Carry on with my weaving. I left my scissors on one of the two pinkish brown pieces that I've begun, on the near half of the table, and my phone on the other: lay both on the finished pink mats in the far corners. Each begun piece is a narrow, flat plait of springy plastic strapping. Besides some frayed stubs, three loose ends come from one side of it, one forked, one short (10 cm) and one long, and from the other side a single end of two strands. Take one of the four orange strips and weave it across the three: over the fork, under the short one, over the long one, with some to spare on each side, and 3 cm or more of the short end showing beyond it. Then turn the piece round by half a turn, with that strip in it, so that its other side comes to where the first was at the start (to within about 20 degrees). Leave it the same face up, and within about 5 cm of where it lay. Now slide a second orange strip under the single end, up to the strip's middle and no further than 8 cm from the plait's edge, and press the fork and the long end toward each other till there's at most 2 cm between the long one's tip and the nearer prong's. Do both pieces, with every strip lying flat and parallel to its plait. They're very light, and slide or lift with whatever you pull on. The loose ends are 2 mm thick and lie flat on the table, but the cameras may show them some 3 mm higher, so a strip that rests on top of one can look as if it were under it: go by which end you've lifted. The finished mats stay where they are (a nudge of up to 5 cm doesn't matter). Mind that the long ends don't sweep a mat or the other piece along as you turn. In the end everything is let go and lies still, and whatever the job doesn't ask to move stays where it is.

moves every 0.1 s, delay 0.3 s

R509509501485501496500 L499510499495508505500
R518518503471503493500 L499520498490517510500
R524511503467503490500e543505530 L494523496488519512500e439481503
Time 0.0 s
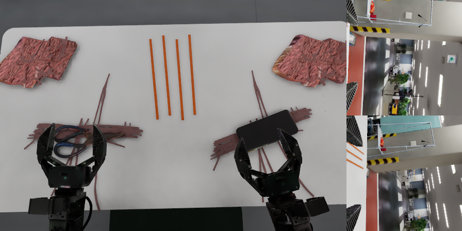C577 R549667287474500597596513525095e568651139 L440659291501492600600495499094e433653141

R525511504465503490500e538517561 L494522496488518512500e441479508
R526511504463502488500e517527597 L496523496488519513500
R527511504460503487500e516521629 L496523496488519512500
R529510504457503486500e541496644 L494524497488519512500
R531508505455499483500e571463641 L493523498489519512500
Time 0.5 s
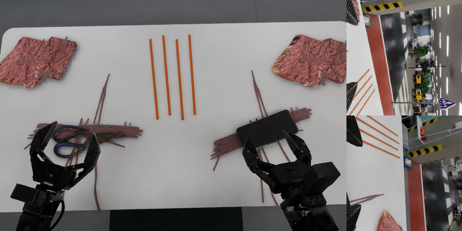C577 R558680287481551584598515512095e579653153 L440671289533515593593510465094e410645145

R535508502450497482500e588433640 L493522499489519513500
R545509500443498479500e593401645 L494523499488519513500
R558511500453515480500e580414605 L495522499488519512500
R576516499465535480500e564430565 L495523498488519511500
R579523495478548481500e547449530 L495524498488519512500
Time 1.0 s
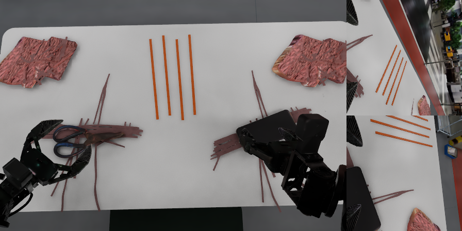C577 R554687289484578561599516506095e590654182 L439683287555541573574517435094e392637156

R554527492492548485500e530466512 L494524499489519512500
R522526492502543490500e519469518 L495522499489519512500
R508522495507541491500e511456542 L495522500488519512500
R506520497510542491500e496442568 L497520501488519511500
R511519499512545490500e473438585 L497518502489518511500
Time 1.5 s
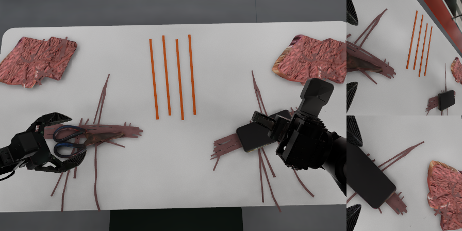C577 R572695291523592533587496450095e609633206 L437697284564569535538511408094e383629179

R519519499512546488500e455443586 L500516503494512507500
R528517503513546486500e442455578 L500514504498505503500
R535517507512535485500e449469557 L499516500
R534516511510521487500e461482536 L501516500
R520506510506506492500e481492515 L501510500
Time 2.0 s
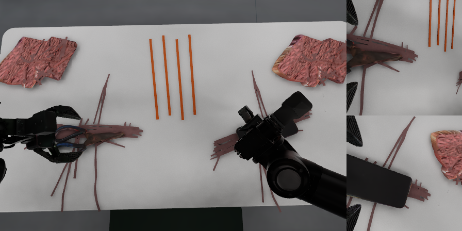C577 R565705288540589522553497415095e604621225 L435707283557582508513500401094e387631195

R506501504501500497500 L501503500
hold
hold
hold
hold
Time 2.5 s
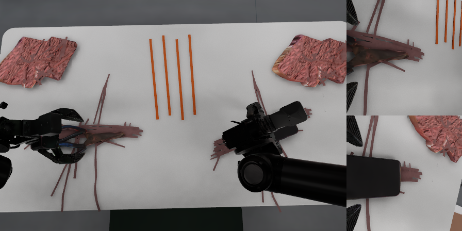C577 R574709291553582521537500407095e593615237 L435711283557582507513500401094e389633196

R500502498500501500500 L502498501500501500460
R499505497501502500500 L503496500500502500460
R499505497 L503496500500501499465
R499506496500501500500e492494507 L503497499500501499480
R500506497500502500500e490492509 L503497498500502500495
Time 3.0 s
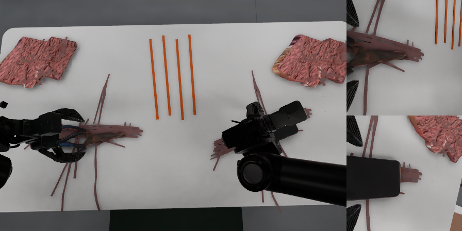C577 R574709291554582521536500407095e593615237 L435711283557582507512500401082e389633196

R499501501 L503498499
R499503501 L502501500
R500506499 L501504499
R500506498e493496505 L500504499
R500507498e492495506 L500505499
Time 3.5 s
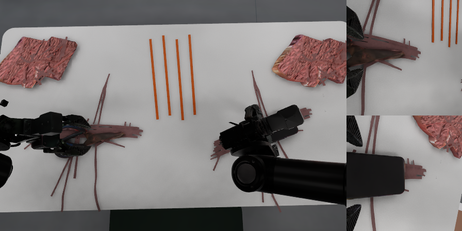C577 R573711290554582520534500406095e589614239 L436709283557582506510500401055e389633197

R500504502 L500506499
R500504501 L501504499
R501502500 L500503500
L500502500
Re496495504 L500502500
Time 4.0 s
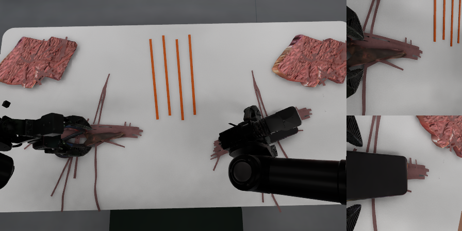C577 R573714290554582520534500406095e587613240 L436711283557582506510500400055e389633197

Re495494504 L501502500
R499498502 L501503500
L500502499
L500502499
L500503499
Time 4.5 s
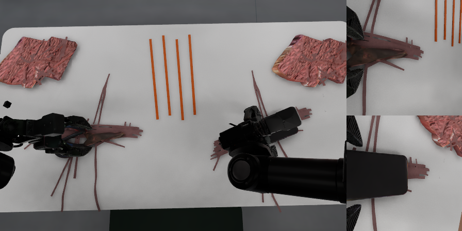C577 R573715290554582520534500406095e586612241 L436712283557582506510500400055e390634197

L500503499
L500500500
hold
hold
hold
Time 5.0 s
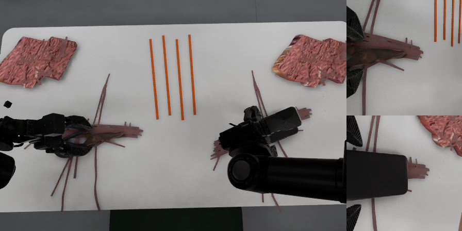C577 R573715289554582519534500406095e586612241 L437712283557582506510500400055e390634197

R500500500500500500460 L499499499500500500492
R500500500500500500460 L498496499500500500492
R500500500500500500460 L499497500500500500460
R500500500500500500460 L498499500500500500460
R500500500500500500460 L499500499500500500461
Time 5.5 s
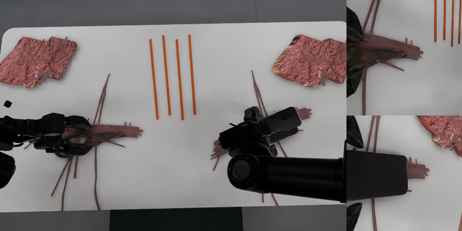C577 R573715289554582519534500406086e586612241 L437712283557582506510500400051e390634197

R500500500500500500460 L499500499500500500461
L499500499500500500461
R500488500 L499488499
R500475500 L499475499
R501480502 L500480502
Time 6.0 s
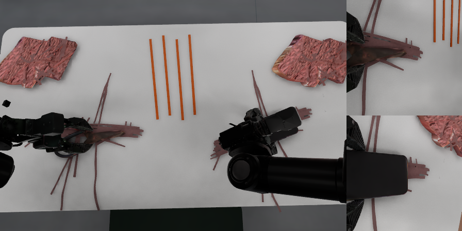C577 R573715289554582519534500406081e586612242 L436711283557582506510500400040e389633197

R501491504 L501492502
hold
hold
hold
hold
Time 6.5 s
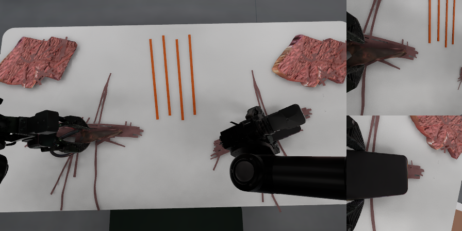C577 R573709289554582519534500406081e588607242 L436705283557582506510501400040e387631196

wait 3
R505493507 L492493509500498500490
R510487514 L484486518
R516488523501494500490 L478487528501486500490
R519493529501488500490 L477492532502475500490
R523496531501486499490 L476497529501473499490
R525498531501486499490 L475499529501473499490
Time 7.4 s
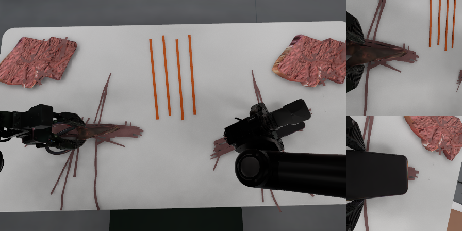C577 R576706294553582522538500407081e591605241 L431702289557582511519500402040e388631198

R525498532501486499490 L474499531501473499490
R526498532501486499490 L475498531501473499490
R526498533501486499490 L474497532501473499490
R527498533501486499490 L474496533502473499490
R526497533502486498490 L474495534502473499490
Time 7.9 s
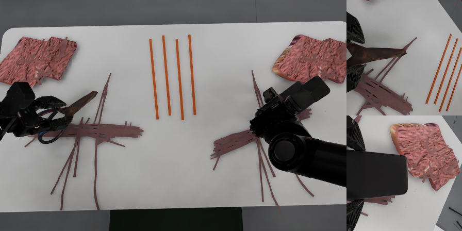C577 R586705308546582535560500420081e599599238 L419702303546581536560501420040e390633197

R527497532502486498490 L474497533501473499490
R526498532501486499490 L474496534501472499490
R527497532501487499490 L474495534502472499490
R527496533501487499490e499504500 L475495534502473498490
R527497533501486498490e496507502 L474496533502473498490
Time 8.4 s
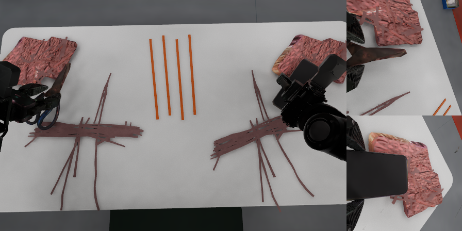C577 R597705324535580548580501440081e604596236 L405702319523581555591502459041e399639205

R525499533502486499490 L474496533502472499490
R524501532501485499490 L475496532501472498490
R518505521500491499490 L479498530501475497490
R514507512 L480499528502477498490
R505512505 L489506519501487499490
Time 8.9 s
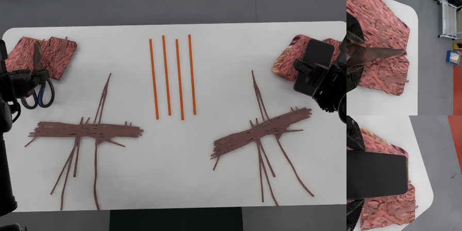C577 R609705341521579557593501464081e602598237 L391702335493579561600502509041e416640220

R502513502 L497513511500496498490
R501511500 L498513504
R500509500 L498509501
R499505500 L498503501
R499502500 L498500501
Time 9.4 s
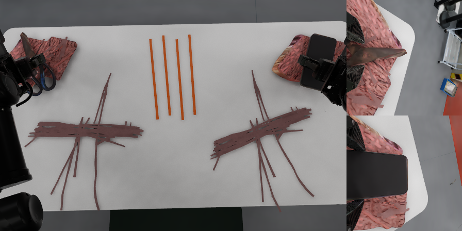C577 R614708346519579558595500469081e595604240 L384706345479579558594500534041e424631234

hold
hold
hold
hold
hold
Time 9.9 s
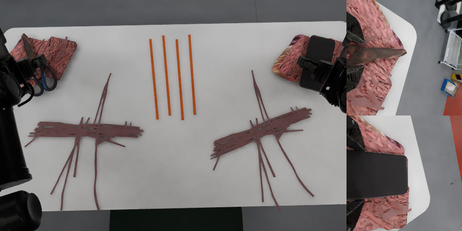C577 R614710345519579558595500469081e593606240 L384707345479579558594500534041e424630234

hold
hold
hold
R500500500500500500514 L500500500500500500523
R500500500500500500514 L500500500500500500523
R500500500500500500512 L500500500500500500520
R499501500500500500507 L500500500500500500509
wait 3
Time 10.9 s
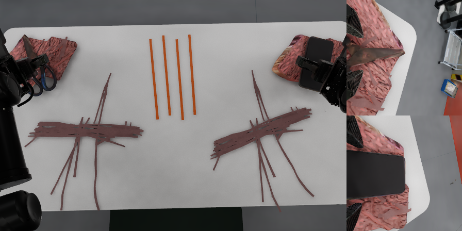C577 R614710346519579558595500468094e594605240 L384707345479579558594500534062e423630234

hold
R496487498 L501487497
R493473497 L502474495
R472476491500496500460 L511478478501503500460
R454487484498494500460 L521491459501506500460
R441499476496492502460 L525504448500507501469
R442498479497493501460e510495494 L525505448500507501487
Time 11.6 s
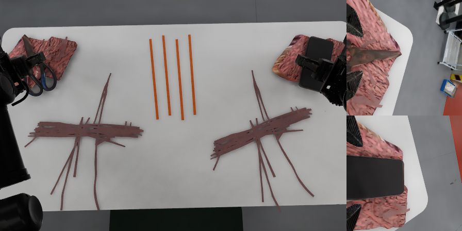C577 R611704345520579558595499469092e597600239 L384700343479579558594500534058e424634231

R446498479498494501468e507500495 L525503448500507500500e496530448
R441500478498494502478 L524504447500506500500e494524447
R443501477497493501489 L520503447500506501500
R442498479497493501500 L521504447499506500500
R442497480498493501500 L522503447499506500500
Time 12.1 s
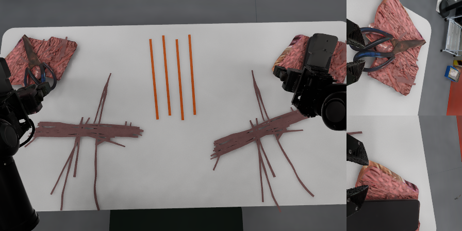C577 R582704333513582556598499480030e602595237 L398700316487578561598500521023e424653205

R442498479498493501500e493508503 L523503447500506500500
R443499478497493501500e491511504 L525504446500507500500
R441501476497494501500 L524505445499506500500
R442500477497494501500 L524504446499506500500
R441500477497493501500 L524503447499506500500e495489440
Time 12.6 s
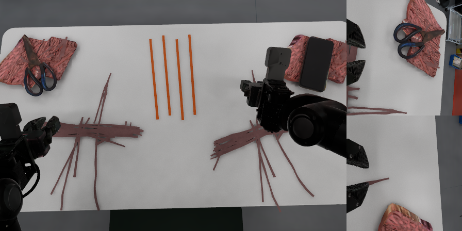C577 R557703324506584553600499490027e599595239 L408700293493578562599500511023e423659181

R444499478498493501500 L523503447500506500500e492482437
R443500476497493501500e479513507 L520504445499507501500
R453504480497495500500e480516505 L518508455499505501500
R461507485498496501500 L514510467499504500500
R480513493 L508515481
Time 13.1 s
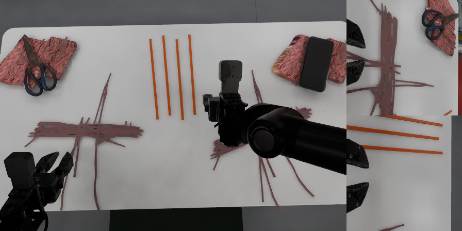C577 R528703313500587549600499501027e590598244 L420701267500578563600500499023e422656154

R493517498 L503519490
R500511500 L501513496e492494495
R501505498 L501506496e493495498
hold
hold
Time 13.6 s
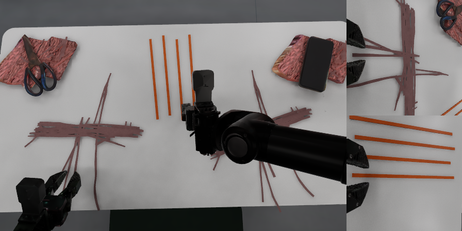C577 R515708308497588547600500506027e583604245 L424708256503578562600500495023e420648138

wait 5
Le488494500
Le474487500
Le468483501
Le467481502
L498501499e465479504
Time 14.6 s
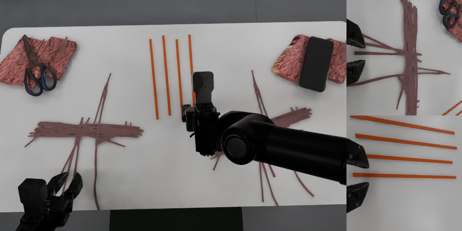C577 R515708308497588547600500506027e583605245 L424708256503578562600500495023e415645138

L498501499e462476507
L498501498e461473509
L498501498e461471511
L498502498e461470514
L498501498e462469517
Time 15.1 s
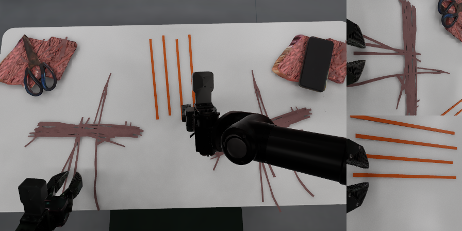C577 R515708308497588547600500506027e583605245 L425707256504578563600500493023e402637140

L498502497e464468519
L498502498e466468521
L498502498
L498501498
hold
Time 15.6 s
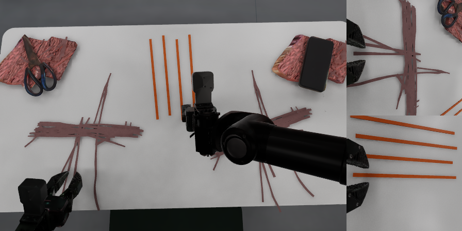C577 R515708308497588547600500506027e583605245 L425707256504578562600500493023e390627145

hold
hold
hold
hold
hold
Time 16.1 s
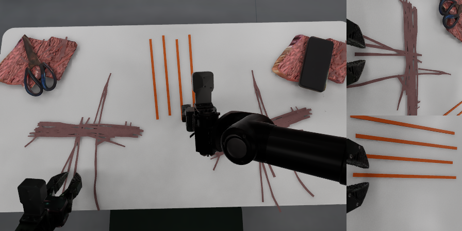C577 R515708308497588547600500506027e583605245 L424708256503578562600500494023e386623148

hold
hold
hold
R500502499500501500500 L500503499
R501505498500503500500 L500506499
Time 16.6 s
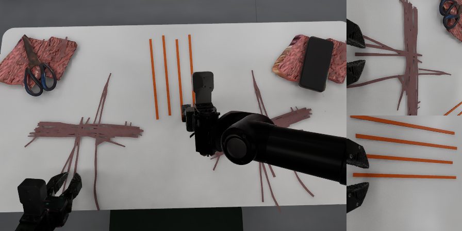C577 R515708308497588547600500506027e583605245 L424708256503579562600500494023e385623148

R501505497 L500505499
R500505497 L500504500
R500505499 L500505501500499500500
R500505499 L500504501
R500503499 L500501502
R499502500 L500500502
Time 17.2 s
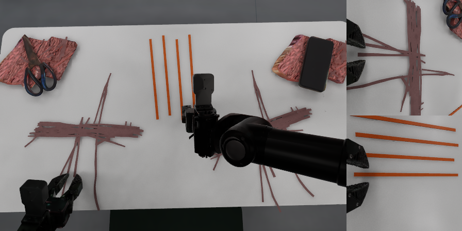C577 R515710307498588547600500503027e582606245 L424711254503579561600500495023e385623148

R499502500 L500501501
R500503500 L500501501
R500503500 L500501502
R500503500 L501501502
R500503500 L501502502
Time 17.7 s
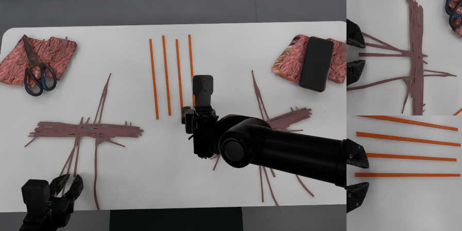C577 R515711307498588547600500503027e582607245 L424712254502579561600501495023e385624148

R500503501 L500502501
R500500500 L500500500
R500500500 L500500500
hold
hold
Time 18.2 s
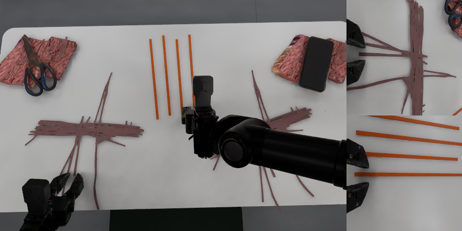C577 R515712307498588547600500503027e582607245 L424712255503579562600501495023e386624149

R500501501
R501501501
R500502500
R500503499
R500503499
R500500500
R500500500
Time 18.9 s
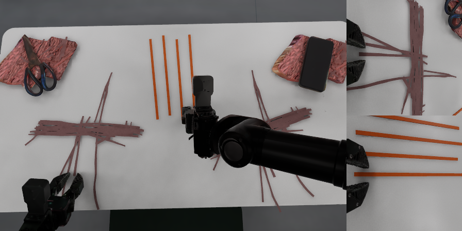C577 R516713307498588547600500503027e582607245 L424712255503579562600500495023e386624149

hold
hold
R500500500500500500473 L500500500500500500478
R500500500500500500473 L500500500500500500478
R500501499500500500482 L501500499500500500485
R500501499499500500494 L501501499
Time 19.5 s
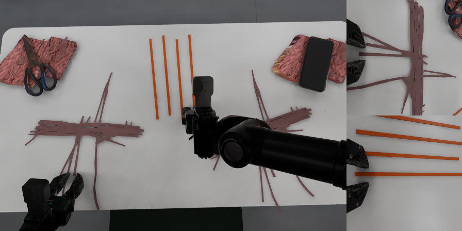C577 R516713307499588547600500503018e581608245 L424712256502579562600501495016e386624149

R500501498499500500494
R500501499500500500494
hold
hold
hold
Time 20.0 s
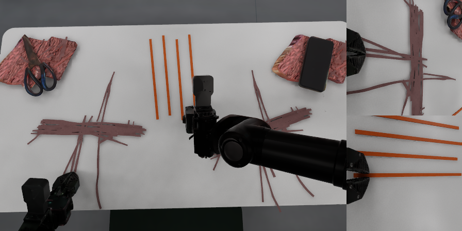C577 R516713307498588547600500503007e581607245 L424712256502579562600501495000e386625149

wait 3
L500501499500500500522
L500501499500500500522
L500501499500500500519
L500500499500500500508
hold
hold
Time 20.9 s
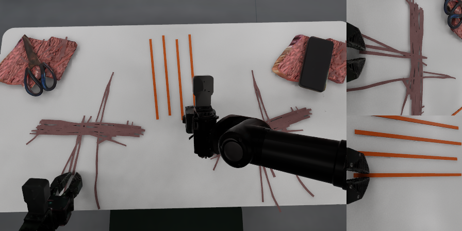C577 R516713307498588548600500503007e581608245 L424712256503579562600500495017e386624149

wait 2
L500492500
L501484499500501500500
L501487501
L500494502
hold
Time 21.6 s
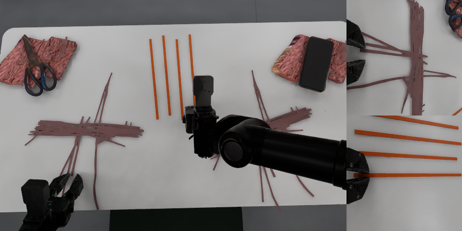C577 R516713307498588548600500503007e581608245 L424711255503579561600500495022e386624148

hold
L500498502
L500498502
L500498502
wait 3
L498501503500501500478
L497502505500501499478
L495503506500501500486
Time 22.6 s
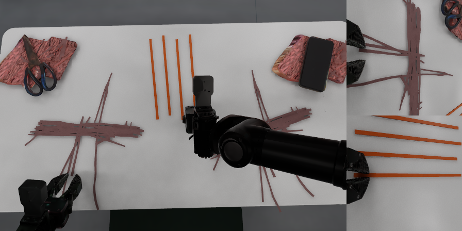C577 R516713307498588548600500503007e581608245 L424708255503579561600500495022e385622148

L495503506
L497505504500501500500
L499507501
L499506500
L500504500
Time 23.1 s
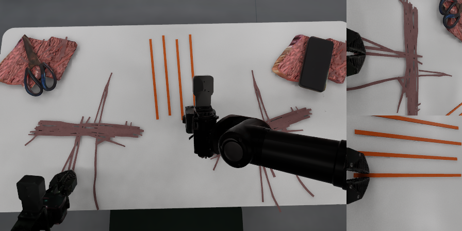C577 R516713307498588548600500503007e581608245 L423709257504579561600500493000e384623150

L500503500
L500502500
L500502501
L499503501
L499503500
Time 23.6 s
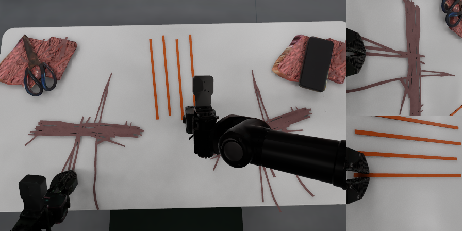C577 R516713307498588548600500503007e581608245 L423711257505579561600500492000e384623151

L500503500
L500503499
L500500500
hold
hold
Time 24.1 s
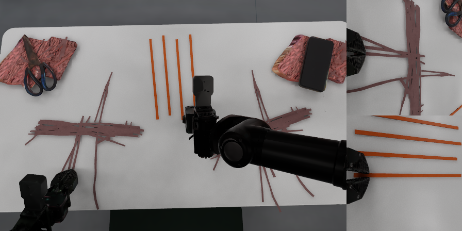C577 R516713307498588548600500503007e581608245 L423712258505579562600500492000e384623151

hold
L503501499
L506501499
L508501499
L508501499
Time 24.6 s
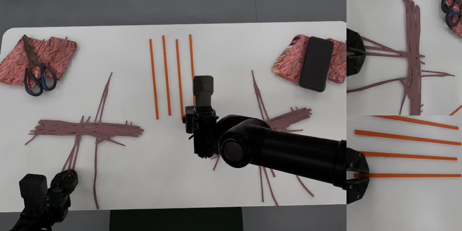C577 R516713307498588548600500503007e581608245 L423712258505579561600500492000e384624151

L506498499
L503494499
L501491499500501500520
L500489499501500500520
L500494499500500500517
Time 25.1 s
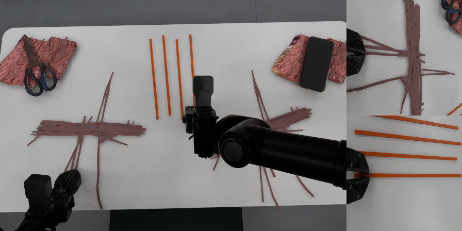C577 R516713307498588548600500503007e581608245 L426711258505579561600500492000e385624151

L500498499500500500507
L500500500
hold
hold
hold
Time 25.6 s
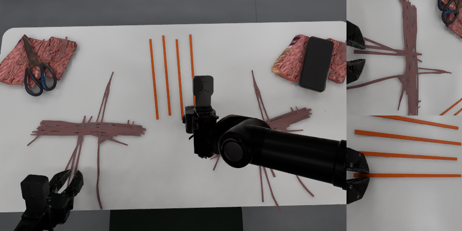C577 R516713307498588548600500503007e581608245 L425708257505579561600500492020e384623151

hold
L497501500500500500488
L495503500500500500488
L494503500500499500492
L494504500
L493504500
L494504500
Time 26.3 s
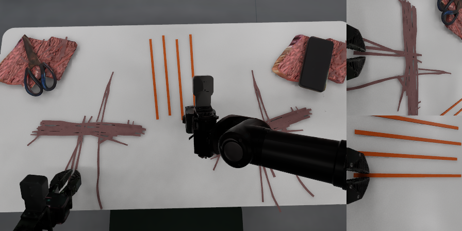C577 R516713307498588548600500503007e581608245 L425708258505579562600500492007e384623150

L497505500
L499506500
L500505500
L499503500
L499502500
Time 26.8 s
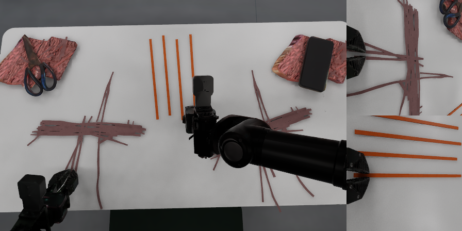C577 R516713307498588548600500503007e581608245 L423710258504579562600500492007e384623150

L499502500
L500503500
L500502500
L500502500
L500503500
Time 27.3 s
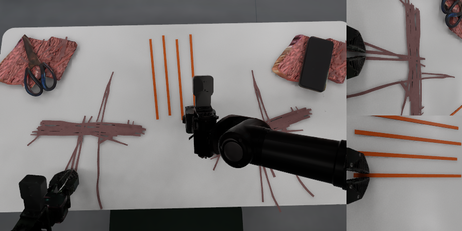C577 R516713307498588548600500503007e581608245 L423711258504579562600500492007e384623150

L499504499
L500500500
hold
hold
hold
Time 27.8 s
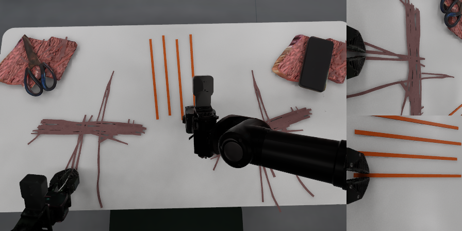C577 R516713307498588548600500503007e581608245 L423712258505578562600500492007e384624151

L500501500500500500508
L500502500500500500508
L500502500500500500514
L499502501500500500511
L499502500500500500513
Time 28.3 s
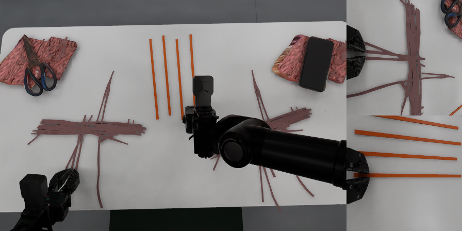C577 R516713307498588548600500503006e581608245 L423712258505578562600500493010e384624151

L499501500500500500508
L500498500500500500505
L500495500
L504494500501498500493
L507496500500497500493
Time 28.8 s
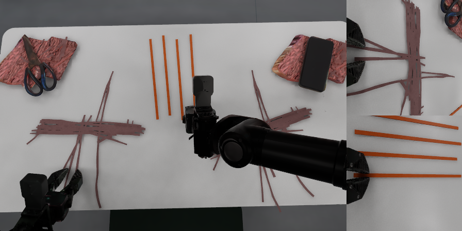C577 R516713307498588548600500503006e581608245 L423712258505578562600500492027e385624151

L510498500500498499494
L508496502501498500500
L508496501501497500500
L510496501500497499500
L508497501
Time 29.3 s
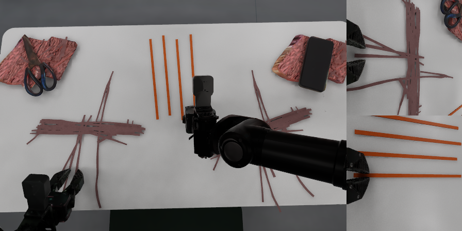C577 R516713307498588548600500503006e581608245 L425710258501578562600501497021e386626151

L504498502
hold
hold
hold
L499501500500502500500
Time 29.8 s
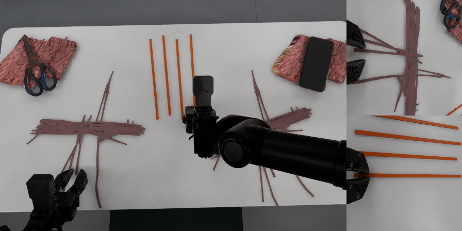C577 R516713307498588548600500503006e581608245 L427709258500578562600500499021e387628151

L497503500500505500500
L494505500500504501500
L494505499
L498504499
L500504499
L500503500
hold
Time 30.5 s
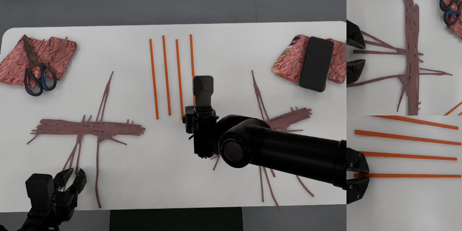C577 R516713307498588548600500503006e581608245 L426711258503578562600500495021e386627151

L499501501
L499502501
L499502501
L500500500
L500500500
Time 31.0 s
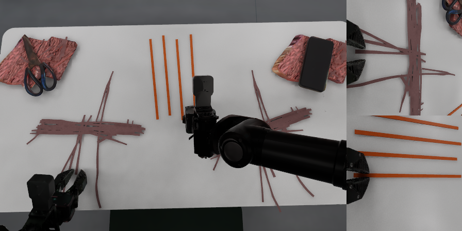C577 R516713307498588548600500503006e581608245 L426712258503579562600500495021e386627151

hold
hold
L500500500500500500480
L500500500500500500480
L500501500500500500487
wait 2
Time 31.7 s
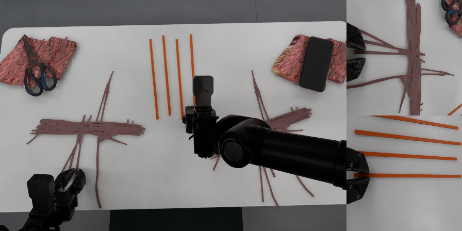C577 R516713307498588548600500503006e581608245 L426712258503578562600501495006e386627151

hold
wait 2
R500489498 L500499499496500500496
R500478496 L500497499492500500496
R497478490500490500494 L499495501491501501496
R493483485501480501494 L499494503492501501496
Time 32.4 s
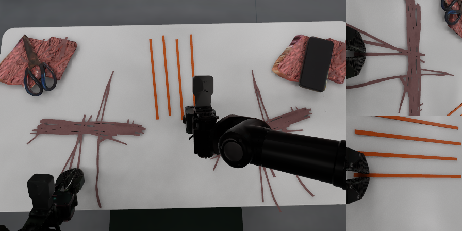C577 R516712306499588547600500503006e583606245 L426712258503579561600500495006e386627153

R495491477501476500494 L498494504491500501496
R496495473501475500494 L498494504490500501496
R495496472500474500494e518491494 L498493505488501501496
R496497472500474500494e516493494 L498493506487501500496
R494496473501475501494 L497493507487500501496
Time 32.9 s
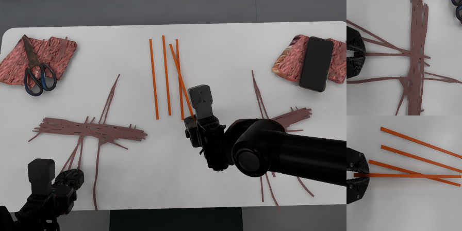C577 R512707295483588544593500536006e590600243 L427710258503589545600499495006e384629165

R494495472501475500494 L497493507487500501496
R496496471500474499494 L498493507487501501496
R495496472501474500494 L497493507487500501496
R495497473501475500494 L497494507488500501496
R495498471500474500494 L498495507489500500496
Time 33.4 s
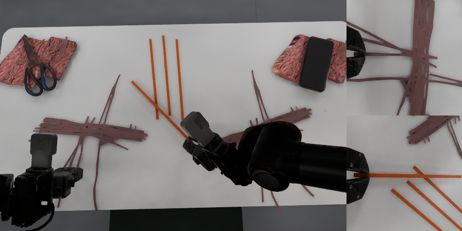C577 R509707278464589530565501576006e595596241 L427707259503598521600498495006e384630183

R495497472501474500494e503495499 L499495507489500500496e502487534
R495497472501474500494e502496499 L498495506489500501496e502484534
R493496471500475500494 L496497504494500502496
R494497471501475500494 L497499503
R476498484501485500494
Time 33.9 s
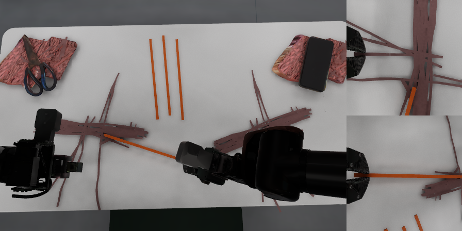C577 R507707263455589512526500597006e596592242 L427704260503600501600497495006e386628199

R460500496500496500494 Le494486505
R449499503e465516513 Le493484505
R450499503e465518510 L496499501
R450499504
R452499508
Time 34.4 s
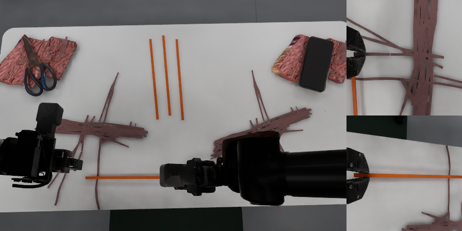C577 R496708253454589499499501600006e587592246 L427704261502600497600498495006e385623204

R456499512 Le495488504
R457499513 Le495487504
R462500514e472517500 L498499500
R466500515e476519498 L500500500
R475500516
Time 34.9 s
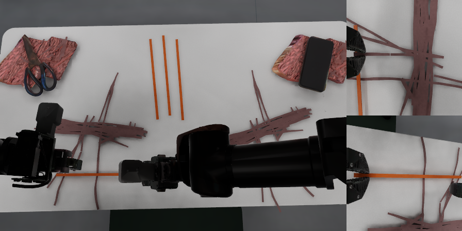C577 R474709256454589499499500600006e570599250 L427704261502600497600498495006e384621204

R482499517
R489500519
R491500518 Le497492503
R495500516e498510497 Le497492503
R497500515e500512497
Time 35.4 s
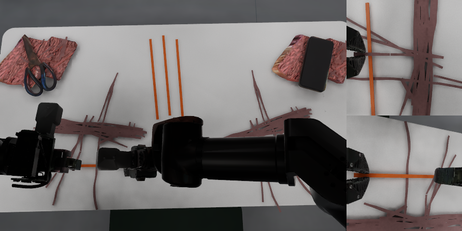C577 R462711263454589499499501600006e559605249 L426704261502600497600498495006e384619205

R497499508
R499499506
R499498504
R499498504
R500498504
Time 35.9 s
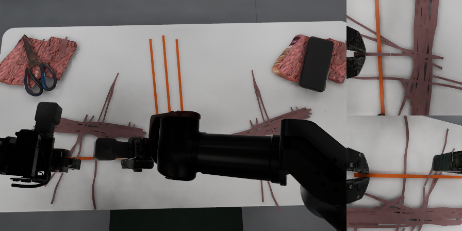C577 R460712267454589499499501600006e557608249 L426704261502600497600498495006e383618205

R500498504
R499498503
R499498502
R499498501
hold
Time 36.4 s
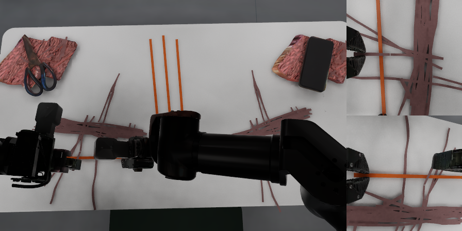C577 R460712268454589499499500600006e557608249 L426704261502600497600498495006e383617205

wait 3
R499499497500503500494 L498500500500503500496
R498499494500505500494 L497500500500506500496
R496499490500506500494 L496500500499506500496
R496500490500506500494 L496501501499506500496
R497500493499503501494e503511496 L498501501500504500496
R499501497e503509497
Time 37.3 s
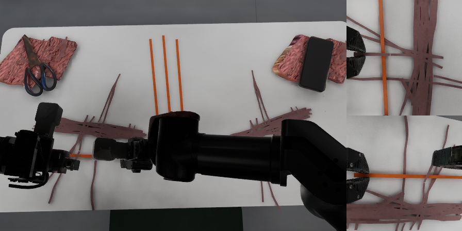C577 R460711268454589503504499600006e557608248 L425704261501600497600498490006e383617206

R499501498
hold
hold
hold
hold
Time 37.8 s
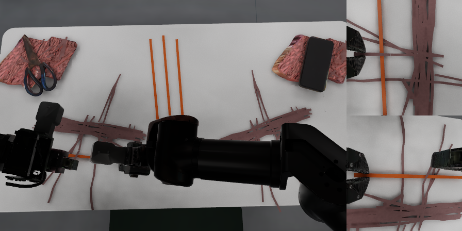C577 R459711266453588504508500600006e558611247 L424704261501600497599499486006e384617207

hold
hold
hold
R500500500500500500518 L500500499500500500514
R500500500500500500518 L500500499500500500514
R500500500500500500515 L499500500500500500511
R500500500500500500507 L499500500500500500505
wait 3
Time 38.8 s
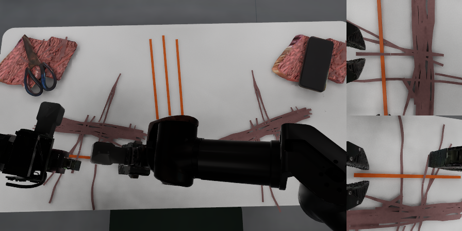C577 R459711265453588504508500600023e559611248 L425704261501600497599498485018e384617207

hold
R506486500500502500500 L507494505501499500500
R512472499500503500500 L514489510503498500500
R534477501502509502500 L526492519507497500508
R553489501503515503500 L534497523508497500508
R566501494501517502500e571519477 L538500523508497499506
R563500492500517503500e567518469 L537501523508496499500
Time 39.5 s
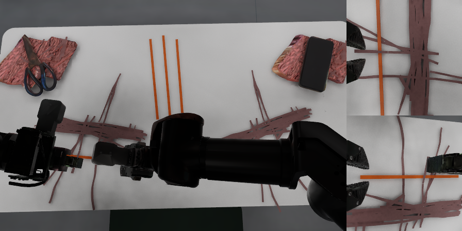C577 R463705265453588507513499599023e565610247 L428702264501600500599499488019e384618208

R561500491500517503500 L537501523508496500500
R562501492501517502500 L538501523508497500500e515509514
R563501493501517502500 L538501523508497500500e515508515
R563501493500517503500 L536500524508497500500
R564500493501518503500e549494448 L538500524508497500500
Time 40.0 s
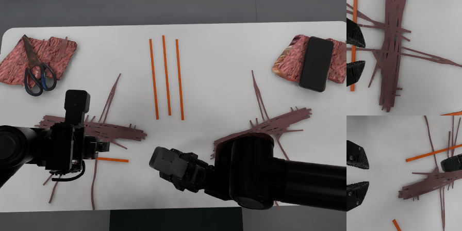C577 R494703264455586524542497591023e597614234 L445702277500599515600501495025e391624212

R565501493501518502500e544490445 L537500523508496500500
R564502492500517502500 L537500523508496499500
R564501494501517502500 L536501523508496500500
R564501493501518502500 L536502522508496500500
R565503491500518502500 L537502522508496500500e526507515
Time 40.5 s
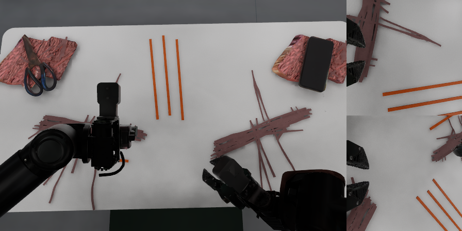C577 R530703261462583541571497571023e622608207 L466702290498595532600501503025e403631220

R565504491500517502500 L533504521508496500500e525505513
R566503491501517501500 L530504520508497500500
R557506492500515501500 L520507512504498500500
R549510492500514501500 L512509506
R528515495500508500500 L504511504
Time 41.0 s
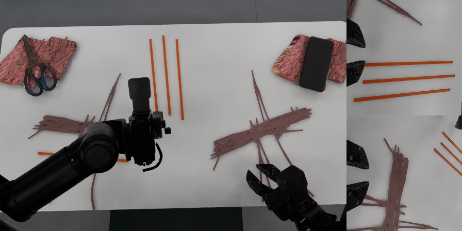C577 R559702260471579554588499548023e632597188 L481703301495589544600500510025e414636225

R513522494 L502512502
R502513498 L501508500
R501506498 L501504499
hold
hold
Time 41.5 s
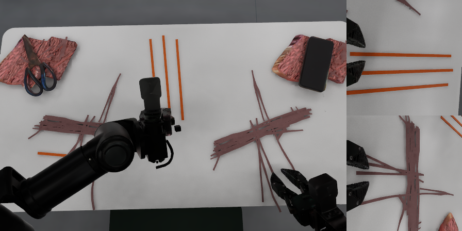C577 R575708257479579558594500534023e633593181 L485708303495588546599500511025e420638226

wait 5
R499502500500500500491 L501503499
R499504500500499500491 L501506499
R499504500500499500493 L501505499
R500504500 L500505499
R499505500 L500506500
R499504499 L500506499
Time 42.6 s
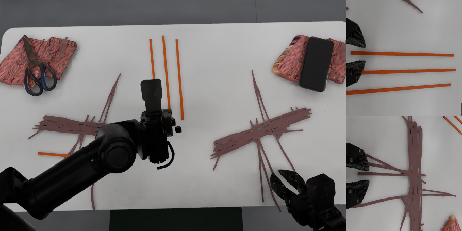C577 R574710257479579558594500535017e633594182 L486709303495588546599500511025e420638226

R499502499 L500503499
L500502500
L500502500
L500502500
L500502499
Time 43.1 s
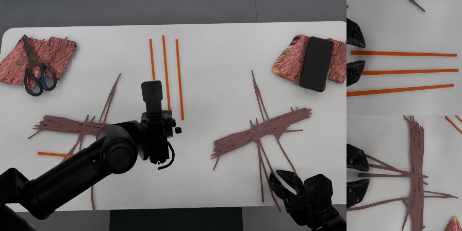C577 R574711257478579557594500535015e633595183 L486711303495588546599500511025e421639226

L500502500
L500502500
L500502500
L500502500
L500503499
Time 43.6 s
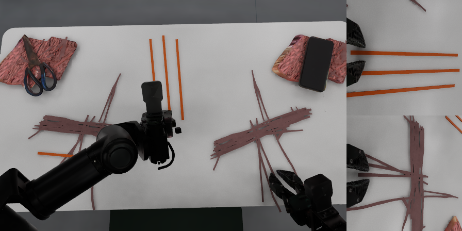C577 R574711257478579558594500535015e633595183 L486712303495588546599500511025e421639226

L500500500
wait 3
R500501501
R501502501
R501502501
R500502500
R499502500
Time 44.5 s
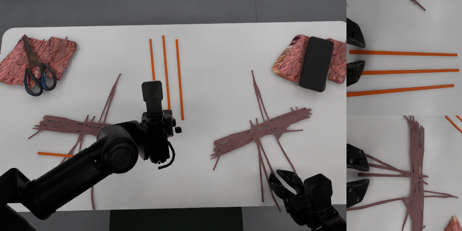C577 R574711257479579558594500535015e633596183 L486712304495588547599500511026e421639226

R500502500
R500502500
R500503500
R499503499
R500502499
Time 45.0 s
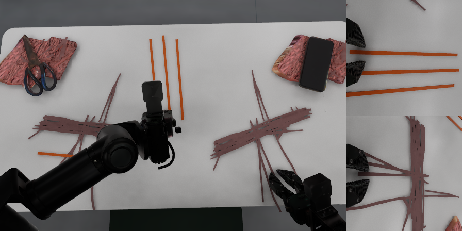C577 R574712258479579558594500535015e633596184 L486712304495588547599500511026e421639226

R500502500
R500503500
R500500500
R500500500
hold
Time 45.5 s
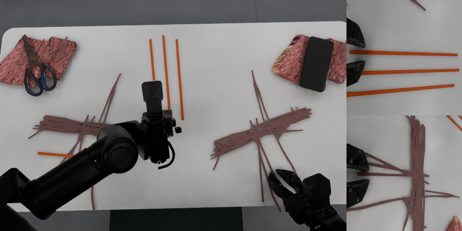C577 R574713258479578558594500535015e633597184 L486712304495588547599500511026e421639226

hold
R500500500500500500485 L500500500500500500474
R500501500500500500485 L500500500500500500474
R501501499500500500491 L501501500500500500483
R501501499500500500495 L501501499500500500495
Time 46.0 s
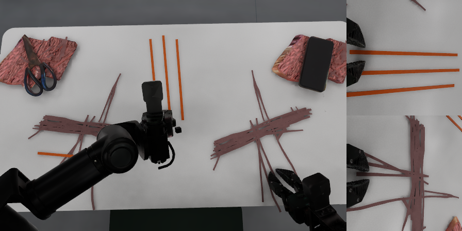C577 R574713258478578558594500535010e633597184 L486712304494588547599500511018e421639226

R501501499500500500495 L501501499500500500495
R501501499500500500495 L501501499500500500495
L501501499
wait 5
R500499499496500498495 L500488498
R500497500493500497495 L501474497
R500495501492500497495 L504472489501510499495
R500494502492500497495 L505477482501520499495
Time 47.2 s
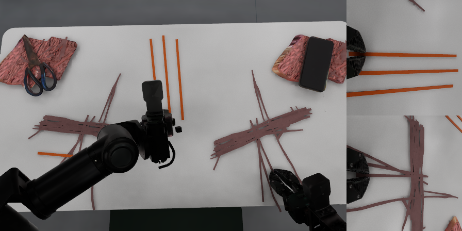C577 R574713258479579558594500535006e633597184 L486712303494588546599500512007e421638226

R499493503491500496495 L505486471501526500495
R498492505491500496495 L508490466501529500495
R497492506490499496495 L508493463501530501495
R497491506489499495495 L507492464502530501495
R497490507488499495495 L507492463501530500495
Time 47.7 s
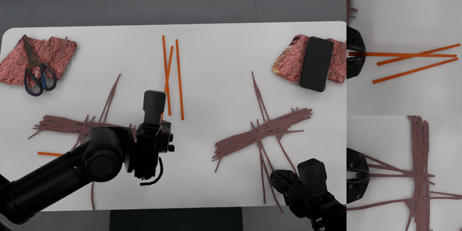C577 R574711257485590542594500534006e632597189 L490704289512589544597499476007e410633224

R497490509488499495495 L507493463501530500495
R498491511489500495495 L507493464502530500495
R497491511489500495495 L507493463501530500495
R498492511490500496495 L507493464501529501495e492492498
R498493511492500496495 L507493465502529501495e494493499
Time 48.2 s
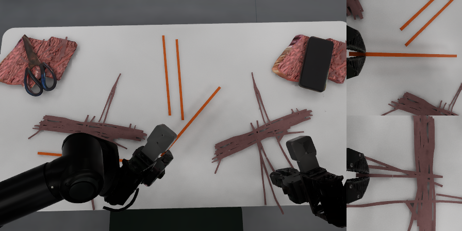C577 R574709257492598520594500535006e629600199 L494702271532589533573498432007e401627223

R498493510492500496495 L507495469502525500495
R497493509491500496495 L505497473501522500495
R498495508495500498495 L505498475501521500495
R499498507 L505499475501520500495
R500499502 L521499486501511500495
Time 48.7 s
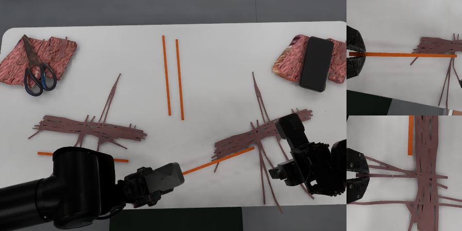C577 R573706259501600498594500535006e622603213 L498701250545589511527499404007e399622224

R499499502 L537499499501501500495
R499499502 L548498505
R499499502 L546500504501498499495
R499499502 L544502504501495499495e543525508
L543503502500493500495
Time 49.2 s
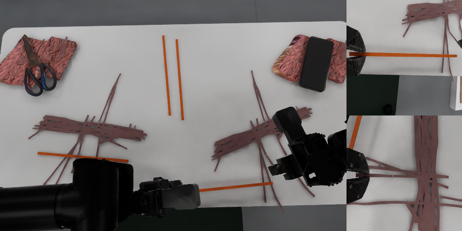C577 R573705260501600497594500535006e620604217 L508702243545589504511499401007e405624228

L542504501499490500495
L542505501500488499495
L540507500500488499495
L540507499499488499495e537511497
L531507506499490499495e528501504
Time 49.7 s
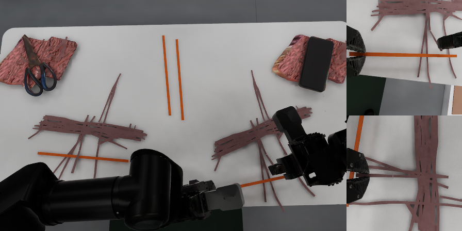C577 R573705260501600497594500535006e620604217 L530704244544589511523501403007e427636231

L521508515500492500495
L508507521501495501495
L503505521
L498503522
L497502521e497488511
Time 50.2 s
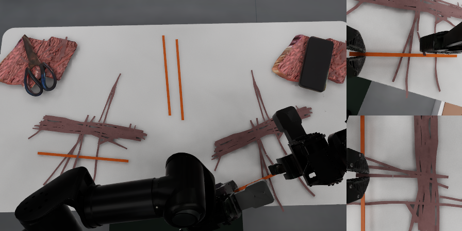C577 R573705260501600497594500535006e620603217 L545708245543589517539499408007e442641229

L497501517e495489510
L494501517
L496500511
L498498507
L499498504
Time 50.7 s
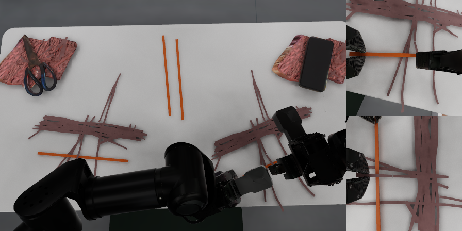C577 R573705260501600497594500535006e620603217 L545711253542589517540499408007e443637233

L499498504
L499498504
L500498504
L500498503
L500498502
L500499502
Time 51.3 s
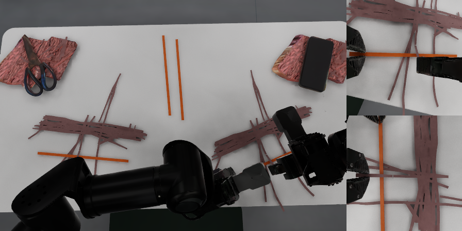C577 R573705260501600497594500535006e620603217 L544711254542589518540499408007e443637233

hold
hold
hold
hold
R500500500500500500514 L500500500500500500519
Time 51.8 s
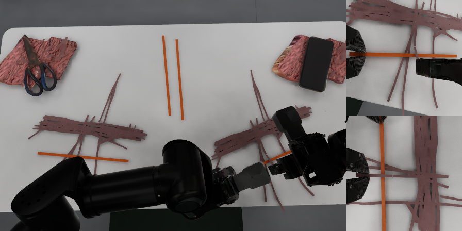C577 R573705260501600497594500535006e620603217 L544711255542589518540500408007e443637233

R500500500500500500514 L500500500500500500519
R500500500500500500511 L500500500500500500515
R500500500500500500505 L500500500500500500506
hold
hold
hold
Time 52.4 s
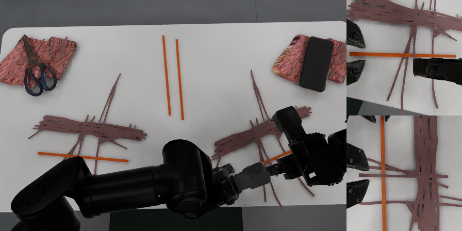C577 R573705260501600497594500535017e620603217 L544711255542589518540500408023e442637233

hold
R497494503500497500500 L497485501
R495489507500493500500 L493471502
R494492510500485500540 L472476510500504502540
R494496512501478500540 L451490515500507505540
R491498512500476500540 L438498521500506508539
R489498513500476501527 L441499518500507507521e462468510
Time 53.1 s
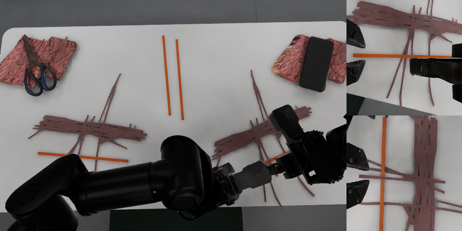C577 R572703262501600497590500543022e618603219 L542704255542589517539499408028e440634235

R488499513500476501516 L441500517500507507510e462466508
R488499511500476501507e492486513 L439500517500507508500
R488499511501475501500e493479513 L440500517500507507500
R493499510500474499500 L440500517500506507500
R493500510500475499500 L439500516499506507500
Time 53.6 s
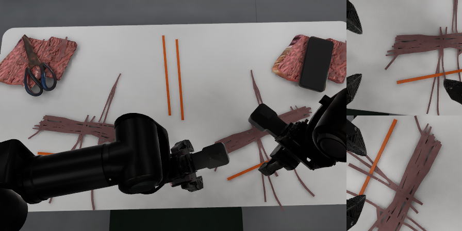C577 R568703269501600498564501577070e612603227 L513703264534594511527501404072e421620239

R492501510500475500500 L440500516499507507500
R494501510500476500500 L439501516500507507500
R495501510500476499500 L440501515499506507500
R495502509500476499500 L439501515499506508500
R495503509500476499500 L439501517499506508500
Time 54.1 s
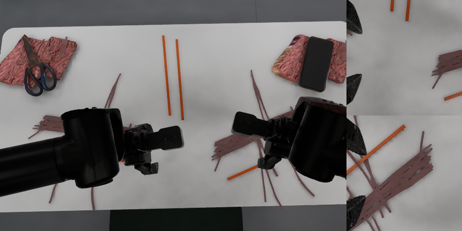C577 R562703276500600500523500597072e609593232 L483703274524597506515502401072e406605237

R497503509500476499500 L438501516499506507500
R498503508500476500500 L437501516499506507500e482491485
R498504507500479500500 L437502516499505507500e484495485
R499505508500482499500 L439502516499505507500
R498507508500490499500 L442504515499505507500
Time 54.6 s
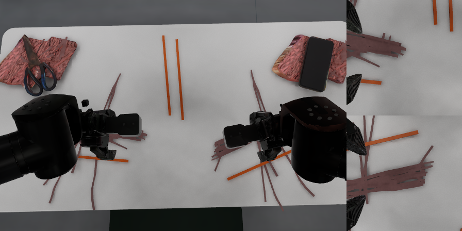C577 R558704281500600501477499597072e606588235 L453702282513599502501502400072e396595232

R499510507e495510503 L445506515499505507500
R499513504e497513502 L463512508499503504500
R499515500 L480516504
R500515500 L493520499
R500515500 L498522498
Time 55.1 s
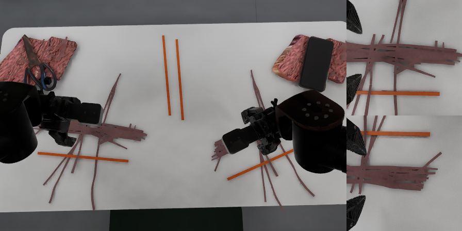C577 R557707285501600501457499590072e604588237 L425704291502600500491500400072e391593228

R500509500 L501514498
R500503500 L500506498
L500502498
L501502498
hold
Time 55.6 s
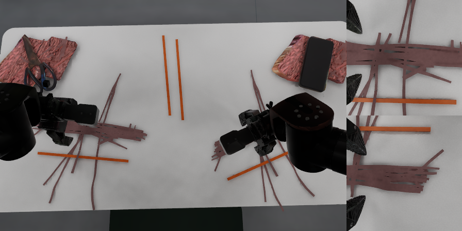C577 R557712284501600501457500590072e602592238 L422711292501600500491500400072e392596229

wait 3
R499505499499501500500 L500505499
R498508499 L499509499
R498509498 L498510498500500501500
R498506498 L499506499
R499506498 L499505500
R500506499 L499506501
R500503499499500501492 L499503500500499500492
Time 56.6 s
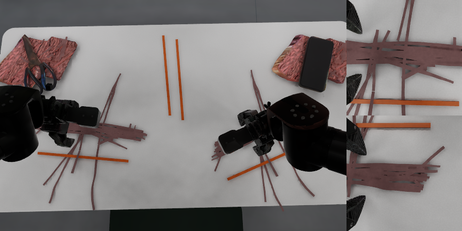C577 R556715285501600500458500591072e601594238 L422714291501600500491500400072e393597229

R500499499499500501492 L500499500500500500492
R500497499500501500475 L500497500500500500474
R501497498500501500478 L500497499500500500478
R501499498499500500460 L499499498500500500460
R501500498499500500460 L498501498500500500460
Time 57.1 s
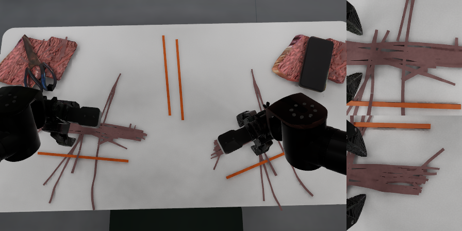C577 R555716285500600500458500591065e600594238 L422715291500600500491500400065e393598229

R501500498500500500460 L498501498499500500460
R501500498500500500460 L498501498499500500460
R501501498 L498501499
L498501499
L498501499
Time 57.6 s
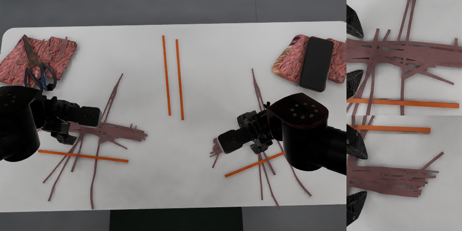C577 R555715285500600500458500591058e601594238 L422715291500600500491500400058e393598229

L498501499
L498501499
L498501499
L498501499
L498501499
L498501499
R500495501500502500490 L498495498500498501490
R500489501500503500490 L498490497500497501490
R496483506500511500490 L499484494500489500490
R493480511500518500490 L500481493501482500490
R490478516501523501490 L503478491501476499490
R489477517501527501490 L505477489501473499490
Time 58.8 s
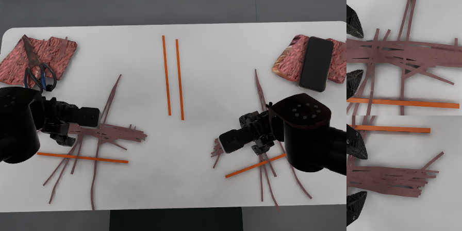C577 R557714284500600499463501593058e601593238 L422713289499600499496499400058e392597229

R492482519501530501490 L506482488501470500490
R493488521501531501490 L509488486500469499490
R497494520501532501490 L511493487500468499490
R498497519501533501490e484525504 L512496489501467499490
R501498516500533501490e484526503 L515498490501467499490
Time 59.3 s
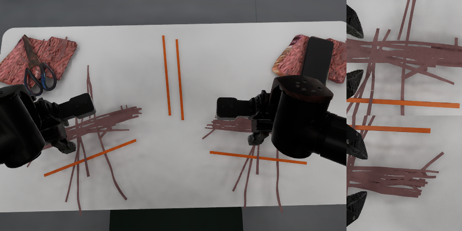C577 R555705291500600499511501599058e598594240 L422704282499600500543500410058e390597226

R500500514500533502490 L516499491500466498490
R504500514500534502490 L517499491500463498490
R505500512500534502490 L517499491499459499490
R507500509500534502490 L517498492499455500490
R506500506499534503490e487509502 L513499492498453501490e488505481
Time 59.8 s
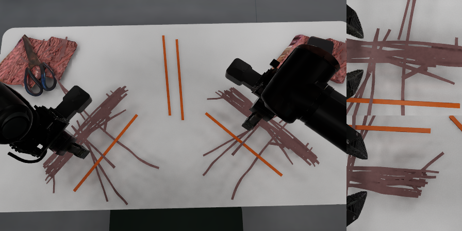C577 R559704299502600501565498576058e590605242 L428703276499600501582501443058e391608224

R510500504499535503490 L511502491497457501490
R513500504500535502490 L515503494498465500490
R512502500500536503490 L517501500500468500490
R513503497499538503490 L518499503500468499490
R516503493499540503490e528531471 L516499506500467499490
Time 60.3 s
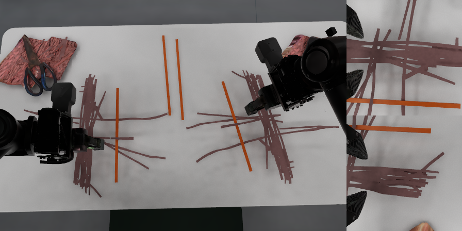C577 R565703304503600501596497527058e584613242 L436703274499600500599501510058e388612218

R520503489499541502490e535531464 L515499509501467500490
R522505484498537500490 L516499510501468499490
R514504485499533501490 L516499511500468499490
R510501486500531501490 L512499513500469499490
R509500486501531501490e529504470 L512499514501470499490
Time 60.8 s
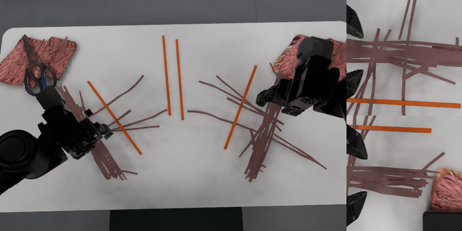C577 R573703303501600501593499462058e593625231 L444703277499600500575501566058e388617215

R509501486501526500490 L508499513500473500490e514503515
R506502486500522500490 L507499512500477500490e513499517
R503502488500519501490 L502499513501481501490
R503502491500516500490 L501501512501483500490
R501507492500513500490e509496493 L501506510501486500490
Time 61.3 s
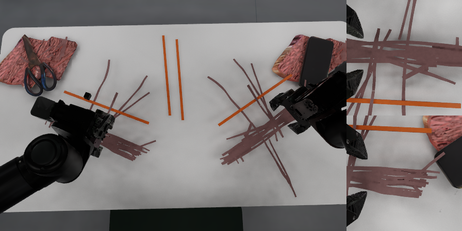C577 R579704295500600500556500417058e605631215 L449704282500600499527501596058e396623220

R501509494500511500490e508495496 L500509509501488500490e508499509
R501517497500505500490 L500518505500494500490e506501506
R499524501 L498523503
R499522500 L499521502
R499517499e500497503 L499518499
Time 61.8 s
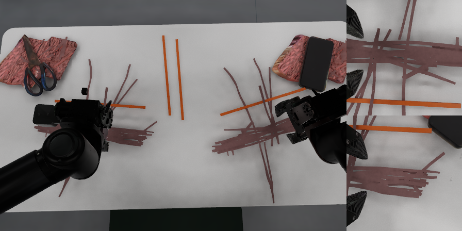C577 R580708292501600500536500407058e608631211 L450708286500600500505500600058e401625224

R499508501e502495503 L499508501
R502501502 L499502501
R500500502
R500500502
hold
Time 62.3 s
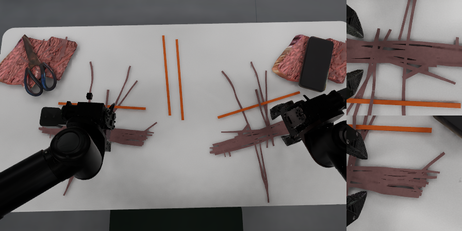C577 R580715291500600499537499407058e607631212 L450715286500600500505500600058e403627224

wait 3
R500500501501500500515 L500500500500500500515
R500500500501500500515 L500500500500500500515
R500499500500500500512 L500500500500500500513
R500499500500500500506 L500500500500500500506
hold
hold
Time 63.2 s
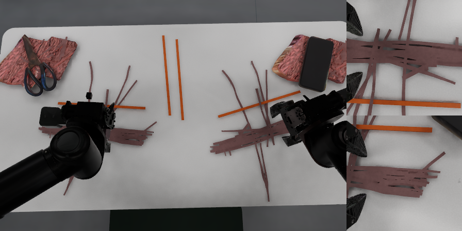C577 R580716292500600500536500407070e607631212 L450715287500600500505500600071e403627224

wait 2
R500485500 L501486500
R500471500 L501471500
R498470495503494499460 L508468507503507502460
R495475489506487497460 L514473511505514504460
R493488478509478495464e528476481 L527485512507524506462
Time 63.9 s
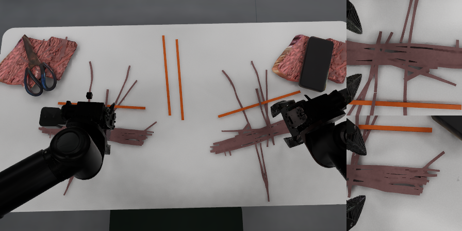C577 R580712291500600500536500407071e609630211 L450712285500600498505502600072e403626225

R491496473512471493482e530473477 L534494516509530508480
R492501466512468491493 L537499516508532509492e518485523
R488502465511469493500 L535500517508532509500e519483523
R489504463510470493500 L533498519509532510500
R490503464511469493500 L534499518509532510500
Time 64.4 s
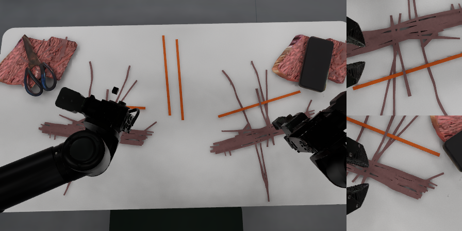C577 R577702283507597521570511430029e621619202 L464703292492599513547492588027e407620231

R489504463511469493500 L535499517508532510500
R490504463511470492500 L534499518508531510500
R490505465510470493500 L532499518509531509500
R491506467510470493500 L529500517509532509500
R494508472507479494500 L521503513506523508500
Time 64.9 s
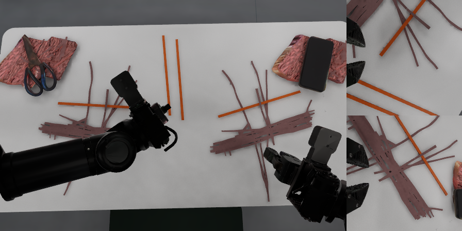C577 R572702271502589545596510476029e629608191 L482703300490594532586492550027e416615240

R494512474502488497500 L516504511504514505500
R496515485500494499500 L509510507503507502500
R499519492 L501515504
R500513497 L498512501
R499506497 L499505499e501507498
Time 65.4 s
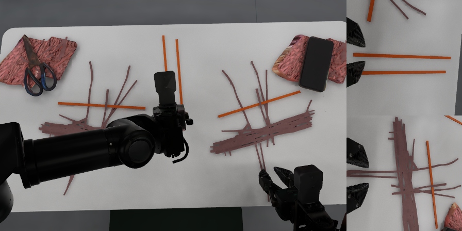C577 R567705258491582556599500516029e632601185 L495705307497588547600499509027e425611245

R500502499 Le500505498
R500501499
R499501499 L498500501
R499501499 L498500501
R499501499 L498499501
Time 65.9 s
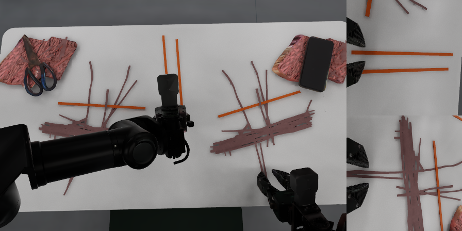C577 R567708258491583555599500516029e632603185 L496708306497588547600499509027e427613244

R500501499
hold
hold
hold
R500503500 L501503500500499501500
R499506500 L502506500
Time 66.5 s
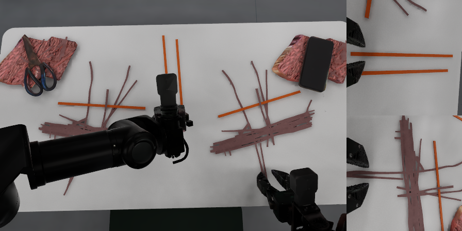C577 R567709258491583555599500516029e632603185 L495708307496588547600499509027e427614244

R499506499501501500500 L503506500
R499506500 L501507499
R500508499 L500507500
R501506500 L500507499
R501504500 L501505500
R500502500 L501503499
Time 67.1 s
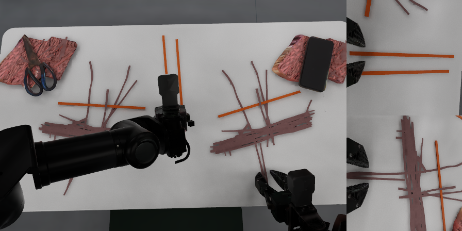C577 R567712258491582556599500515029e631605185 L495711307495588547599500510027e428615244

R500502500 L501503499
R500502500 L501503499
R500502500 L501503499
R499502500 L501503500
R499502500 L501503500
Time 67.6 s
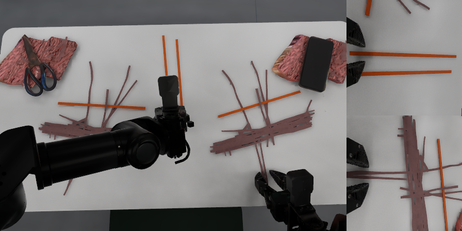C577 R567713258491582556599500515029e631606185 L495712307495588547599500510027e429615244

R500503499 L500503500
R500500500 L500500500
hold
hold
hold
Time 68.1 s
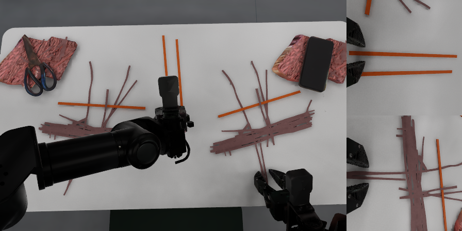C577 R567713258491582557599500515029e630607185 L495713307495588547599500510027e429616244

R500500500500500500471 L501500500500500500474
R500501500500500500471 L501500500500500500474
R500501499500500500480 L500500500500500500482
R500500498500500500487 L500501499500500500495
R500500498500500500487 L500501499500500500495
R500500499500500500487 L500501499500500500495
hold
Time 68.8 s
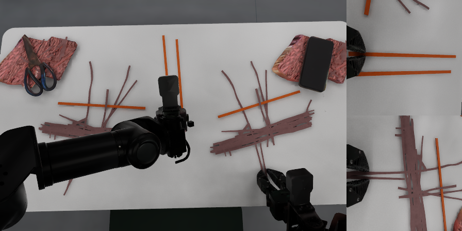C577 R567713259492582557599500515014e630607185 L495712307495588547599500510006e429615244

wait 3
R500499499496500499490 L500487499
R500497499492500499490 L500473498
R500495502491499499490 L500471489500510500495
R500494503491499498490 L500477479501521499495
R500493505490500497490 L496487467501527500495e462486489
R500493506489500498490 L496492462501530500495e464488487
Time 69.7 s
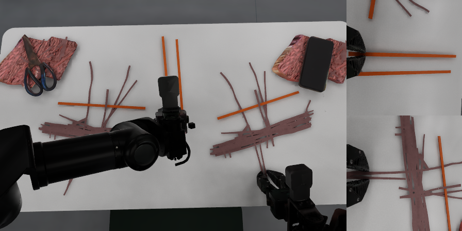C577 R567712257492587549599501515014e630607187 L496706304498588547600500505006e424612243

R500492508488500498490 L498493460500530500495
R500492508488500497490 L496493461500530501495
R499492510489500498490 L496493462501530500495
R499492510490500498490 L495493462501530500495
R500493511490501498490 L495494461501530501495
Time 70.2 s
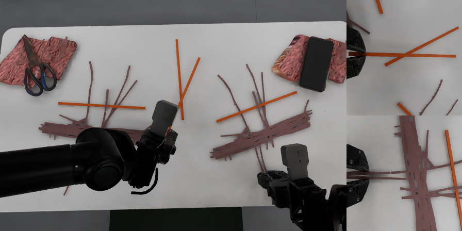C577 R567710257496596527599500515014e628610194 L495703283523589541588499452006e408605239

R499493510490501498490 L495493462501530501495e481492487
R500495510494500499490 L495495462501529500495e482495486
R499496508497500499490 L497495463501528500495
R500498504 L497499467501526501495
R499499503 L497501473501522500495
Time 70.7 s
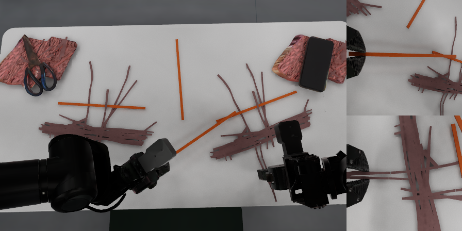C577 R567707259499600508599500516014e623615204 L493701262542588522549499413006e398598234

R500499502 L496504475501520500495e493500494
R500499502 L496505474501520500495
R500499502 L515504487500511500495
L534503498
L544501506502499500495
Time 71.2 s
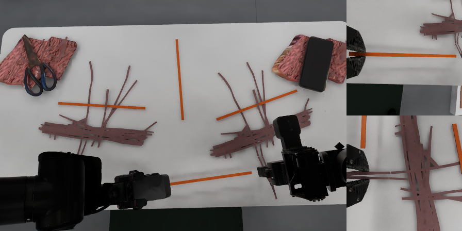C577 R567707259500600507599499515014e621616206 L491703247547588505511500401006e396597232

L543502505e533519520
L542502504501498500495e532522515
L543501504500495499495
L541501502500491499495
L539502501501489499495
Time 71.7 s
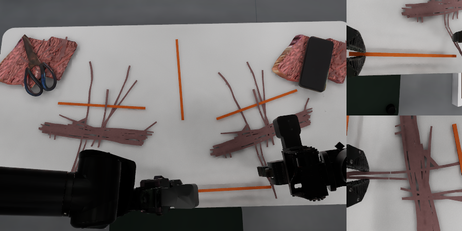C577 R567707259500600507599499515014e621616206 L510705244546589503507500400007e410604240

L539503499501488500495
L539502499500488500495
L540502501500487499495
L539503504501486499495e532530493
L527504508500491499495e522523494
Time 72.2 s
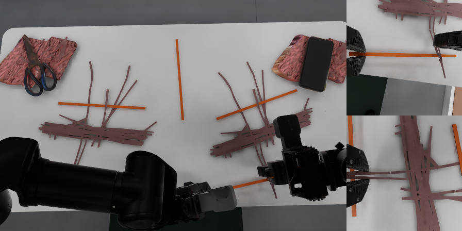C577 R567707259500600507599499515014e621616206 L527707242545589511524500403007e425614243

L516505513499496499495
L505504522
L502503522
L499503521
L498502520
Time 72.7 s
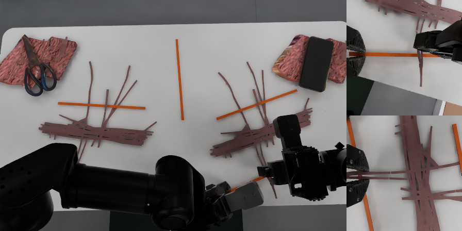C577 R567707259500600507599499515014e621616206 L540710245543589517539499408007e437623242

L497501517
L496501515e498503498
L497500511e498504498
L499499506
L500498504
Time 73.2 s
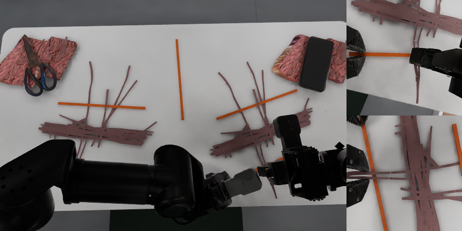C577 R567707259500600507599499515014e621616206 L540711252543588517539499408007e437622243

L500498504
L500498504
L500499503
L500499502
hold
hold
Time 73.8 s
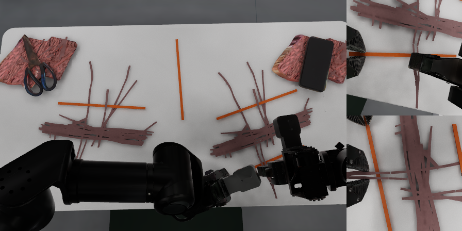C577 R567707259500600507599499515014e621616206 L540711253543588518539500408007e437623242

hold
hold
R500500500500500500514 L500500500500500500519
R500500500500500500514 L500500500500500500519
R500500500500500500511 L500500500500500500515
R500500500500500500505 L500500500500500500506
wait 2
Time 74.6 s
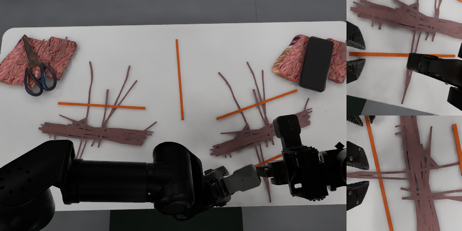C577 R567707259500600507599499515023e621616206 L540711254543588518539500408020e437623242

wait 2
R494494504501500501500 L498486500
R489488508502500501500 L496471501
R478490516504501501500 L476474503501495499505
R469495522506501501500 L456485504502489499505
R464499522507500501500 L443497500501487499500e443510475
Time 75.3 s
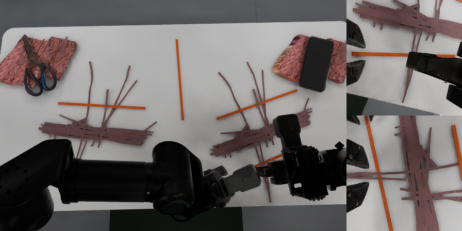C577 R565705261499600507599499515026e620617207 L539706253543589518539499408023e432622241

R466500522506501501500 L445499497500488498500e444511469
R466500520506501502500 L443500497500487498500
R467500521506501501500 L444499498501487498500
R467501520506500501500 L444500498501487498500
R466501521506500501500 L444500498501487499500
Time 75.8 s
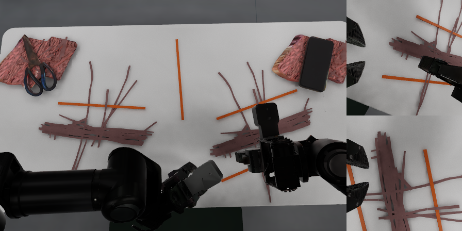C577 R551703271498598518599499513026e613622213 L514703256539588528557501418028e412622234

R467500521506501501500 L443500498501487499500
R467500521506501501500 L443500499501487498500e462487453
R467500521505501501500e478505516 L442500499500487499500e466485452
R467500521505501501500e477503516 L443500499500487499500
R467500522506500501500 L444499500501487498500
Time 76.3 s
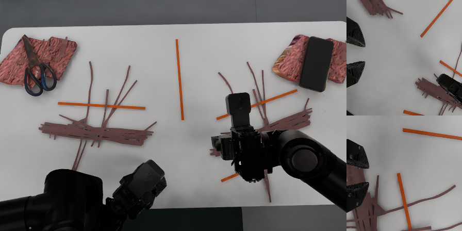C577 R534703283497596529599499511026e603628220 L485703257533586540575502433028e388616215

R467501521506500502500 L442501499501487499500
R467501521506501501500 L441501499501487499500
R467501521506501501500 L442501499501487499500
R470502518506501501500 L441502498501486500500
R475504516505501501500 L441502499501486500500
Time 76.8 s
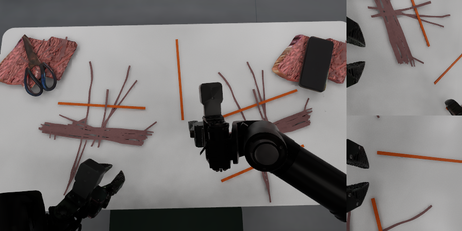C577 R517703296497591540600500509026e589632227 L452702259524584549589501455028e374604192

R483508509 L450505498500489500500
R491510505 L460508499500491500500
R497512502 L479514498500495499500
R499513500 L492519498
R500509499 L500513497
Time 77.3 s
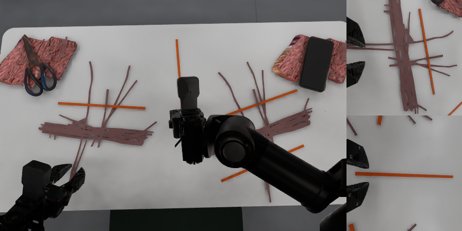C577 R506706303496588546600500508026e580634231 L426703260514583555597501475028e371593181

R500505498 L501505498
hold
hold
hold
hold
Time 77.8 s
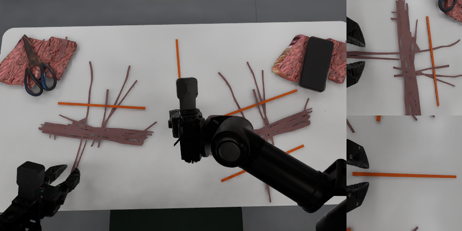C577 R506709304496588547600500508026e578635231 L423708260513583555597500476028e371595181

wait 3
R500503500 L501503500
R500505499 L502506499
R500506498 L503506499
R500506499 L502506499
R500507500 L501507500
R500506500 L500507500
R500504499 L500505500
R500502500 L500502500
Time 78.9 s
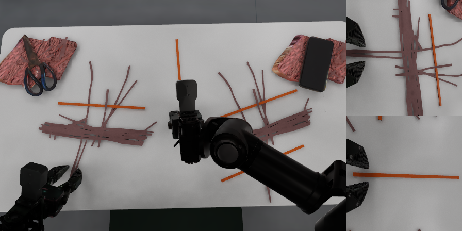C577 R506712304496588547600500508026e578635230 L424711260513583555597500476028e371596182

R500502500 L501502500
L501502500
R500502500 L501502500
L500502500
R500502500 L500502500
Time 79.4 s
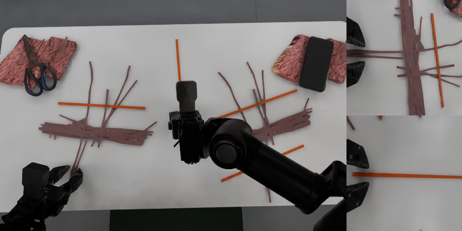C577 R506713303496588547600500508026e578636230 L424712260513583555597500476028e371597182

R500500500 L500500500
hold
hold
hold
R500500500500500500473 L500500500500500500472
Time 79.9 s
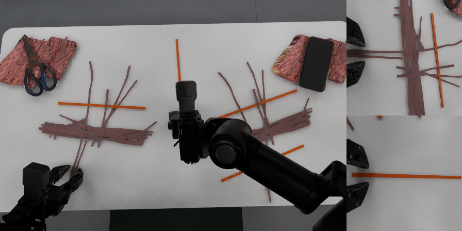C577 R505713304496588547600500508026e577636230 L424712260513582555597500476028e371597183

R500500500500500500473 L500500500500500500472
R500501500500500500482 L501501499500500500481
R500500499500500500494 L501501499500500500487
R501500499500500500494 L501501499500500500487
R500500499500500500494 L501501499500500500487
hold
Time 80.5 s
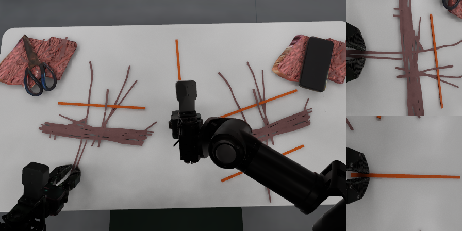C577 R505713304496588547600500508007e578635230 L424712261513582555597501477014e371597183

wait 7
R501487500 L501499499496500501490
R501475499 L501498499492500501490
R498473492500491501494 L500496501491501502490
R496477485501483501494 L499494503491500503490
R498487475501477500494 L499493505490500503490
R497493468501473500494 L499492506489500503490
R499495466501472499494 L499492508489500503490
R499494466500471500494 L499492509489500503490
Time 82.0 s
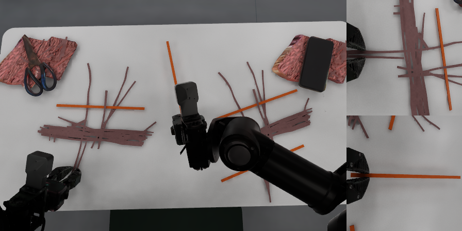C577 R504704296486588545596501529007e585631230 L424711259510591539597500476014e372599187

R498494466500471500494 L499492509489500504490
R500495467501472499494e515489498 L499492509489500504490
R498495466501472499494e513490498 L499493509490500503490
R497494465500472500494 L498494510491500502490
R498495466501472500494 L498495509494499502490
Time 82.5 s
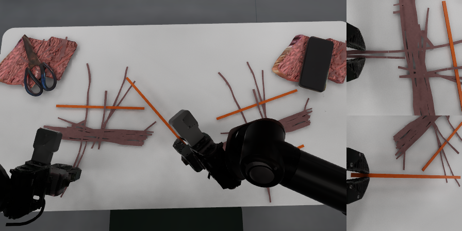C577 R503702277466589531568500573007e596624230 L425708259504599517597500476014e375603198

R499497466501472500494 L498496508497499502490
R499501469500476499494 L499498505
R500503474500480499494 L499499504
R499505475500480500494 L499500503
R500507475500480500494 L499500502
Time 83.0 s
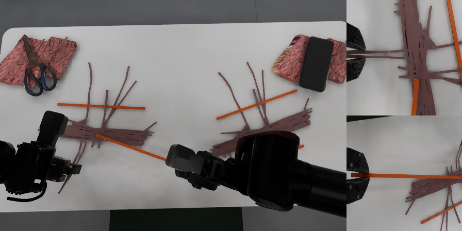C577 R501701260455588512525500597007e601618230 L425706261501600506597500476014e379606207

R483506485500489500494 L499499502
R466504495 L499499502
R455501500e461522513 L499500502
R455502501e459522510
R455502502
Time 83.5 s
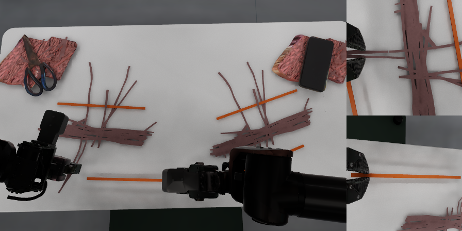C577 R497704251454589501502500600007e599616232 L425706261501600506597500476014e379606207

R457503503
R459503507
R461504508
R462504511
R463505512
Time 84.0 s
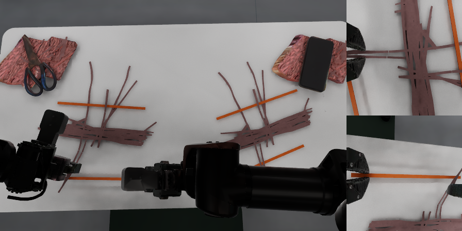C577 R475706252453588500501500600007e579624238 L425706262501600506597500476014e379606207

R473505514
R484505515
R492506518
R494505518
R496504517
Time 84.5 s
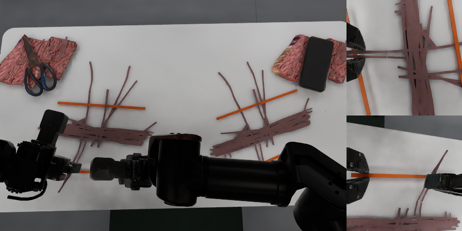C577 R459709258453588500501500600007e562625241 L425706262501600506597500476014e379606207

R497504516
R498503513
R500502512
R500500507
R500500503e498503498
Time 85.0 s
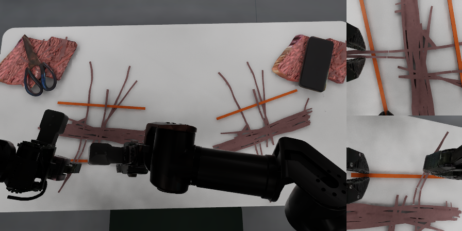C577 R457712265453588500501500600007e559624242 L425706262501600506597500476014e379606207

R499499501e498504498
R498499499
R498499499
R498498499
hold
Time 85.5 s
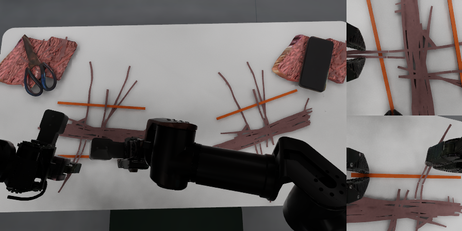C577 R457712268453588501501500600007e558624242 L425706262501600506597500476014e379606207

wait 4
R500500500500500500518 L500500500500500500515
R500500500500500500518 L500500500500500500515
R500500500500500500515 L500500500500500500512
R500500500500500500507 L500500500500500500505
hold
hold
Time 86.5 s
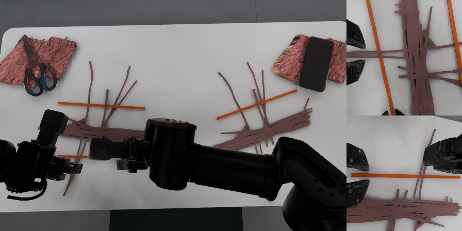C577 R457712268453588501501500600019e558624242 L425706262501600506597500476024e379606207

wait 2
R502486501 L503493505
R503471502 L506487510501501500500
R521473518501508500523 L512490522503502499520
R539484531501516500523 L516495530504503498520
R551496534500519499517 L518498533504504498516
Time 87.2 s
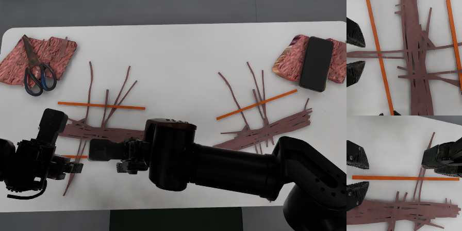C577 R457709266454589499501501600023e559624242 L425705263501600506597501476027e380606208

R551500532499519500507 L518498534504503498506
R551500532499519500500 L518499534505503498500
R553501533500520500500 L517499533505503499500
R551500532500519500500e527510485 L518499532504503499500
R552501531499519500500 L519498533504503498500
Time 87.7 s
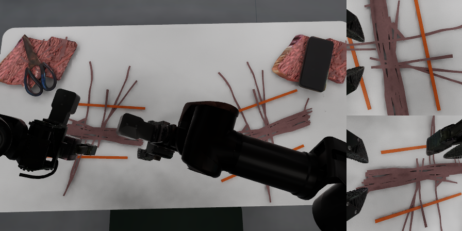C577 R478703281456589513528500596046e573624240 L433703278505599513596499471047e386608217

R551500532499520500500 L518498534504503498500e519509518
R553501533499520499500 L517499533504503499500e520509517
R554501533500519499500 L519500532504503498500
R554501533500519500500 L518500530504503498500
R554502532499520500500 L517498532504503499500
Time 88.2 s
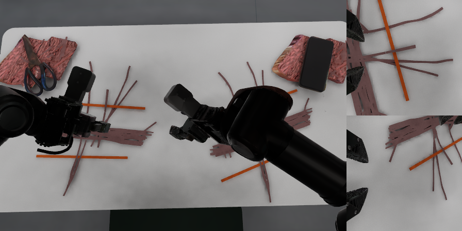C577 R506703298464589528562500579046e586627233 L444702297509597522594499466047e396611227

R554501533499520500500 L518499533504503499500
R553501533500520500500 L518499533504503499500
R554501533500520499500 L517499533504503499500
R554501531499519499500 L517500533505503498500
R554500532499520500500 L517501533505503498500
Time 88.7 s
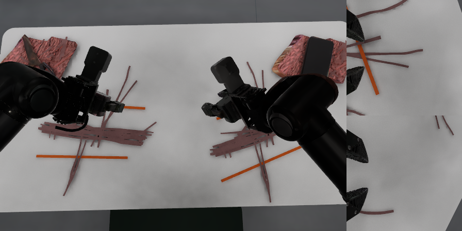C577 R533703315476589538584500554046e591627230 L453703313513595527592499460047e406612236

R553498534500520500500 L511504523503502500500
R551499534500520500500 L508505515
R540504526500515500500 L504509508
R528508518500510500500 L502510505e508508501
R514514508500505500500 L500512501e505509499
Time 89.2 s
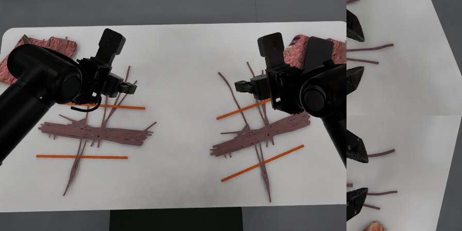C577 R558704328489590542597500525046e591625232 L460704326516593533590500456047e416611241

R505518503 L502514498
R501513500 L502509498
R501506498 L501503498
hold
hold
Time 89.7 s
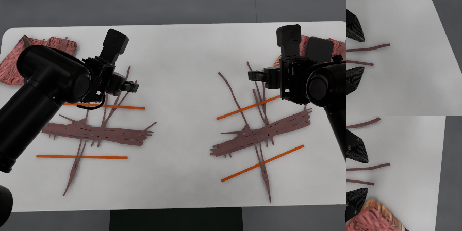C577 R567709335494590544599500513046e588623235 L461709328516593533590500456047e420613242

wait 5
R501503499 L501503499501500499500
R502505498 L501506498
R502507497 L500507498
R503508497 L500506499
R502508499 L500506500
R501508499 L499507500
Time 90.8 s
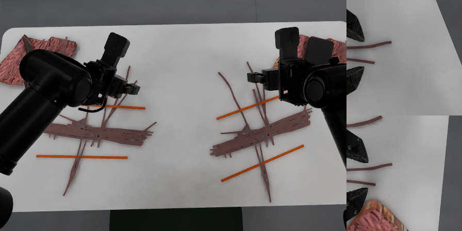C577 R567710335494590544599500513046e588624235 L462711327517593534590500456047e420615242

R500506499 L500505500
R498504499 L500503500
R500503499 L500502501
R499503499 L500502501
R499503499 L500503501
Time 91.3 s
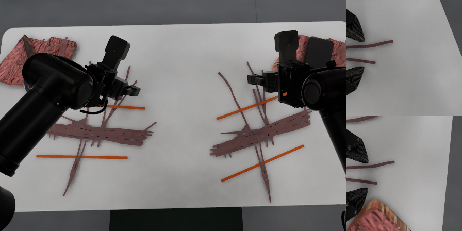C577 R568713334495590544599500512046e587625234 L462713327517593534590500456047e420616241

R499503499 L500503500
R499503499 L500503499
R500500500 L500500500
hold
hold
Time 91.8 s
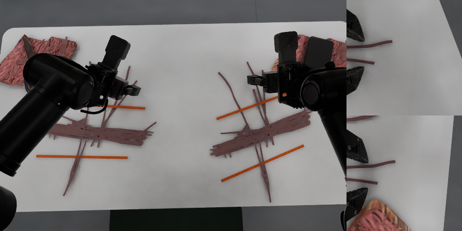C577 R568714334495590544599500512046e587625234 L462713327517592534590500456047e421616241

hold
R500499500 L499499500
R500498500 L500497500
R500498500500500500460 L500498500500500500460
R500499500500500500460 L500498501501500500460
R499499500500500500463 L501499500500500500462
R500500499500500500468 L500500499500500500469
R500500500500500500468 L499500500500500500469
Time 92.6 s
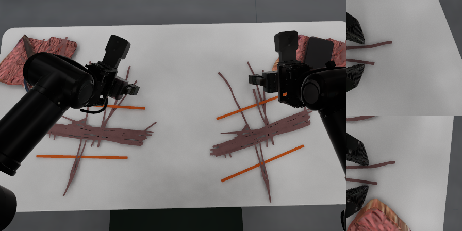C577 R568714334495590543599500513035e587625234 L462713327517593534590500456036e421616242

R500500500500500500468 L500500500500500499469
R495499499500496500490 L492500503500493500490
R490499498500492500490 L484499506500487500490
R488499497500490500490 L482499507500485499490
R488500497500490500490 L483499506500485499490
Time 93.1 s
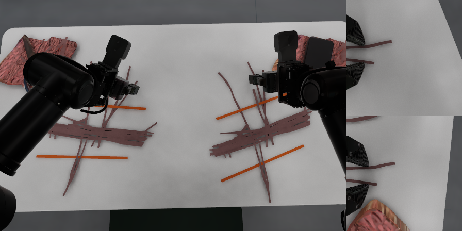C577 R568713334493590543599500515033e587624235 L461713327515593535591500459033e421616241

R490500498500491499490 L483500505500486500490
R491500498500492499490 L485500504500488499490
R493499498501494500490 L489500503501491499490
R497499499501497500490 L493499502501495500490
R497500499500497500490 L495500501500496500490
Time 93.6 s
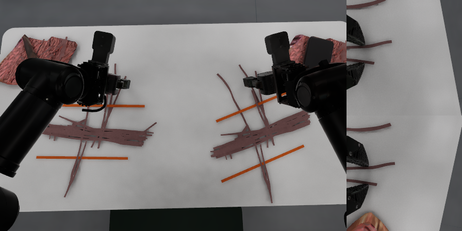C577 R562713333487590542596500529033e588623235 L453713330507593537598500481033e420618240

R496501498500496499490 L494500501500495499490
R496500499500496499490 L492500502500494499490
R495500498500496500490 L492499502500494500490
R495499499500496500490 L492500502500493500490
R497499499 L496500501501496499490
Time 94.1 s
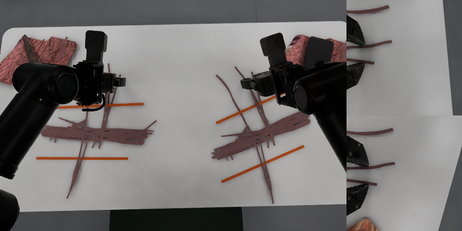C577 R559713332484590541593500536033e589623235 L449713330503593538600500492033e419619239

hold
hold
hold
hold
hold
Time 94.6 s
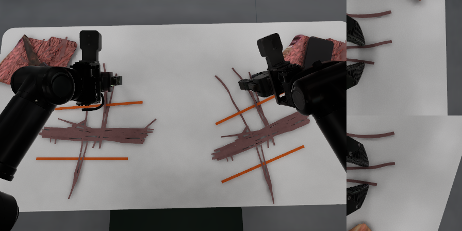C577 R558713332482590540592500539033e589623235 L447713331501592538600500498033e419620238

hold
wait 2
R500500500500500500514 L500500500500500500514
R500500500500500500510 L500500500500500500511
R500500501500500500508 L500500500500500500508
hold
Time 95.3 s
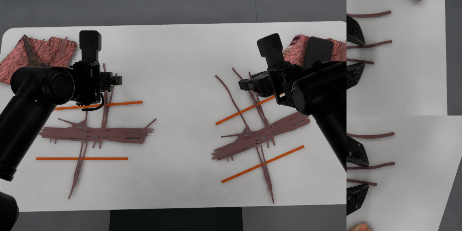C577 R558713331483590540592500540033e589623235 L447713331501592538600500498033e418620238

hold
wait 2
R499485498 L499484500
R498469497 L498468499
R486470482493498496480 L479471489495497500480
R474481464485496492480 L462481477491495500480
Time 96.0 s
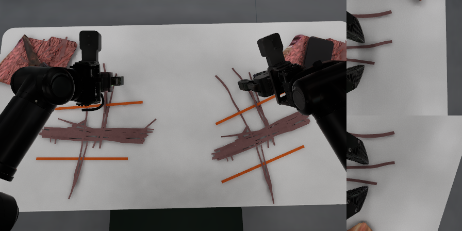C577 R558712330483590539592500540041e588622236 L446711330501593538600500498042e417619238

R465492462484495493485 L454495475490494501485
R471499468486496494494 L460503478491495501495
R485510481492498496500 L479511487495497500500
R493516493 L491516495
R501512497 L497511498
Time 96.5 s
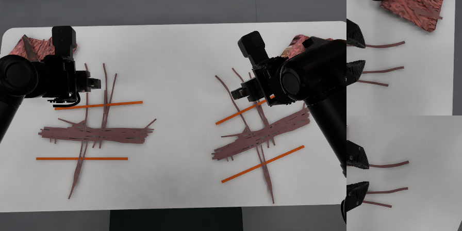C577 R549705317491598520590500544023e583618240 L432704321498596526600500505023e410616236

R501506497e503498500 L500505498
Re503496501
R504500501
R504500501
hold
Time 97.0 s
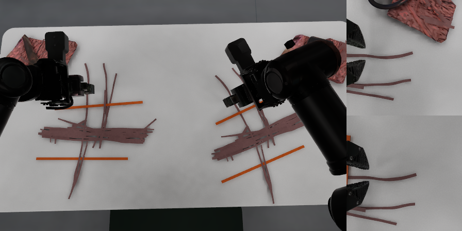C577 R545709313492598515589500546022e578618242 L428708319498597524600500507023e410616236

hold
hold
hold
hold
hold
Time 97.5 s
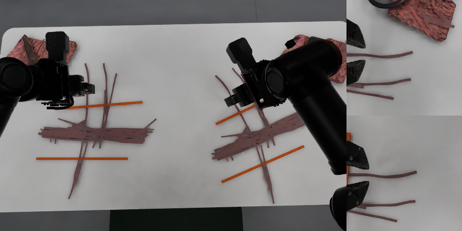C577 R546709313493599516589499545022e579618242 L428708319498597524600500507023e410616236

R500502498 L500503500
R501505497500501501500 L501506500501501500500
R501506497 L501506499
R500507498 L501507498
R499506500 L499508499
R500506499e503495501 L499507498
R500505498e503494502 L500505498
R505503501 L500503499
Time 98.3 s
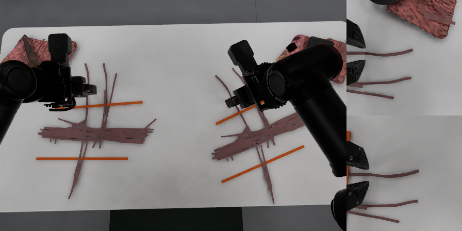C577 R547711313492598516590500544022e580618241 L429710320498597525600500506023e410617236

R502501502 L500503499
R500502500 L500503499
L500503499
R499502500 L500503499
R499503500 L500503499
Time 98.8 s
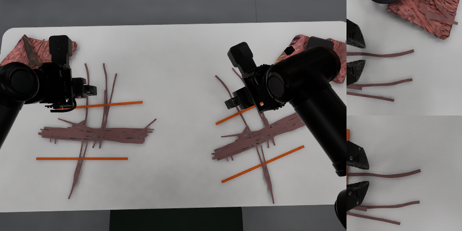C577 R547713313492598516590500544022e580617242 L429712319498597525600500506023e411617236

R499503500 L500503499
R500500500 L500500500
hold
hold
hold
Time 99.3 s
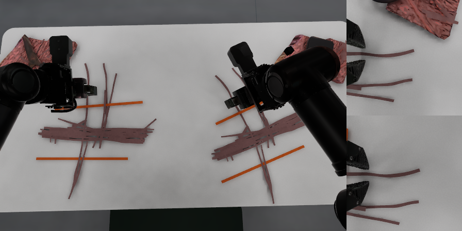C577 R547713313492598516590500544022e580617242 L429712320498597525600500506023e411618236

R499501500500500500478 L500501499500500500478
R499501500500500500478 L500501499500500500477
R499501499500500500485 L500501499500500500485
R499501498 L501502498
R499501499 L501502499
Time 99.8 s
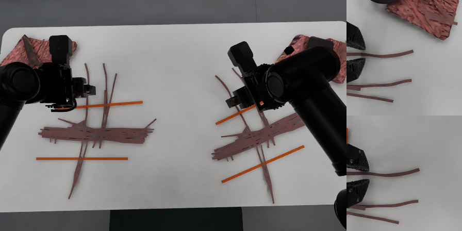C577 R547713313492598516590500544010e580617242 L428712320498597525600501506011e411617236

L501501499
R504501501500506500496 L505501499500506500497
R508500503500513500496 L509500499500512500497
R507500502499509501496 L506500498499508500496
R507500501499508501496 L506501498499507500496
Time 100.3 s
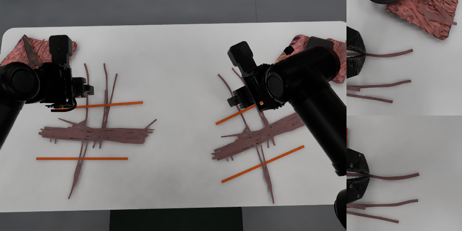C577 R547713314492598517590500543005e580617242 L429712320498597525600500505005e411617236

R508500502500510499496 L507501498500508500496
R507500502500510500496 L507500498500509500497
R507500502500510501496 L507501498500509500497
R508500502500510500496 L506501497500509501496
R508500502500510500496e505500498 L507500497500509500496
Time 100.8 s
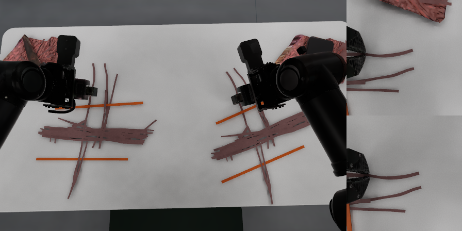C577 R551713314495598517596500527005e580619241 L432712320503597525599500489005e411615237

R505500502500506500496e505498500 L504500497499505500496
R508501502
R505500501
R504500501
R504500501
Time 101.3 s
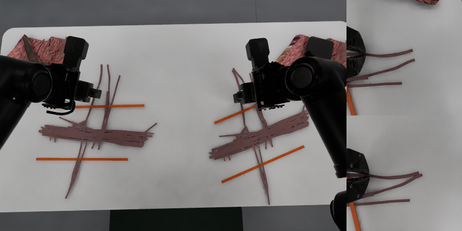C577 R552713315496598517599502513005e580620240 L435712319506597525597500477005e411614238

R504500501
R503500501
R502500501
hold
hold
hold
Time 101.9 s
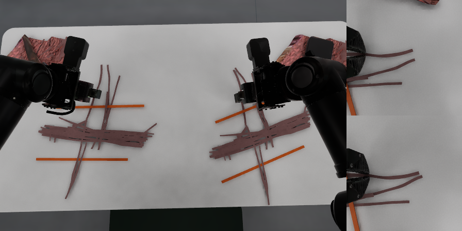C577 R553713315497598517599501513005e581620240 L435712319506597524597500477005e412614238

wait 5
L502501500500503500496
L504501499500506500496
L505500499500507500496
L506500498500507500496
L504501499500504500496
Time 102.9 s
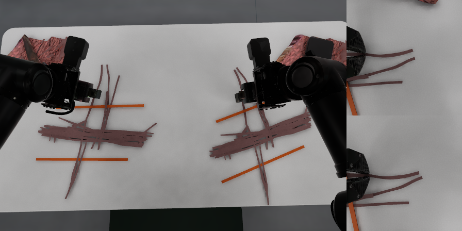C577 R553713315497598517599500513005e581620240 L435712319506597524596500473005e412613238

L502501499
L502500500
hold
R500500500500500500514 L501501500500500500514
R500500500500500500512 L501500500500500500512
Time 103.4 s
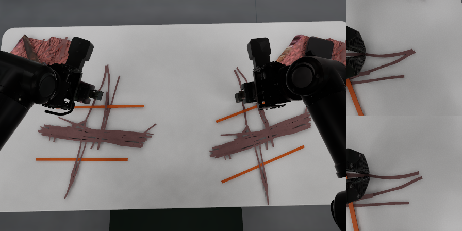C577 R553713315497598517599500513005e581620240 L437712318508597523595500468005e412613239

R500500500500501500509 L501500500500500500510
hold
hold
hold
hold
hold
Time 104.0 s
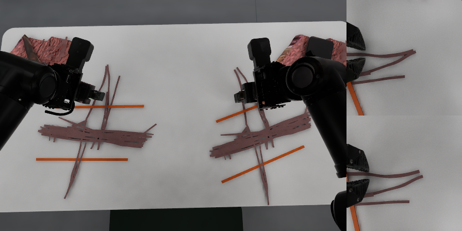C577 R554713315498598517599500512015e582620239 L437712318508597523595500468016e410612238

R503480499 L499484500
R507460498 L498468499
R524460497502500501540 L489462498502500500540
R538469494502500501540 L481464494502500500540
R548477488500500499540 L474471488501500500540
R547478488500500499540e538484486 L472473488501500500540
R546478489501500499540e538480485 L471475486501500500540
R550478488501500498529 L472475486501500500528
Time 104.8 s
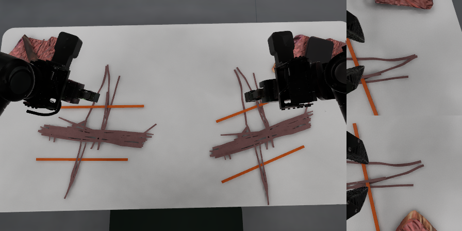C577 R564699311497598517599501512048e592618236 L432699314508597523595500468049e403608235

R547478487501500499516 L472475486501500500515
R546478488500500500506 L472475486501500500505
R528486494e517484491 L483484492
R510493500e508490496 L494493499e496492497
L501498501e500494501
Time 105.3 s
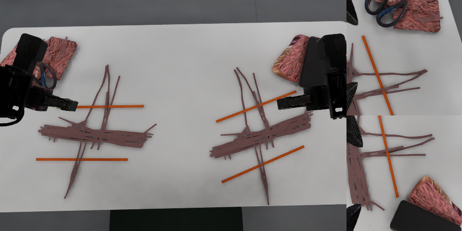C577 R589688303497599516599501513095e608610228 L416687306508597523595500468095e391602226

L498498502
L498498502
L499498502
hold
hold
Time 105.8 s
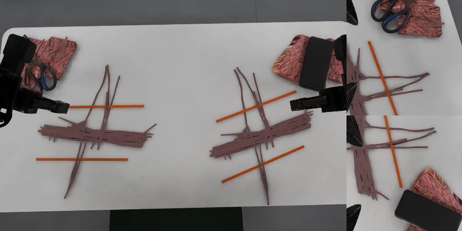C577 R591686303497599517599501512095e611607226 L415685305508597523595500467095e389600224

hold
hold
hold
hold
hold
hold
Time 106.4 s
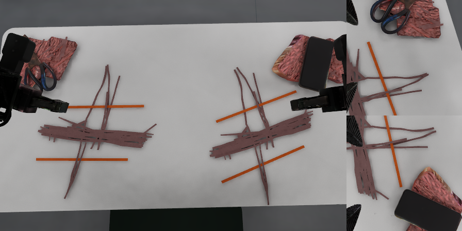C577 R591686303497598517599501512095e611607226 L414685306508597524595501467095e389599224

hold
hold
hold
hold
hold
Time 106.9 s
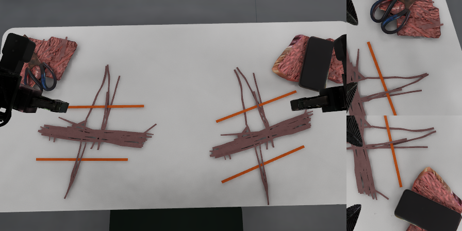C577 R591686303497598517599501512095e611607226 L414685306508597524595501468095e389599224

hold
hold
hold
hold
hold
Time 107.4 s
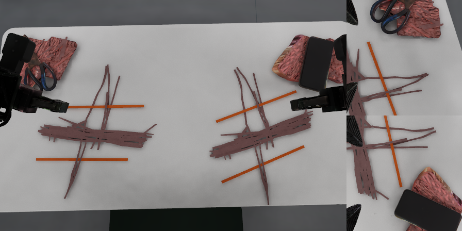C577 R591686303497598517599501512095e611607226 L414685306508597524595501468095e389599224

done
